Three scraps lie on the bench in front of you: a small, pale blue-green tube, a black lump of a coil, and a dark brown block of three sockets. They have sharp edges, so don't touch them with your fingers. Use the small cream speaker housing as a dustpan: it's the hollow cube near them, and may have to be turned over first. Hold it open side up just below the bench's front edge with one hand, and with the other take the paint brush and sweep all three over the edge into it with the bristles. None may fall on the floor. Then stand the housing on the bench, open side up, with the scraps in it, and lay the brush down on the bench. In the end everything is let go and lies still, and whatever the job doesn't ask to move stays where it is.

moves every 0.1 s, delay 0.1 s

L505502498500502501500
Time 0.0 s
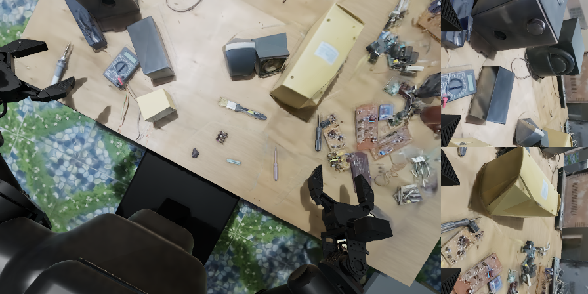C594 R583653231520560578597499476108e515638125 L398654303565555552562500422108e372635189

L511503495501505503500
L514504494501506504500
L514504493501506504500e484486494
L509502496501504502500e482485494
L508505493500504503500
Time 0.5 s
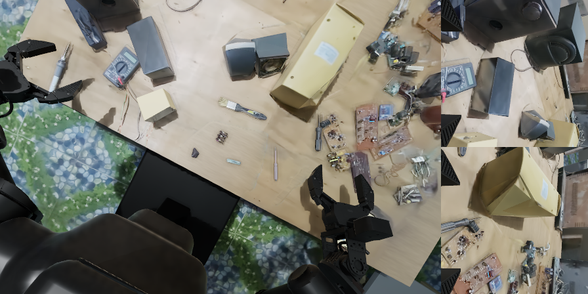C594 R583653231520560578597499476108e515638125 L403655301566557548556504417108e369633188

L511505493500505503500
L513504493501506503500
L513503493501506504500e485486498
L514504492501506504500e482484498
L513505491501506504500
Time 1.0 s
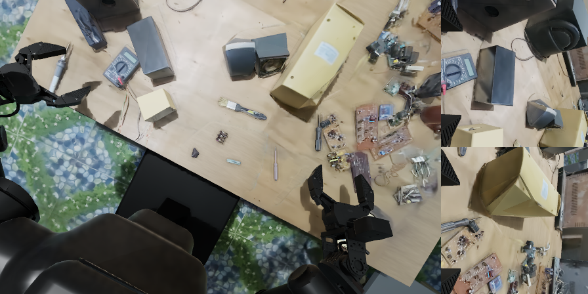C594 R583653231520560578597499476108e515638125 L409657298567560543548509413108e364628187

L512505492500506503500
L512504492501506503500
L513504491501506503500e488488500
L513504491501506503500e486487501
L512504491501507504500
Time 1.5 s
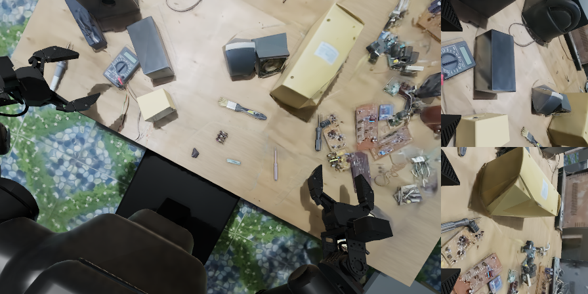C594 R583653231520560578597499476108e515638125 L415659294568564537537513408108e359624187

L511504492501506503500
L512504492501506503500
L512504491501506503500
L513503490501506503500
L512504490501506504500e491491502
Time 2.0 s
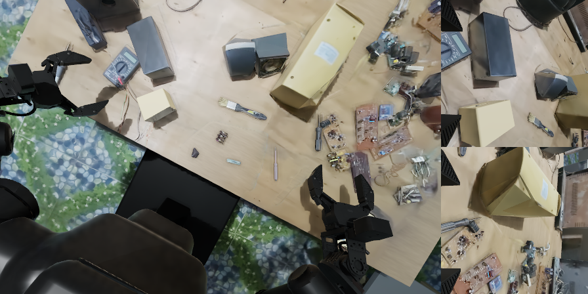C594 R583653231520560578597499476108e515638125 L421661290567567531528516405108e356621188

L512504490502506503500e491491503
L510504491501505503500
L510504491501505503500
L511503490502506503500
L511504489501507503500
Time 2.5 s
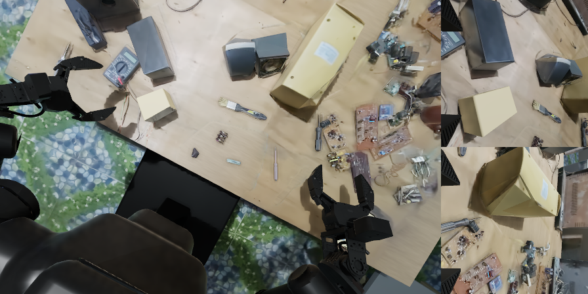C594 R583653231520560578597499476108e515638125 L426663285566570527518520404108e352618190

L511504489501507503500
L511503490502506503500
L509503491501505503500
L509503491501505503500
L510504489501506503500
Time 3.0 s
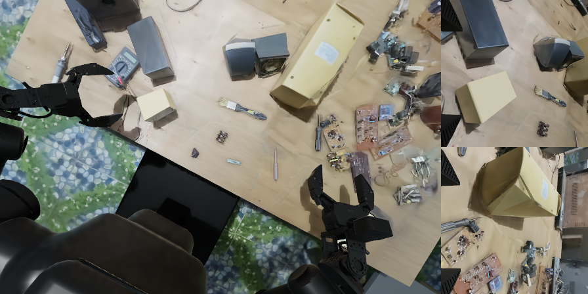C594 R583653231520560578597499476108e515638125 L431664281564573522506524403108e350616192

L511504488501507503500
L510503489502507504500
L510503488502507504500
L507502491501504502500
L507503492501504502500
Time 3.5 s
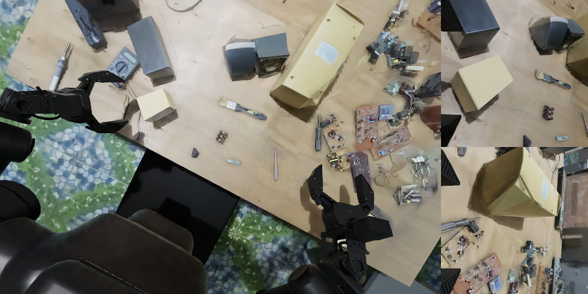C594 R583653231520560578597499476108e515638125 L435666276562577517494527404108e347613196

L508504490502506503500
L510504487502507504500
L510504487502507504500
L509503488501507503500
L508504488501507504500
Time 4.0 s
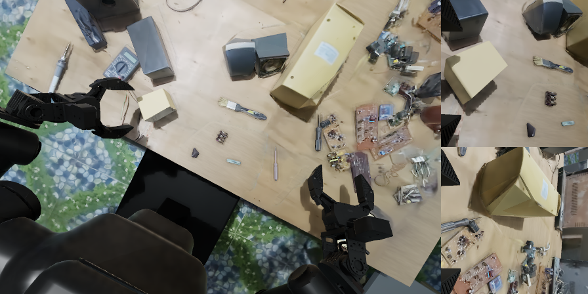C594 R583653231520560578597499476108e515638125 L439668271559580514482529406108e345611199

L508504487502507504500
L509504485502507504500e498499507
L508505486502507504500e498500509
L508502489502506503500
L507502490502506503500
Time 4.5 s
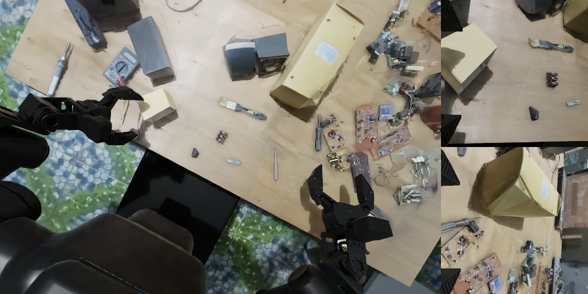C594 R583653231520560578597499476108e515638125 L443671265554584510469531410108e343610205

L508503488503507504500
L508504487503508505500
L508503486502508505500
L507504487503508505500e500502519
L507504486504509506500e501503520
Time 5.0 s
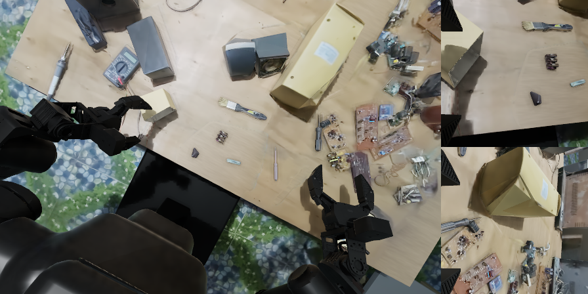C594 R583653231520560578597499476108e515638125 L445673259547588509455532417108e341608215

L508504485503509506500
L507502488502507504500
L505504488503507505500
L505506487505509507500e508510524
L505503489502507504500e507510512
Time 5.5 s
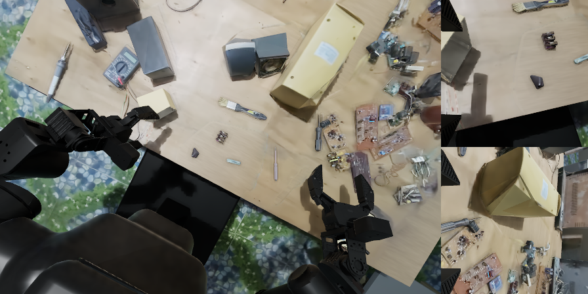C594 R583653231520560578597499476108e515638125 L447675254537592510440532427108e342609226

L504500494
hold
hold
hold
L501500500e501502498
L504499501502502499500e502506493
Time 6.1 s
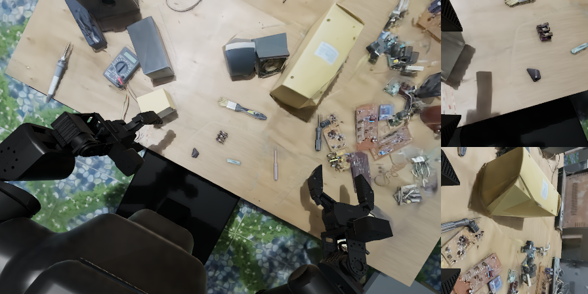C594 R583653231520560578597499476108e515638125 L448675252536593509436531430108e344612228

L507499503505503499500e504511486
L508500503507504500500e508517480
L510501502508506500500e511520474
L509502502509507501500e514522470
L506505503510507504500e519524467
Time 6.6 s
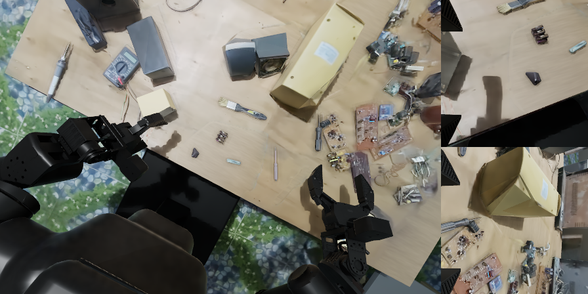C594 R583653231520560578597499476108e515638125 L453675254538591519430541442108e350621217

L504508503511507507500e525526465
L502510504511507510500e529526465
L498512503511506513500e533525465
L496513503510505515500e536522466
L494513501508505517500e539519468
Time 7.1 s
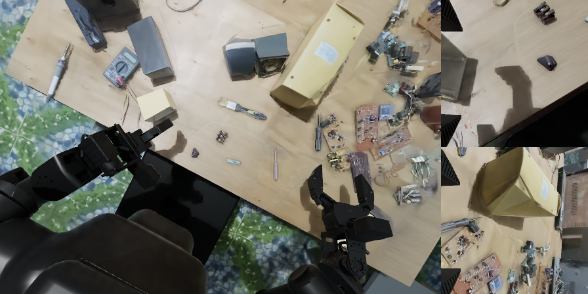C594 R583653231520560578597499476108e515638125 L452680256521591535415535460108e364633199

L491511502507504518500e539516471
L490508500506502518500e538512474
L490506499504501517500e536509478
L492504497502502515500e532506482
L492501499502501513500e527504486
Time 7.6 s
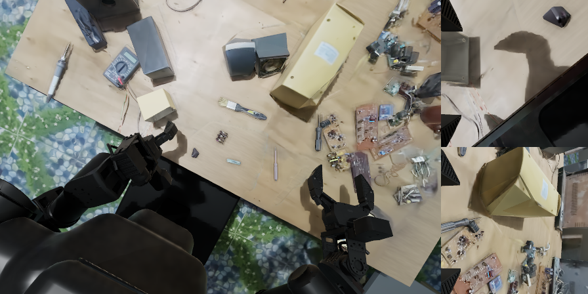C594 R583653231520560578597499476108e515638125 L446684257495590544406511467108e381639187

L494500499501500510500e520502490
L498500498500500505500e512501494
Le504500497
hold
hold
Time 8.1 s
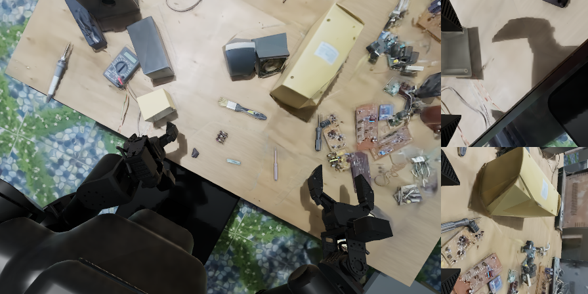C594 R583653231520560578597499476108e515638125 L444684257485588545406501467108e388640184

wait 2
L498501502500500501490
L497502504500500500489
L496503509501500500460e486504517
L494504512501501500460e483505523
L496502509501501500464
L495501509500499500464
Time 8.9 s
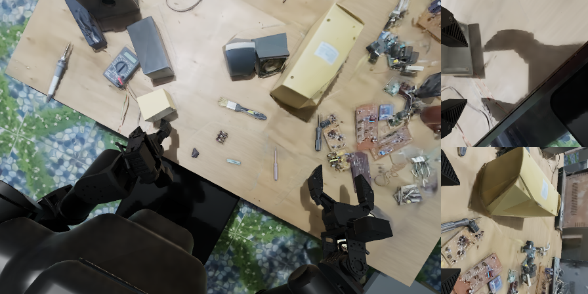C594 R583653231520560578597499476108e515638125 L442686259485588545405500468069e384641189

L496503510500500500475
L496502509501500501484e491502514
L497501505501500500491e490501514
L499501504500500500495
L500501502500500500462
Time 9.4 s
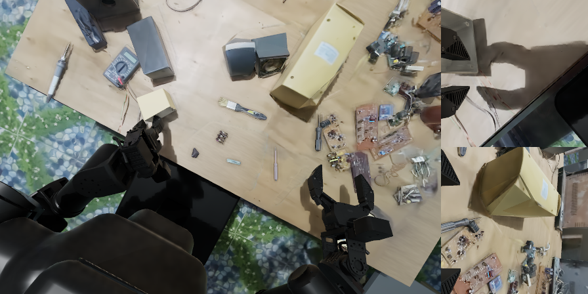C594 R583653231520560578597499476108e515638125 L441687262484588546405500468037e382642193

L499500503500500500464
L500500501500500500475
L499499502501500500494
hold
hold
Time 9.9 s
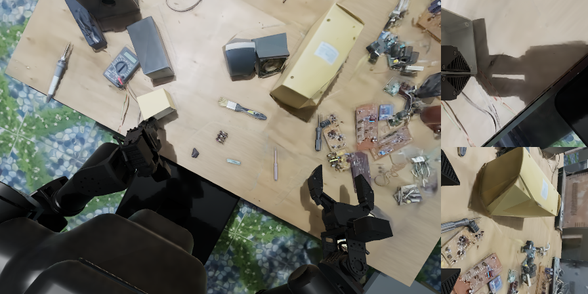C594 R583653231520560578597499476108e515638125 L440687263484588546405500468003e382642194

hold
L500496500
L500492500502500500498
L500488501503500501498
L501486499502500501498
L502484500503500500498
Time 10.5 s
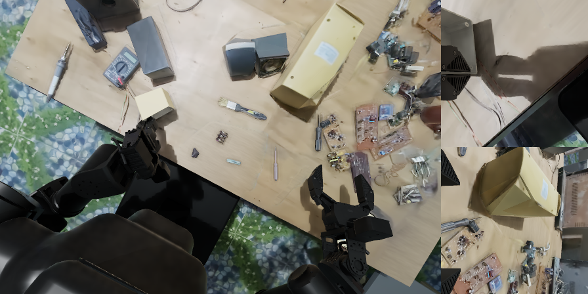C594 R583653231520560578597499476108e515638125 L440683263483586548405499468003e382642193

L502488501
L501491500502500500498
L500490500502500501498
L501494499
hold
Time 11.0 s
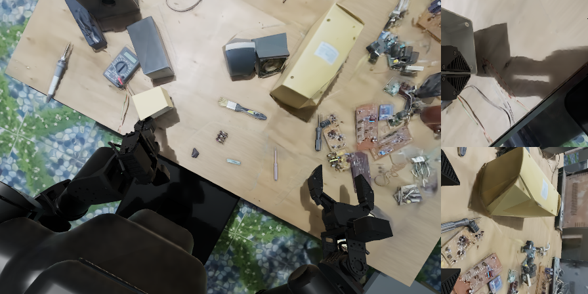C594 R583653231520560578597499476108e515638125 L441678263483584551405500468003e384642192

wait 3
L500500500500501500498e498500501
L502501502500504499498e494499504
L504503504499507497498e487498508
L505504506498510495498e481497513
L506503507498513494498e476495517
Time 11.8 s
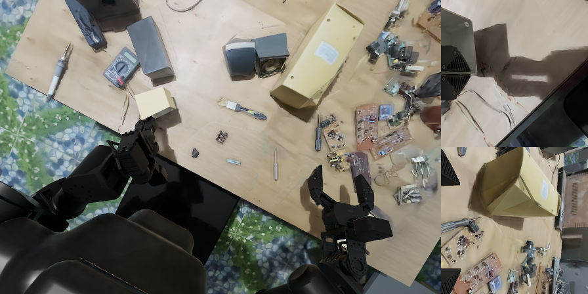C594 R583653231520560578597499476108e515638125 L442679264490586551403503475003e381641194

L506501506499515494498e473493520
L508498504498517493498e471490522
L510495501497518492498e471488525
L511490499497518491498e470486528
L511487493496519491498e471483529
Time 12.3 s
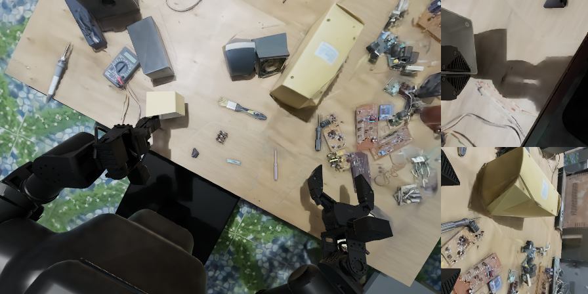C594 R583653231520560578597499476108e515638125 L448678264518588544402518505003e367637205

L511484490495519491498e473482529
L510481486495518492498e476481529
L509479484495517492498e479481527
L508478481494516492498e482481524
L505480483495514494498e486482522
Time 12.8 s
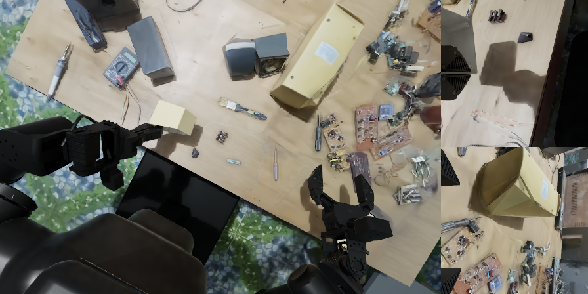C594 R583653231520560578597499476108e515638125 L455669255545586523413536534003e355627219

L504483484496511496498e489485518
L503486487497508497498e493489513
L502491493499505497498e496493507
L501496499e498497503
hold
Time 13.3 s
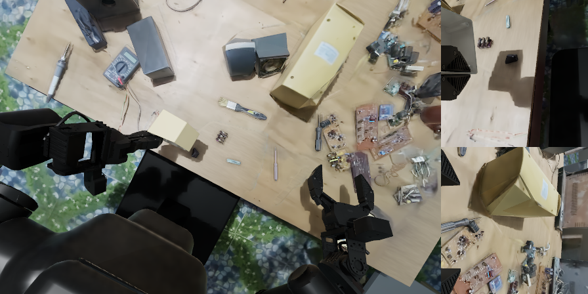C594 R583653231520560578597499476108e515638125 L457662249554584510422544545003e350621226

hold
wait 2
L500502493496499500498e499500499
L500507477485496499498e498499489
L499513457471491497498e496497475
L498516444460485497498e493494461
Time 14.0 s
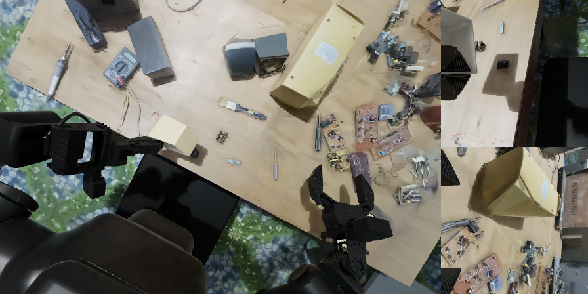C594 R583653231520560578597499476108e515638125 L457663241555583499422552534003e349620222

L495514438452479499498e493488453
L493510439448474500498e492481448
L490509445448470502498e493473446
L487510454450468505498e494468449
L483512463454469508498e497465456
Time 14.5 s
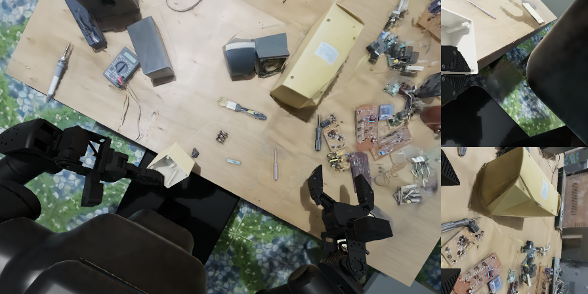C594 R583653231520560578597499476108e515638125 L455667213568561460428547449003e346612199

L481513470462473509498e499467464
L482512477472479508498e500472473
L487508485483488505498e500482485
L494505494493495503498e500493495
L499502499
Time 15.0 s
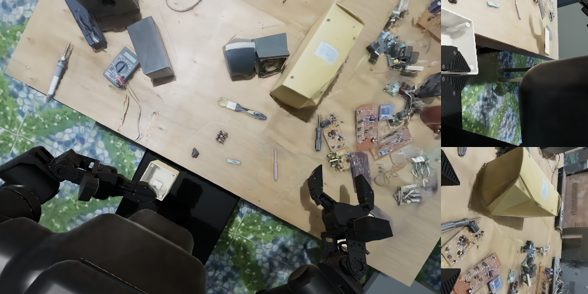C594 R583653231520560578597499476108e515638125 L448672201578548459452503412003e345599184

hold
hold
hold
L502508500e504506497
L508526499501499501498e516522489
L519544496501498502498e530539481
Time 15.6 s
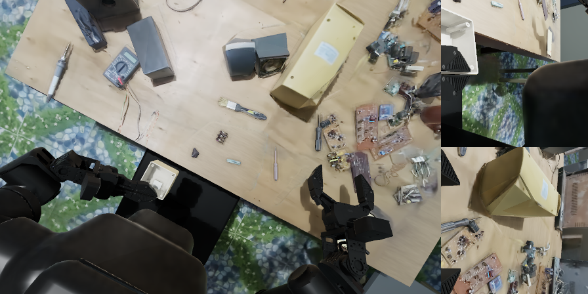C594 R583653231520560578597499476108e515638125 L448675201577549460453502412003e347602183

L532548491e540547481
L539540489500501499498e541545488
L532524492e530531495
L516508497e513514499
L503501499
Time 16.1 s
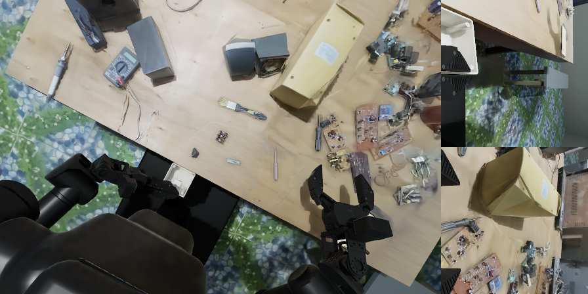C594 R583653231520560578597499476108e515638125 L462693197577550461453502412003e362619176

hold
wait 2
R497501504500498500500e503500501
R488503516499494500500e512501503
R477507529497487499500e524501507
R466512538496482498500e533501510
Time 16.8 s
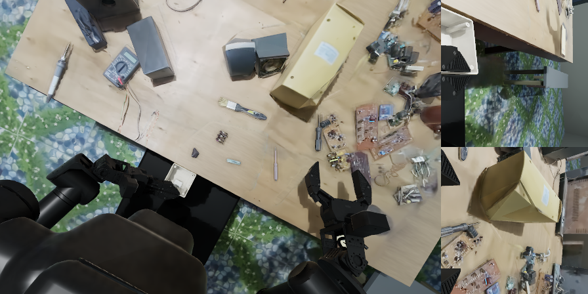C594 R580654235515561578598498482108e519638125 L462693197577550461453502412003e363619176

R457518540494479498500e539499513
R453524535491476497500e544496515
R453529526488476495500e545493516
R459533514487478493500e543490515
R465534504487480493500e538488513
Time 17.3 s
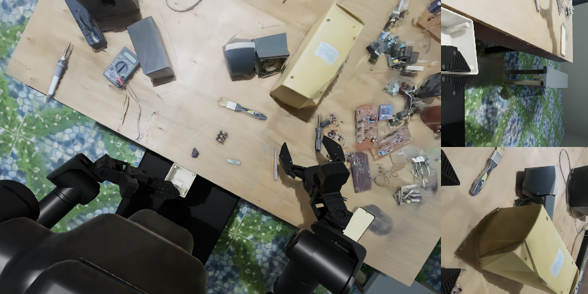C594 R558665251491572568597493521108e538636131 L462693197577550460453502412003e363619176

R476533495487483493500e532488511
R485527492489488494500e524490509
R493517494493493497500e515493505
R497507498498497499500e506497502
hold
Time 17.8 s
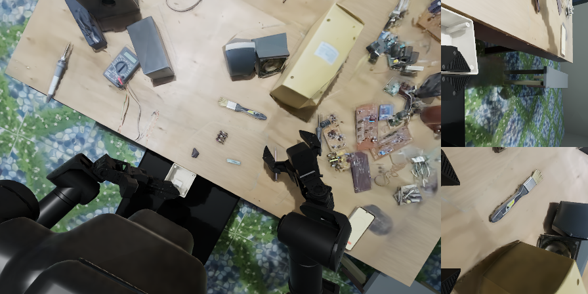C594 R549678249484584552589490544108e551631135 L462693197577550460453502412003e363619176

hold
hold
hold
R497500502500499500500e502500503
R489501508499496501500e504501510
R478502517499492502500e506503520
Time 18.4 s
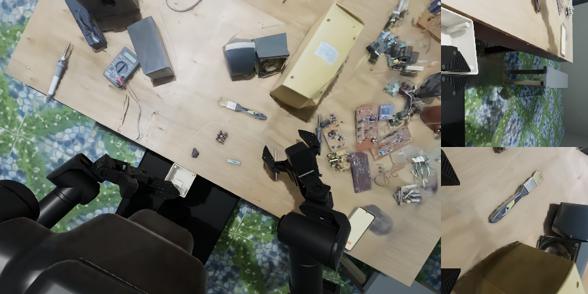C594 R548678250483584551589490545108e552631137 L462693197577550460453502412003e363619176

R469502525500488503500e509504528
R462502528500485503500e511503535
R460503528498482501500e513500541
R459503527497480499500e514497547
R464504524496480497500e515492549
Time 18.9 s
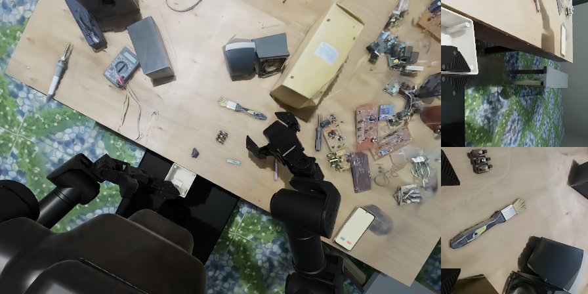C594 R530681261467585542574496567108e557632152 L462693197577550460453502412003e363619176

R470505519495480495500e515488548
R480507515495481493500e515483546
R491508511494483491500e514480543
R501508507493485490500e513478539
R509506506494487489500e511478533
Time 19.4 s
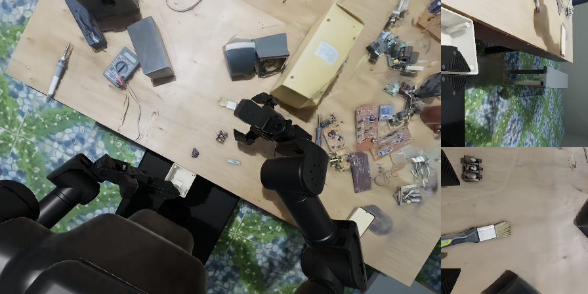C594 R518686268467593518545499589108e565624175 L462693197577550460453502412003e363619176

R512505505495490490500e509481526
R512503504496493492500e506485519
R509501502498496495500e504490511
R504500502e502495504
hold
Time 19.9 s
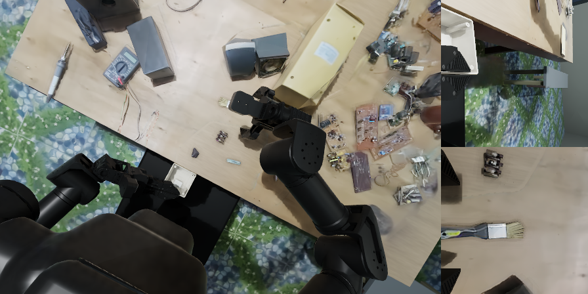C594 R522687269476597509535500594108e568617184 L462693197577550460453502412003e363619176

hold
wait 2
R501501501500500500493
R501503502500500500493
R502507504500500500465
R502510505500500500468
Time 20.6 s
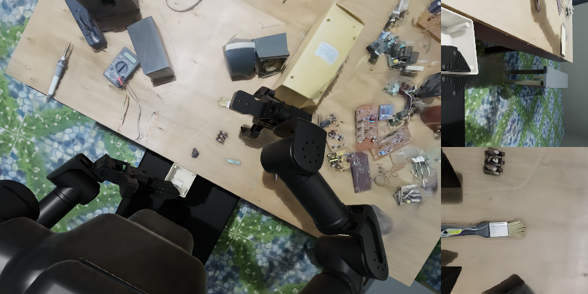C594 R523688270476597509535500594101e568617185 L462693197577550460453502412003e363619176

R501508503500500500469
R500506501500500500483
R499503501500500501460
R499502500499500501460
R499501500500500500460
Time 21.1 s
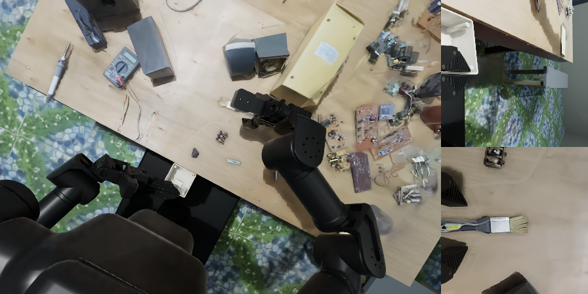C594 R524691271476597509535500594041e567618185 L462693197577550460453502412003e363619176

R498500500500500500460
R499500500500500500471
R499500500500500500481
R499500500500500500481
R499500500500500500481
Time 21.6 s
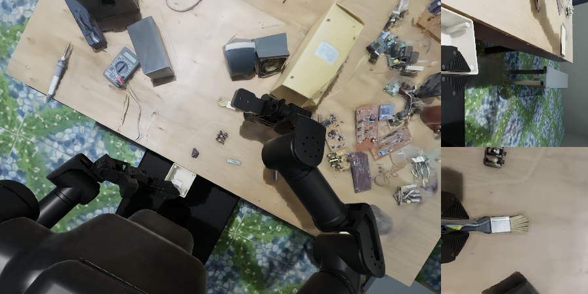C594 R524691271476597509535500593020e567618185 L462693197577550460453502412003e363619176

R500497500
R500493500
R499487499503499500490
R500483498505497500490
R500485494510494501490
R499489491514492501490
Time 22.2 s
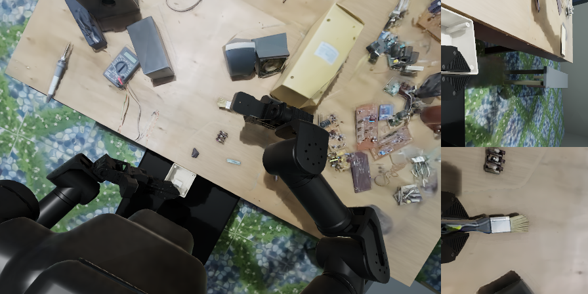C594 R523686271475596514532494595020e569616181 L462693197577550460453502412003e363619176

R498492486515491502490
R496492486516490502490
R498493485515490501490
R498494484515490501490
R499493485516490502490
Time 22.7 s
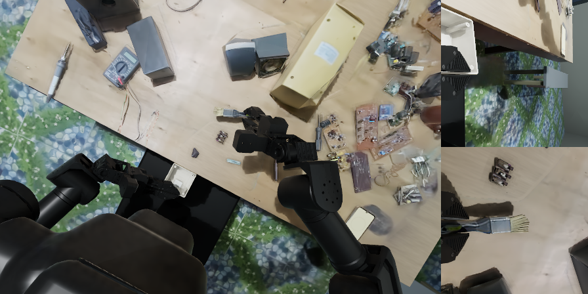C594 R521680266468587537515466593020e576612162 L462693197577550460453502412003e363619176

R499494484515491502490
R499494485515491501490
R498494485515490501490
R500494486515490501490
R502495486515491500490
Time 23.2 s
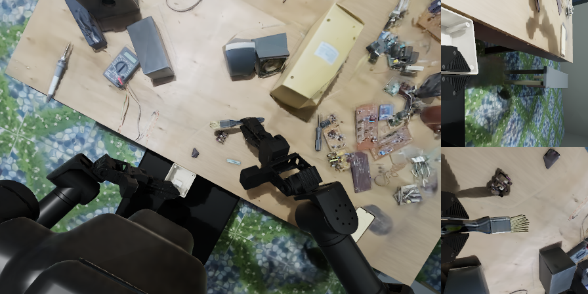C594 R518674260457571555500439579020e580602147 L462693197577550460453502412003e363619176

R500496485515491501490
R499496485515490501490
R500496486515490501490
R500495487515491501490
R500495487515491501490
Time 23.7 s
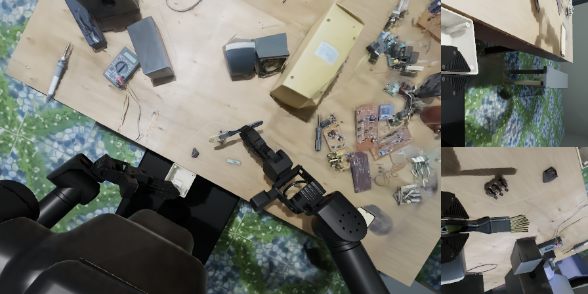C594 R517669253443549566488415552020e581597142 L462693197577550460453502412003e363619176

R499495487515490501490
R500495488515491501490
R499494489515491501490
R498493488515490501490
R498492489516490501490
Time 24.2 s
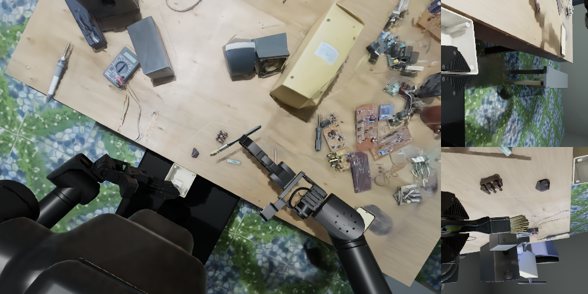C594 R515665247431530566483405525020e580598142 L462693197577550460453502412003e363619176

R499492491516491501490
R498493491515492501490
R499495494510494501490
R500497497506496501490
R501498499504498500490
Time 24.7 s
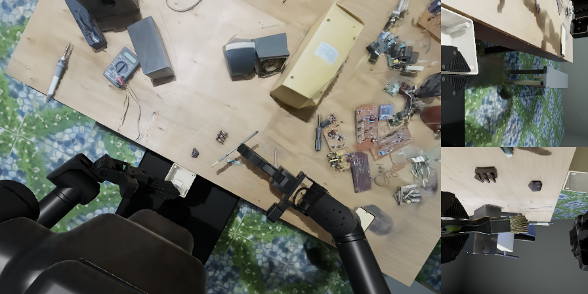C594 R514662242421513560483401499020e580601143 L462693197577550460453502412003e363619176

hold
hold
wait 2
R498499502e500501501
R491496507505498499490e499505506
R480491513511495498490e498510514
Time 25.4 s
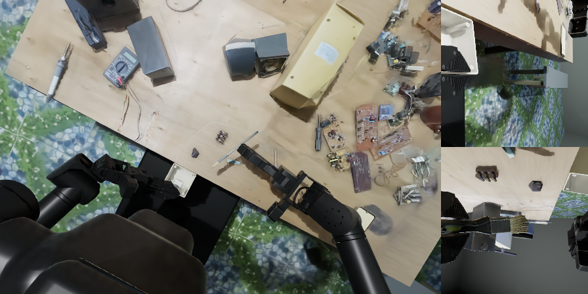C594 R513661242420511559482402493020e579603146 L462693197577550460453502412003e363619176

R468485518516491498490e497515522
R458480521520487496490e496517531
R450474523525485495490e496516539
R442467520530481495490e495512547
R434465511533476493490e494507555
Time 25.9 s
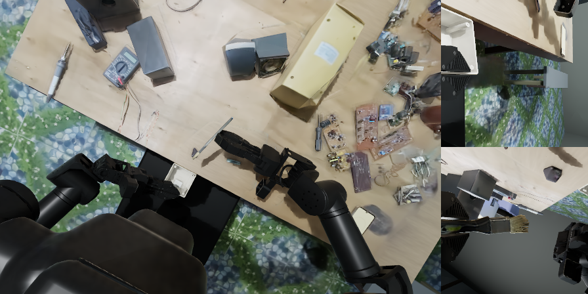C594 R494653251410499543480412457020e578608159 L462693197577550460453502412003e363619176

R432465501535473492490e492500561
R433467489537470491490e491491564
R438476477538466489490e488482566
R448487466538463487490e485473566
R462500460537462486490e483464562
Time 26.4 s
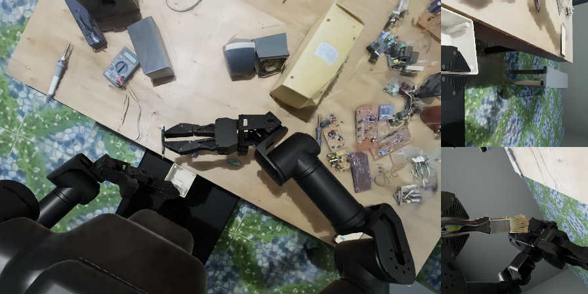C594 R461640245401506489508461408020e572606190 L462693197577550460453502412003e363619176

R480512458534461485490e481458556
R498523461531461482490e479454549
R514529468528463481490e478453541
R526529477524466482490e478455533
R533527486519471483490e479459525
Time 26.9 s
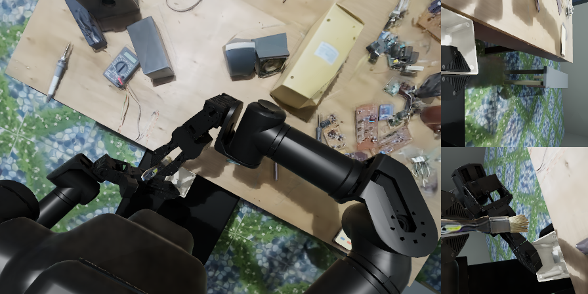C594 R458650226435552444566501425020e563586215 L462693197577550460453502412003e363619176

R534522493515477485490e482466518
R529516497510482488490e486475512
R518508499505490493490e491485507
R507503501502497497490e497493502
R502501501
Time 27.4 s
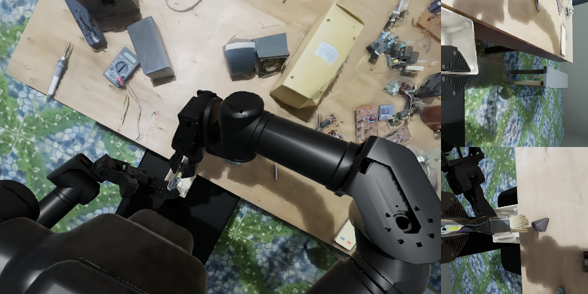C594 R471659223467574441587498450020e555573223 L462693197577550460453502412003e363619176

hold
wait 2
R502501503
R504502506
R508506512
R511509517
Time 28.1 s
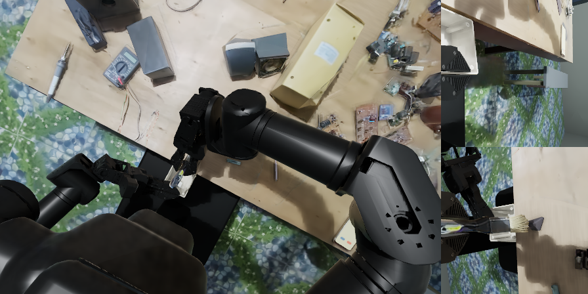C594 R473659225468574441587498450020e555573223 L462693197577550460453502412003e363619176

R510512516e501517499
R508514512e500518499
R502514504
R499514500
R496510495
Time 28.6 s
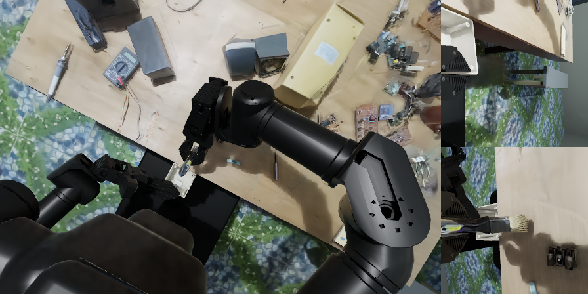C594 R477666231468574441587498450020e555579223 L462693197577550460453502412003e363619176

R495507492
R493504487
R491502483
R490500480e505506495
R490500479e506507495
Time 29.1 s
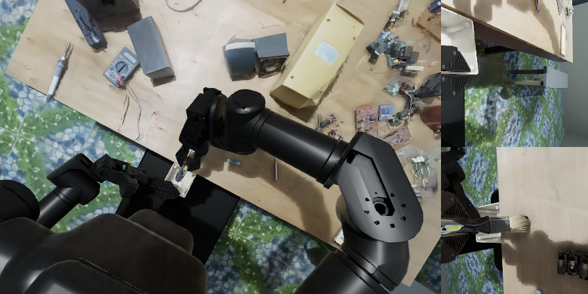C594 R473668226468574441587497450020e555580223 L462693197577550460453502412003e363619176

R487499477
R487499477
R489499478
R490499478
R490499479
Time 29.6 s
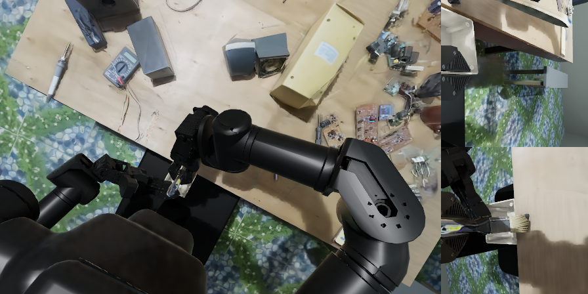C594 R467668215468574441586498450020e556582222 L462693197577550460453502412003e363619176

R489499478e502508497
R491500482e502510497
R492499485
R497495495
R500491501
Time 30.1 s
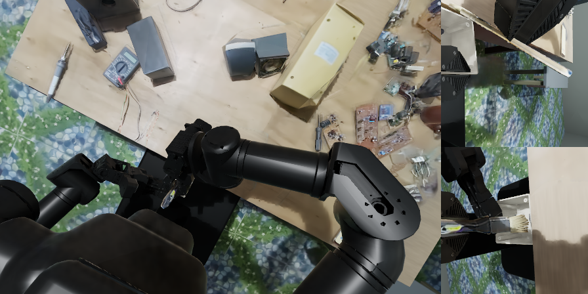C594 R463668207468574441587497450020e556583222 L462693197577550460453502412003e363619176

R503482508
R505476511e508493495
R504480511e507496495
R502486507
R501493502
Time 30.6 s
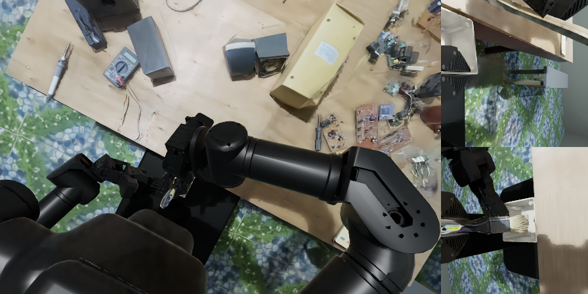C594 R465660210468574441587497450020e558581220 L462693197577550460453502412003e363619176

R500497501
hold
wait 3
R503500504e501499500
R511502515499501500490e502496499
R523504529498503499490e505493497
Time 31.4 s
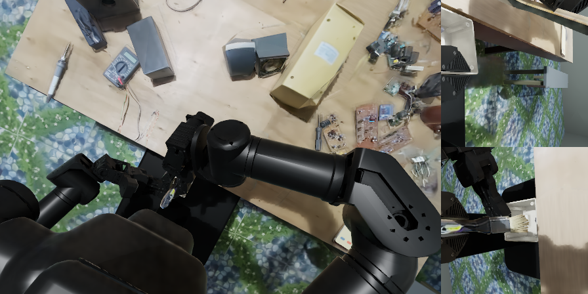C594 R466658211468574440587498451020e559580220 L462693197577550460453502412003e363619176

R536505541499504499490e507491496
R544504547500505499490e508489495
R549502548501506499490e507488495
R548500543502505499490e506489495
R542499534502504499490e505491496
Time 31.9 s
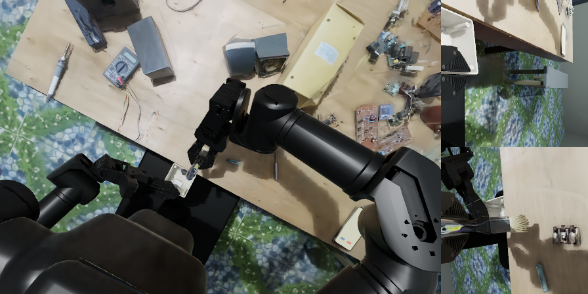C594 R486659231464573442584498446020e562575218 L462693197577550460453502412003e363619176

R527499521502503499490e503495497
R512500509e502498499
R503500502
hold
hold
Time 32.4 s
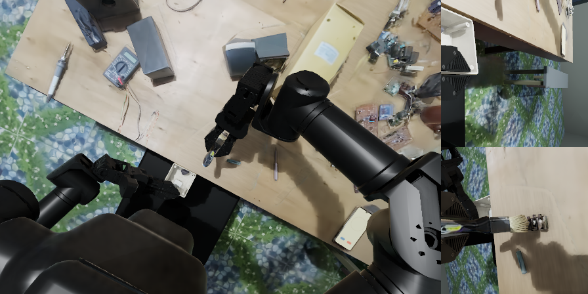C594 R495658239463574444582498443020e563573217 L462693197577550460453502412003e363620176

hold
L510501494499501499498e506504498
L528502484e518508490
L533500482e521508487
L520497490e511503493
L505499499
hold
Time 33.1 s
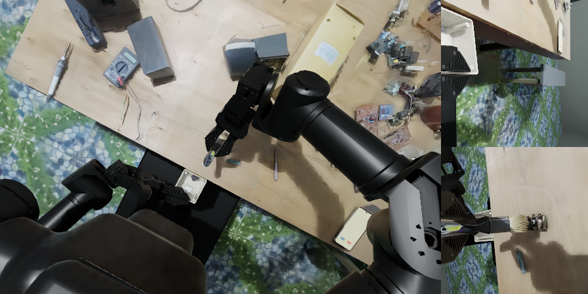C594 R495658239463574444582498443020e563573217 L471694191577549459452502412003e369622173

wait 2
R502502503
R504504506
R508508512
R511510517499500501490
R509513516e487509510
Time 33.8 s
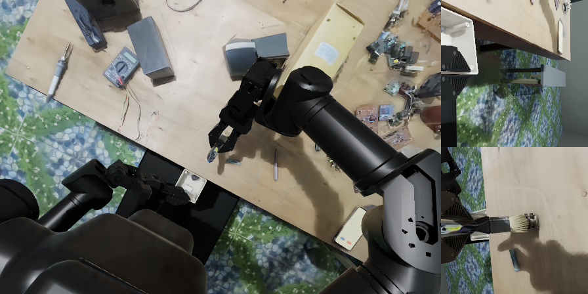C594 R498660242464575444582498443020e562575218 L471694191577549459452502412003e369622173

R506515513e486507510
R505515506
R501515501
R496512494
R494508492
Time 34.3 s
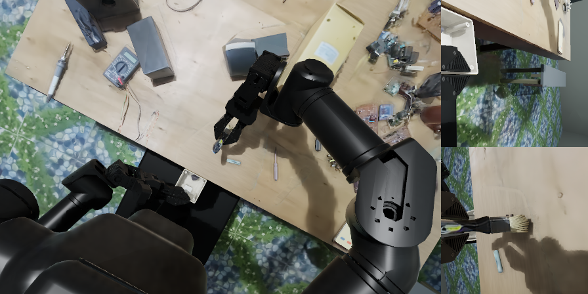C594 R501667246463574444582498443020e558579221 L471694191577549459452502412003e369622173

R491504487
R489502484
R488500481e504489498
R487499479
R488499478
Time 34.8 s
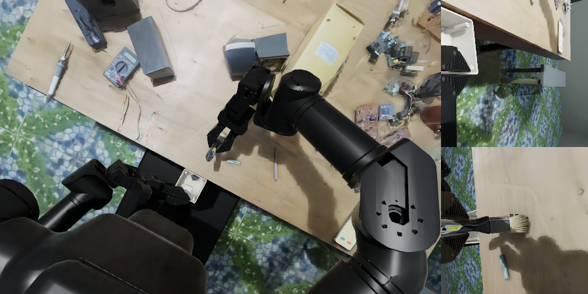C594 R495669239462574444582498443020e559577220 L471694191577549459452502412003e369622173

R487499479
R487499479
R487499478
R487499478
R487499478
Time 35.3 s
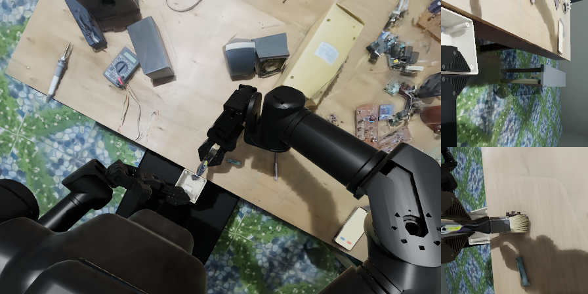C594 R488669229463574444582498443020e561573219 L471694191577549459452502412003e369622173

R487500479e504501496
R487500479e504502497
R484498478
R485498478
R487499479
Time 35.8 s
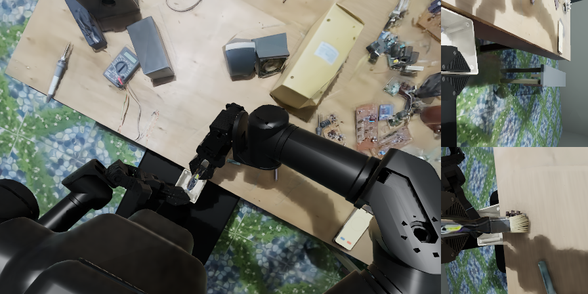C594 R482669219463574444582498443020e562572218 L471694191577549459452502412003e369622173

R487500478
R486499478
R486499478
R487499478
R487499478
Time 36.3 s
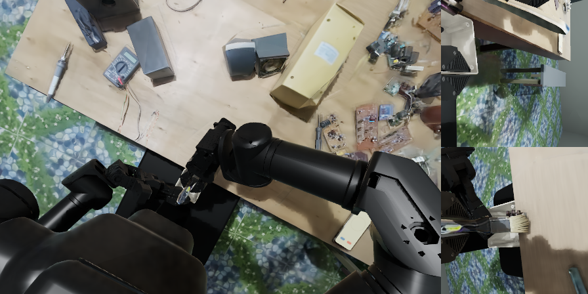C594 R474669208463574444582498443020e562571218 L471694191577549459452502412003e369622173

R489499482
R491499485e501507500
R496495493e503505497
R498491498
R503483507
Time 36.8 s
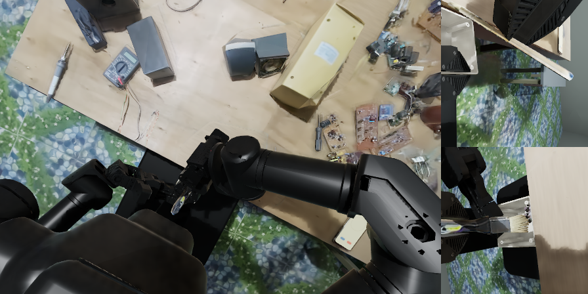C594 R471668202463574444582498443020e562571218 L471694192577549459452502412003e369622173

R506476510
R504480510
R502486507
R501492503
R500497501
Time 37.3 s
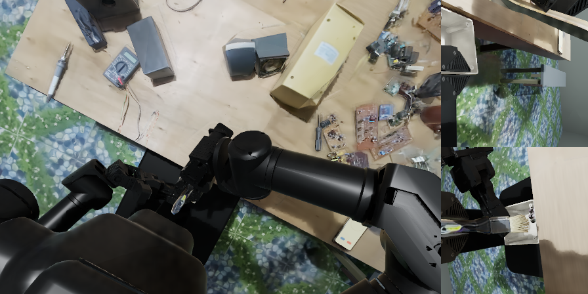C594 R473660206463574444582498443020e564567216 L471694192577549459452502412003e369622173

hold
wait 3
R506498505499501501490e506502495
R526497517499503502490e518505482
R551499530500506501490e531508467
R569501530500507500490e534510458
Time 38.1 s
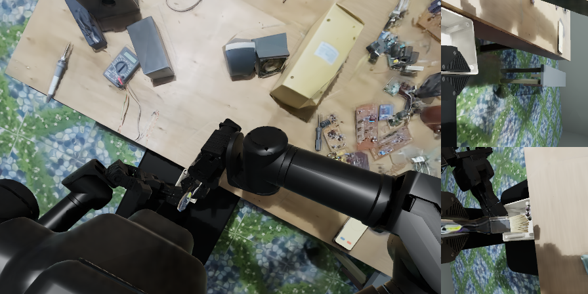C594 R481658210461573444582499442020e568567211 L471694192577549459452502412003e369622173

R569503521500507499490e529510458
R550504511500506499490e519507470
R520503503e507503487
R504502500
hold
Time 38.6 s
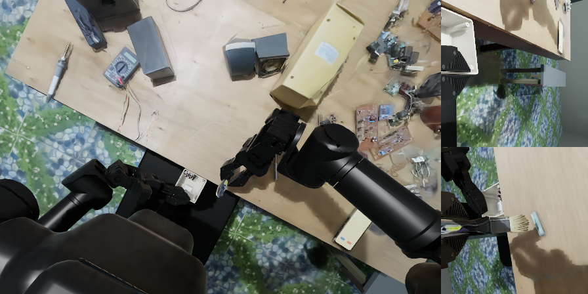C594 R505659217457573447577498436020e579570197 L471694192577549459452502412003e369623173

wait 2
L511501495499499497498e504505501
L533503483496499491498e514517507
L549503472493500487498e523526512
L542501476494501490498e521523511
L520500488497501495498e510511506
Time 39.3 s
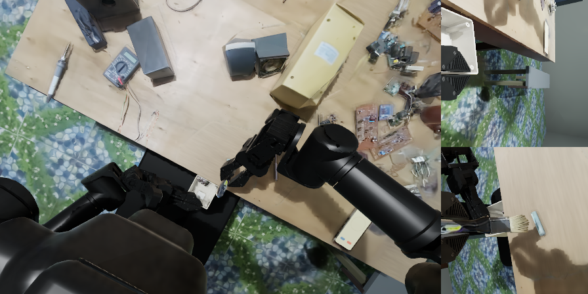C594 R505659217457573447577498436020e579571197 L484695185583537458453502412003e374628175

L505500497
hold
hold
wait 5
R502502503
R504504506
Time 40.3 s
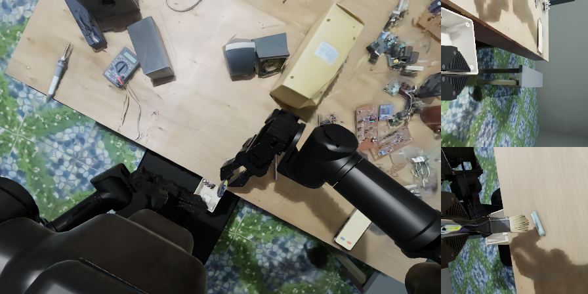C594 R505659217457573447577498436020e579571197 L487695183583534456453502412003e376631177

R508509511
R511512514
R509515511
R505516507
R500514501
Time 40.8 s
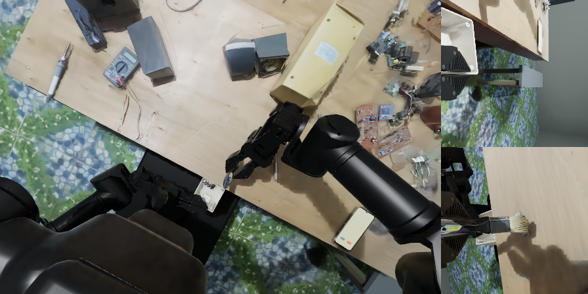C594 R509665222457573447577498436020e577574199 L487695183583534456453502412003e376631177

R497511498
R494507493e498500504
R492504490
R490501485
R487499482
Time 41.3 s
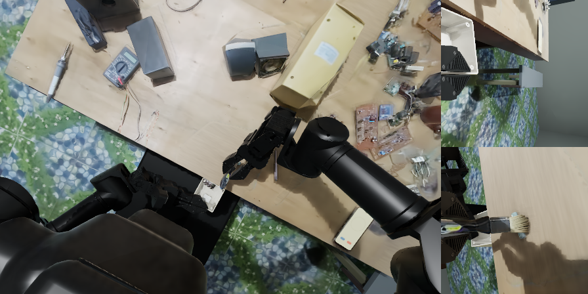C594 R506669219457573447577498436020e577576201 L487695183583534456453502412003e376631177

R486499480
R486499481
R486498481
R485498481
R485499480
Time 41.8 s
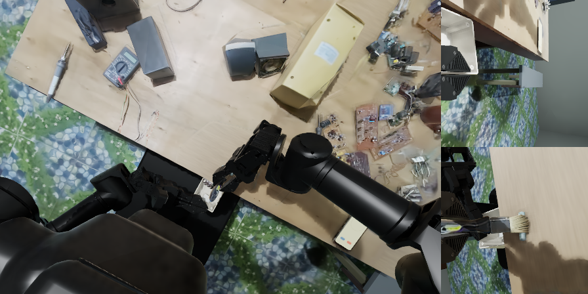C594 R498669209457573447577498436020e578575199 L487695183583534456453502412003e376631177

R486499480
R486499480
R485499480
R485498480
R485498480
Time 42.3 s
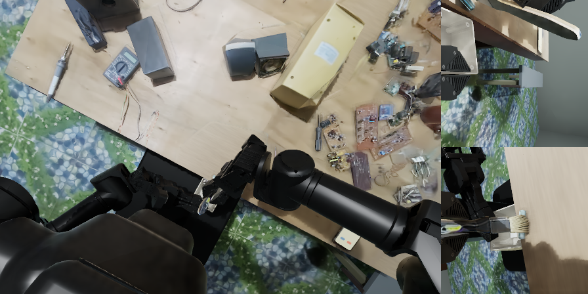C594 R489669199457573447576498435020e578574199 L487695183583534456453502412003e376631177

R488499484
R491499487
R496496494e497494505
R500492499e498491503
R506484507
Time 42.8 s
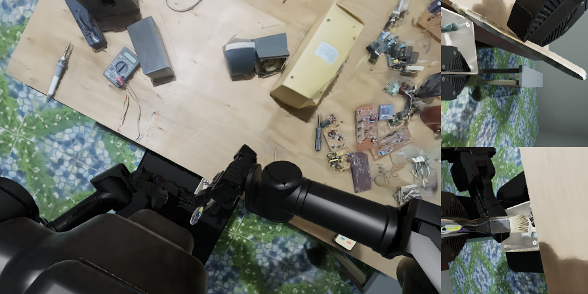C594 R486668194457573447577498436020e577573199 L487695183583534456453502412003e376631177

R508476509
R507479510
R505486508
R502493504
R500497502
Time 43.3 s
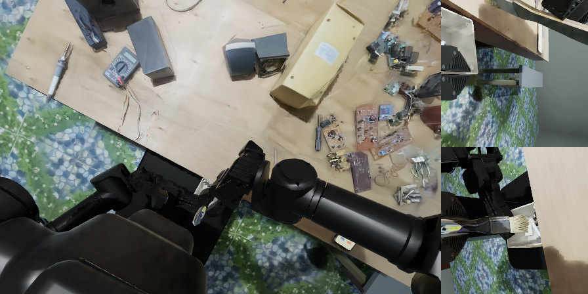C594 R488660197457573447577498436020e579568197 L487695183583534456453502412003e376631177

hold
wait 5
R503501504501501498490
R505503507502501497490
R510505514505503493490
R515508521508505490490
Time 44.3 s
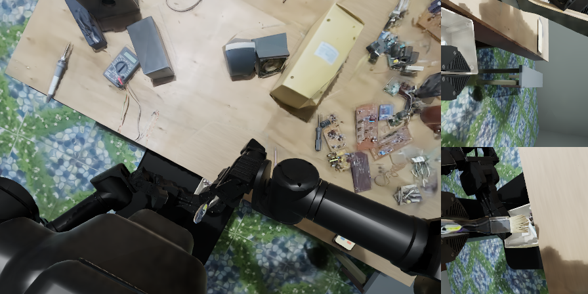C594 R490661199459576449575497434020e578566197 L487695183583534456453502412003e376631177

R516509524510505489490
R517510524511506488490
R518509524510506488490
R518509524510505488490
R518510525510505487490
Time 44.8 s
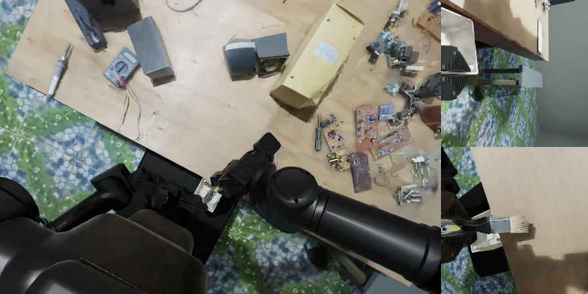C594 R499665212473591468566494425020e577560198 L487695183583534456453502412003e376631177

R517510523510505488490
R516513522510505489490
R516515521509505489490e483493521
R515517520508505489490e480495525
R516517520508504488490
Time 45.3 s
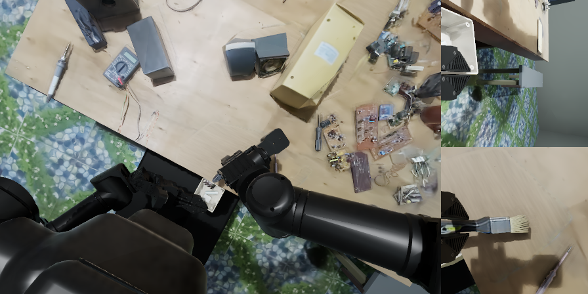C594 R508672225491599488556495417020e571557205 L487695183583534456453502412003e376631177

R515518520508504489490
R514519519508505489490
R515519519508505489490
R512517517507504491490
R507512511505503494490
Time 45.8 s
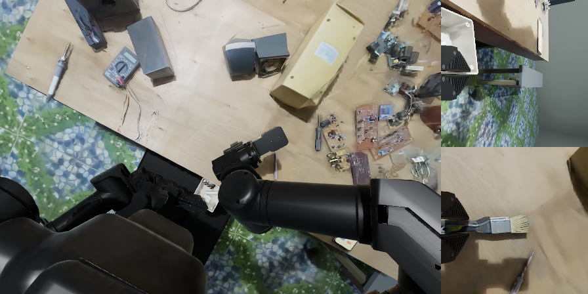C594 R517680236511599503547498412020e562561217 L487695183583534456453502412003e376631177

R506511508503502495490
R506512508503502496490
R505511508504502496490
R504508505502501497490
R501508503
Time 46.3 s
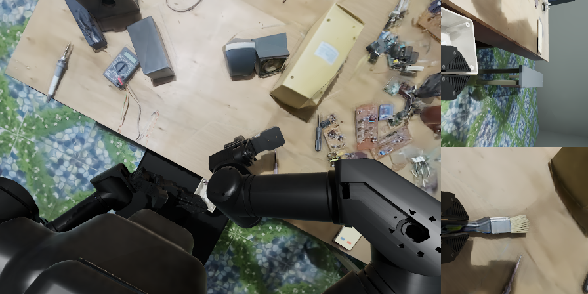C594 R521686241521597510543500410020e557567222 L487695183583534456453502412003e376631177

R501508502501500499490
R501508501
R501508501500500499490
R501506501
R499506500
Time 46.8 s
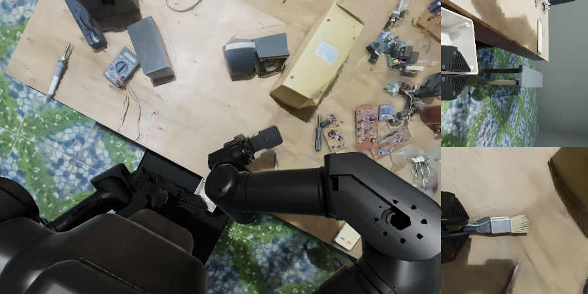C594 R521688242522597510543500410020e556569223 L487695183583534456453502412003e376631177

R500506500
R500504501
R500502501
hold
hold
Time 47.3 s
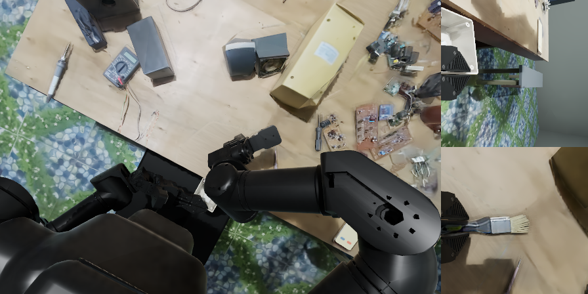C594 R521690242522597510543500410020e555571223 L487695183583534456453502412003e376631177

hold
R500501500500500500521
R500501500501500500521
R500500500501500500517
R500500498500500500507
hold
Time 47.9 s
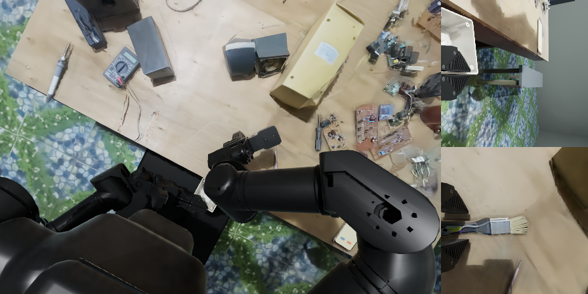C594 R521690242522597511543500410038e555571223 L487695183583534456453502412003e376631177

hold
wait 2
R500496500
R500492500
R500483502
R500475502
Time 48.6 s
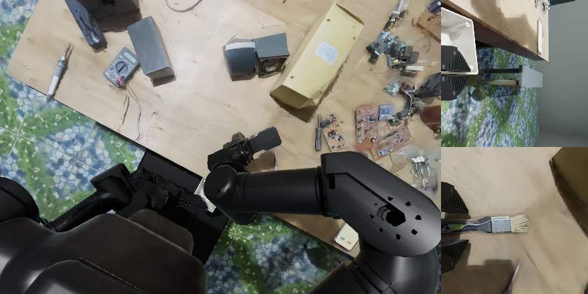C594 R521688241522597510543500410039e555569223 L487695183583534456453502412003e376631177

R500471503
R500471503
R500478503
R500486503
R500493502
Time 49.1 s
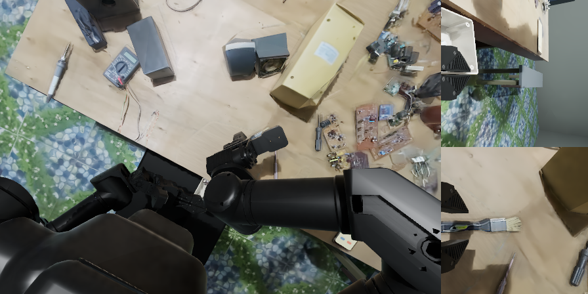C594 R521676242522597511543500410039e557561221 L487695183583534456453502412003e376631177

R500497501
hold
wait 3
L494499502500499501498e495496499
L480497509501498504498e484488497
L461493516502496507498e469476497
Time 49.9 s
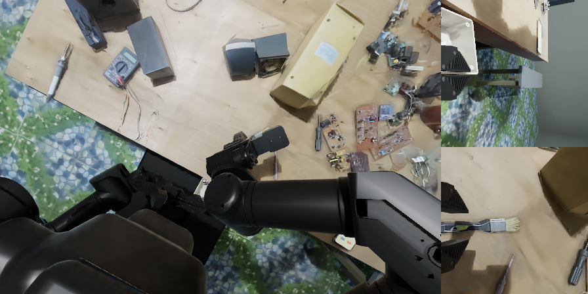C594 R521675242522597511543500410039e558560220 L485694184583536458454502411003e372627177

L449485519503496508498e459465499
L446476518503498508498e455457502
L451466516504500507498e456452506
L460460511504502505498e459451511
L471459504503504503498e466456514
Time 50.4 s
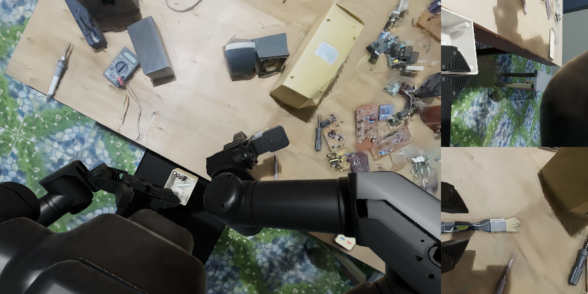C594 R521675242522597511543501410039e558560220 L460680193580548462456502410003e354610179

L482465500502504502498e476465513
L490477498e486478508
L496491499e494490504
L498499500
L499500500
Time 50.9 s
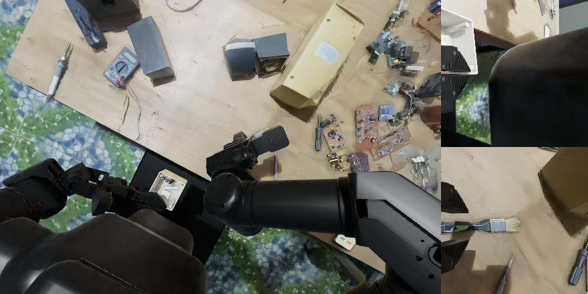C594 R521675242522597511543501410039e558560220 L456671193577549460453503412003e345599183

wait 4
L502501504e500505504
L508503514e501515510
L517505526500500498498e502529519
L523506536e504538529
L525508542e507540536
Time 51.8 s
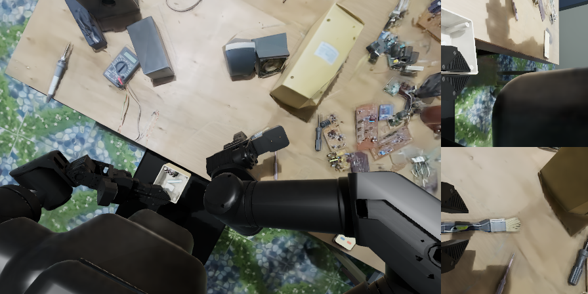C594 R521675242522597511543501410039e558560220 L460672201578549461454502411003e346605189

L526505544e509538541
L524503543e510533542
L520502539501501501498e510526539
L515501531e509519533
L509499519e506511521
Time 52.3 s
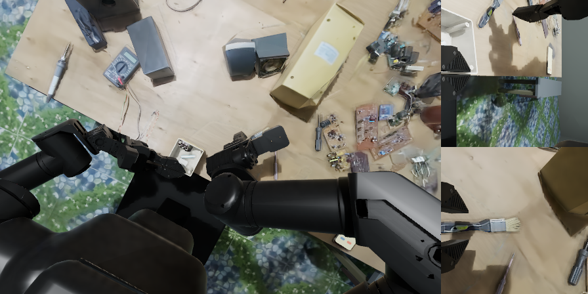C594 R521675242522597511543501410039e558560220 L471674221578549461454502411003e350621207

L504500508e503505509
L501500502
hold
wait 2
L500504500
L500506500
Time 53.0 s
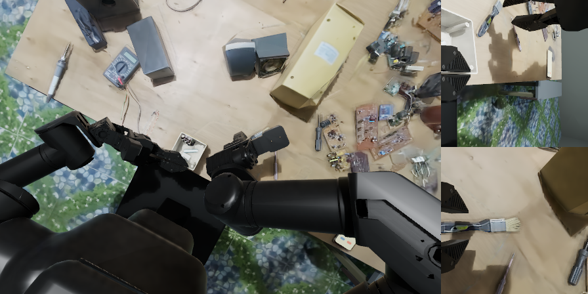C594 R521675242522597511543501410039e558560220 L473674225577549461453502412003e351623212

L500504499500501500523
L501501500500501500523
L501500500500500500518
L500501500500500500507
hold
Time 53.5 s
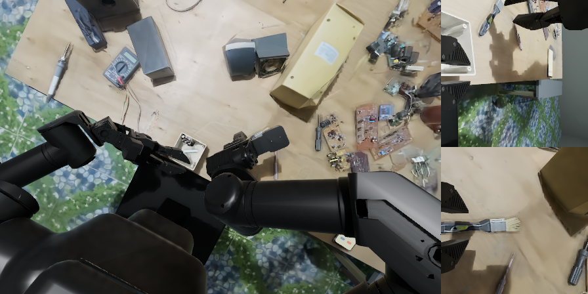C594 R521675242522597511543501410039e558560220 L473675225577549460453502412024e351624212

hold
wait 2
L500497500
L499493501
L499488502
L498486503
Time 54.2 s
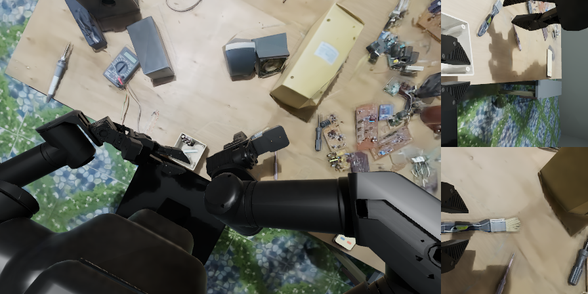C594 R521675242522597511543501410039e558560220 L473674225577549460453502412024e351624212

L498486503
L499489503
L499489502
L498487503
L498485503
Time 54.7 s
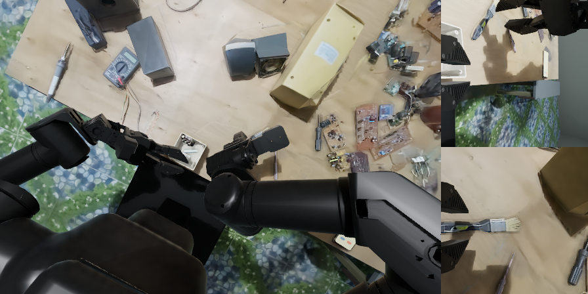C594 R521675242522597511543501410039e558560220 L472667226577549460453502412024e350622213

L499489502
L499491502
L499492502
L499495501
hold
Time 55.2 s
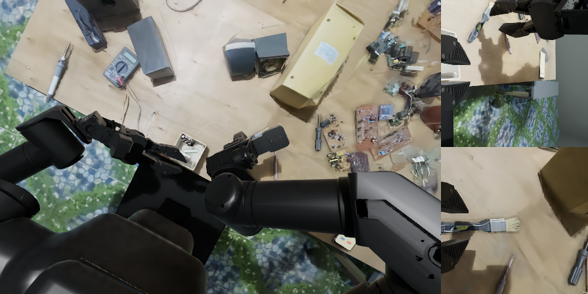C594 R521675242522597511543501410039e558560220 L472662227577549460453502412024e349621213

hold
hold
hold
hold
hold
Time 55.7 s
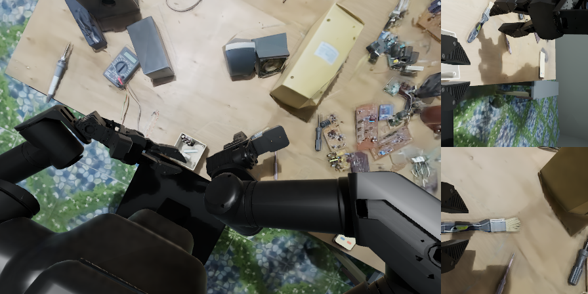C594 R521675242522597511543501410039e558560220 L472662227577549460453502412024e349621213

hold
hold
hold
hold
hold
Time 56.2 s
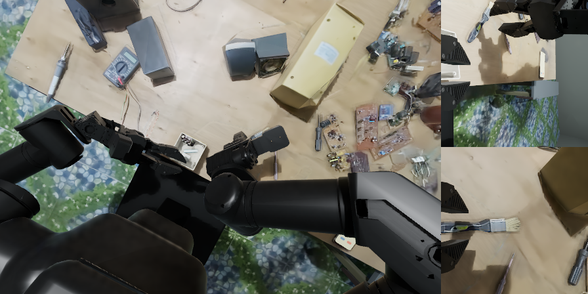C594 R521675242522597511543501410039e558560220 L472662227577549460453502412024e349621213

hold
hold
hold
hold
hold
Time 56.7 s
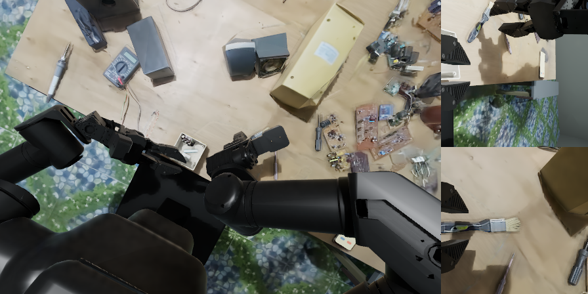C594 R521675242522597511543501410039e558560220 L472662227577549460453502412024e349621213

done
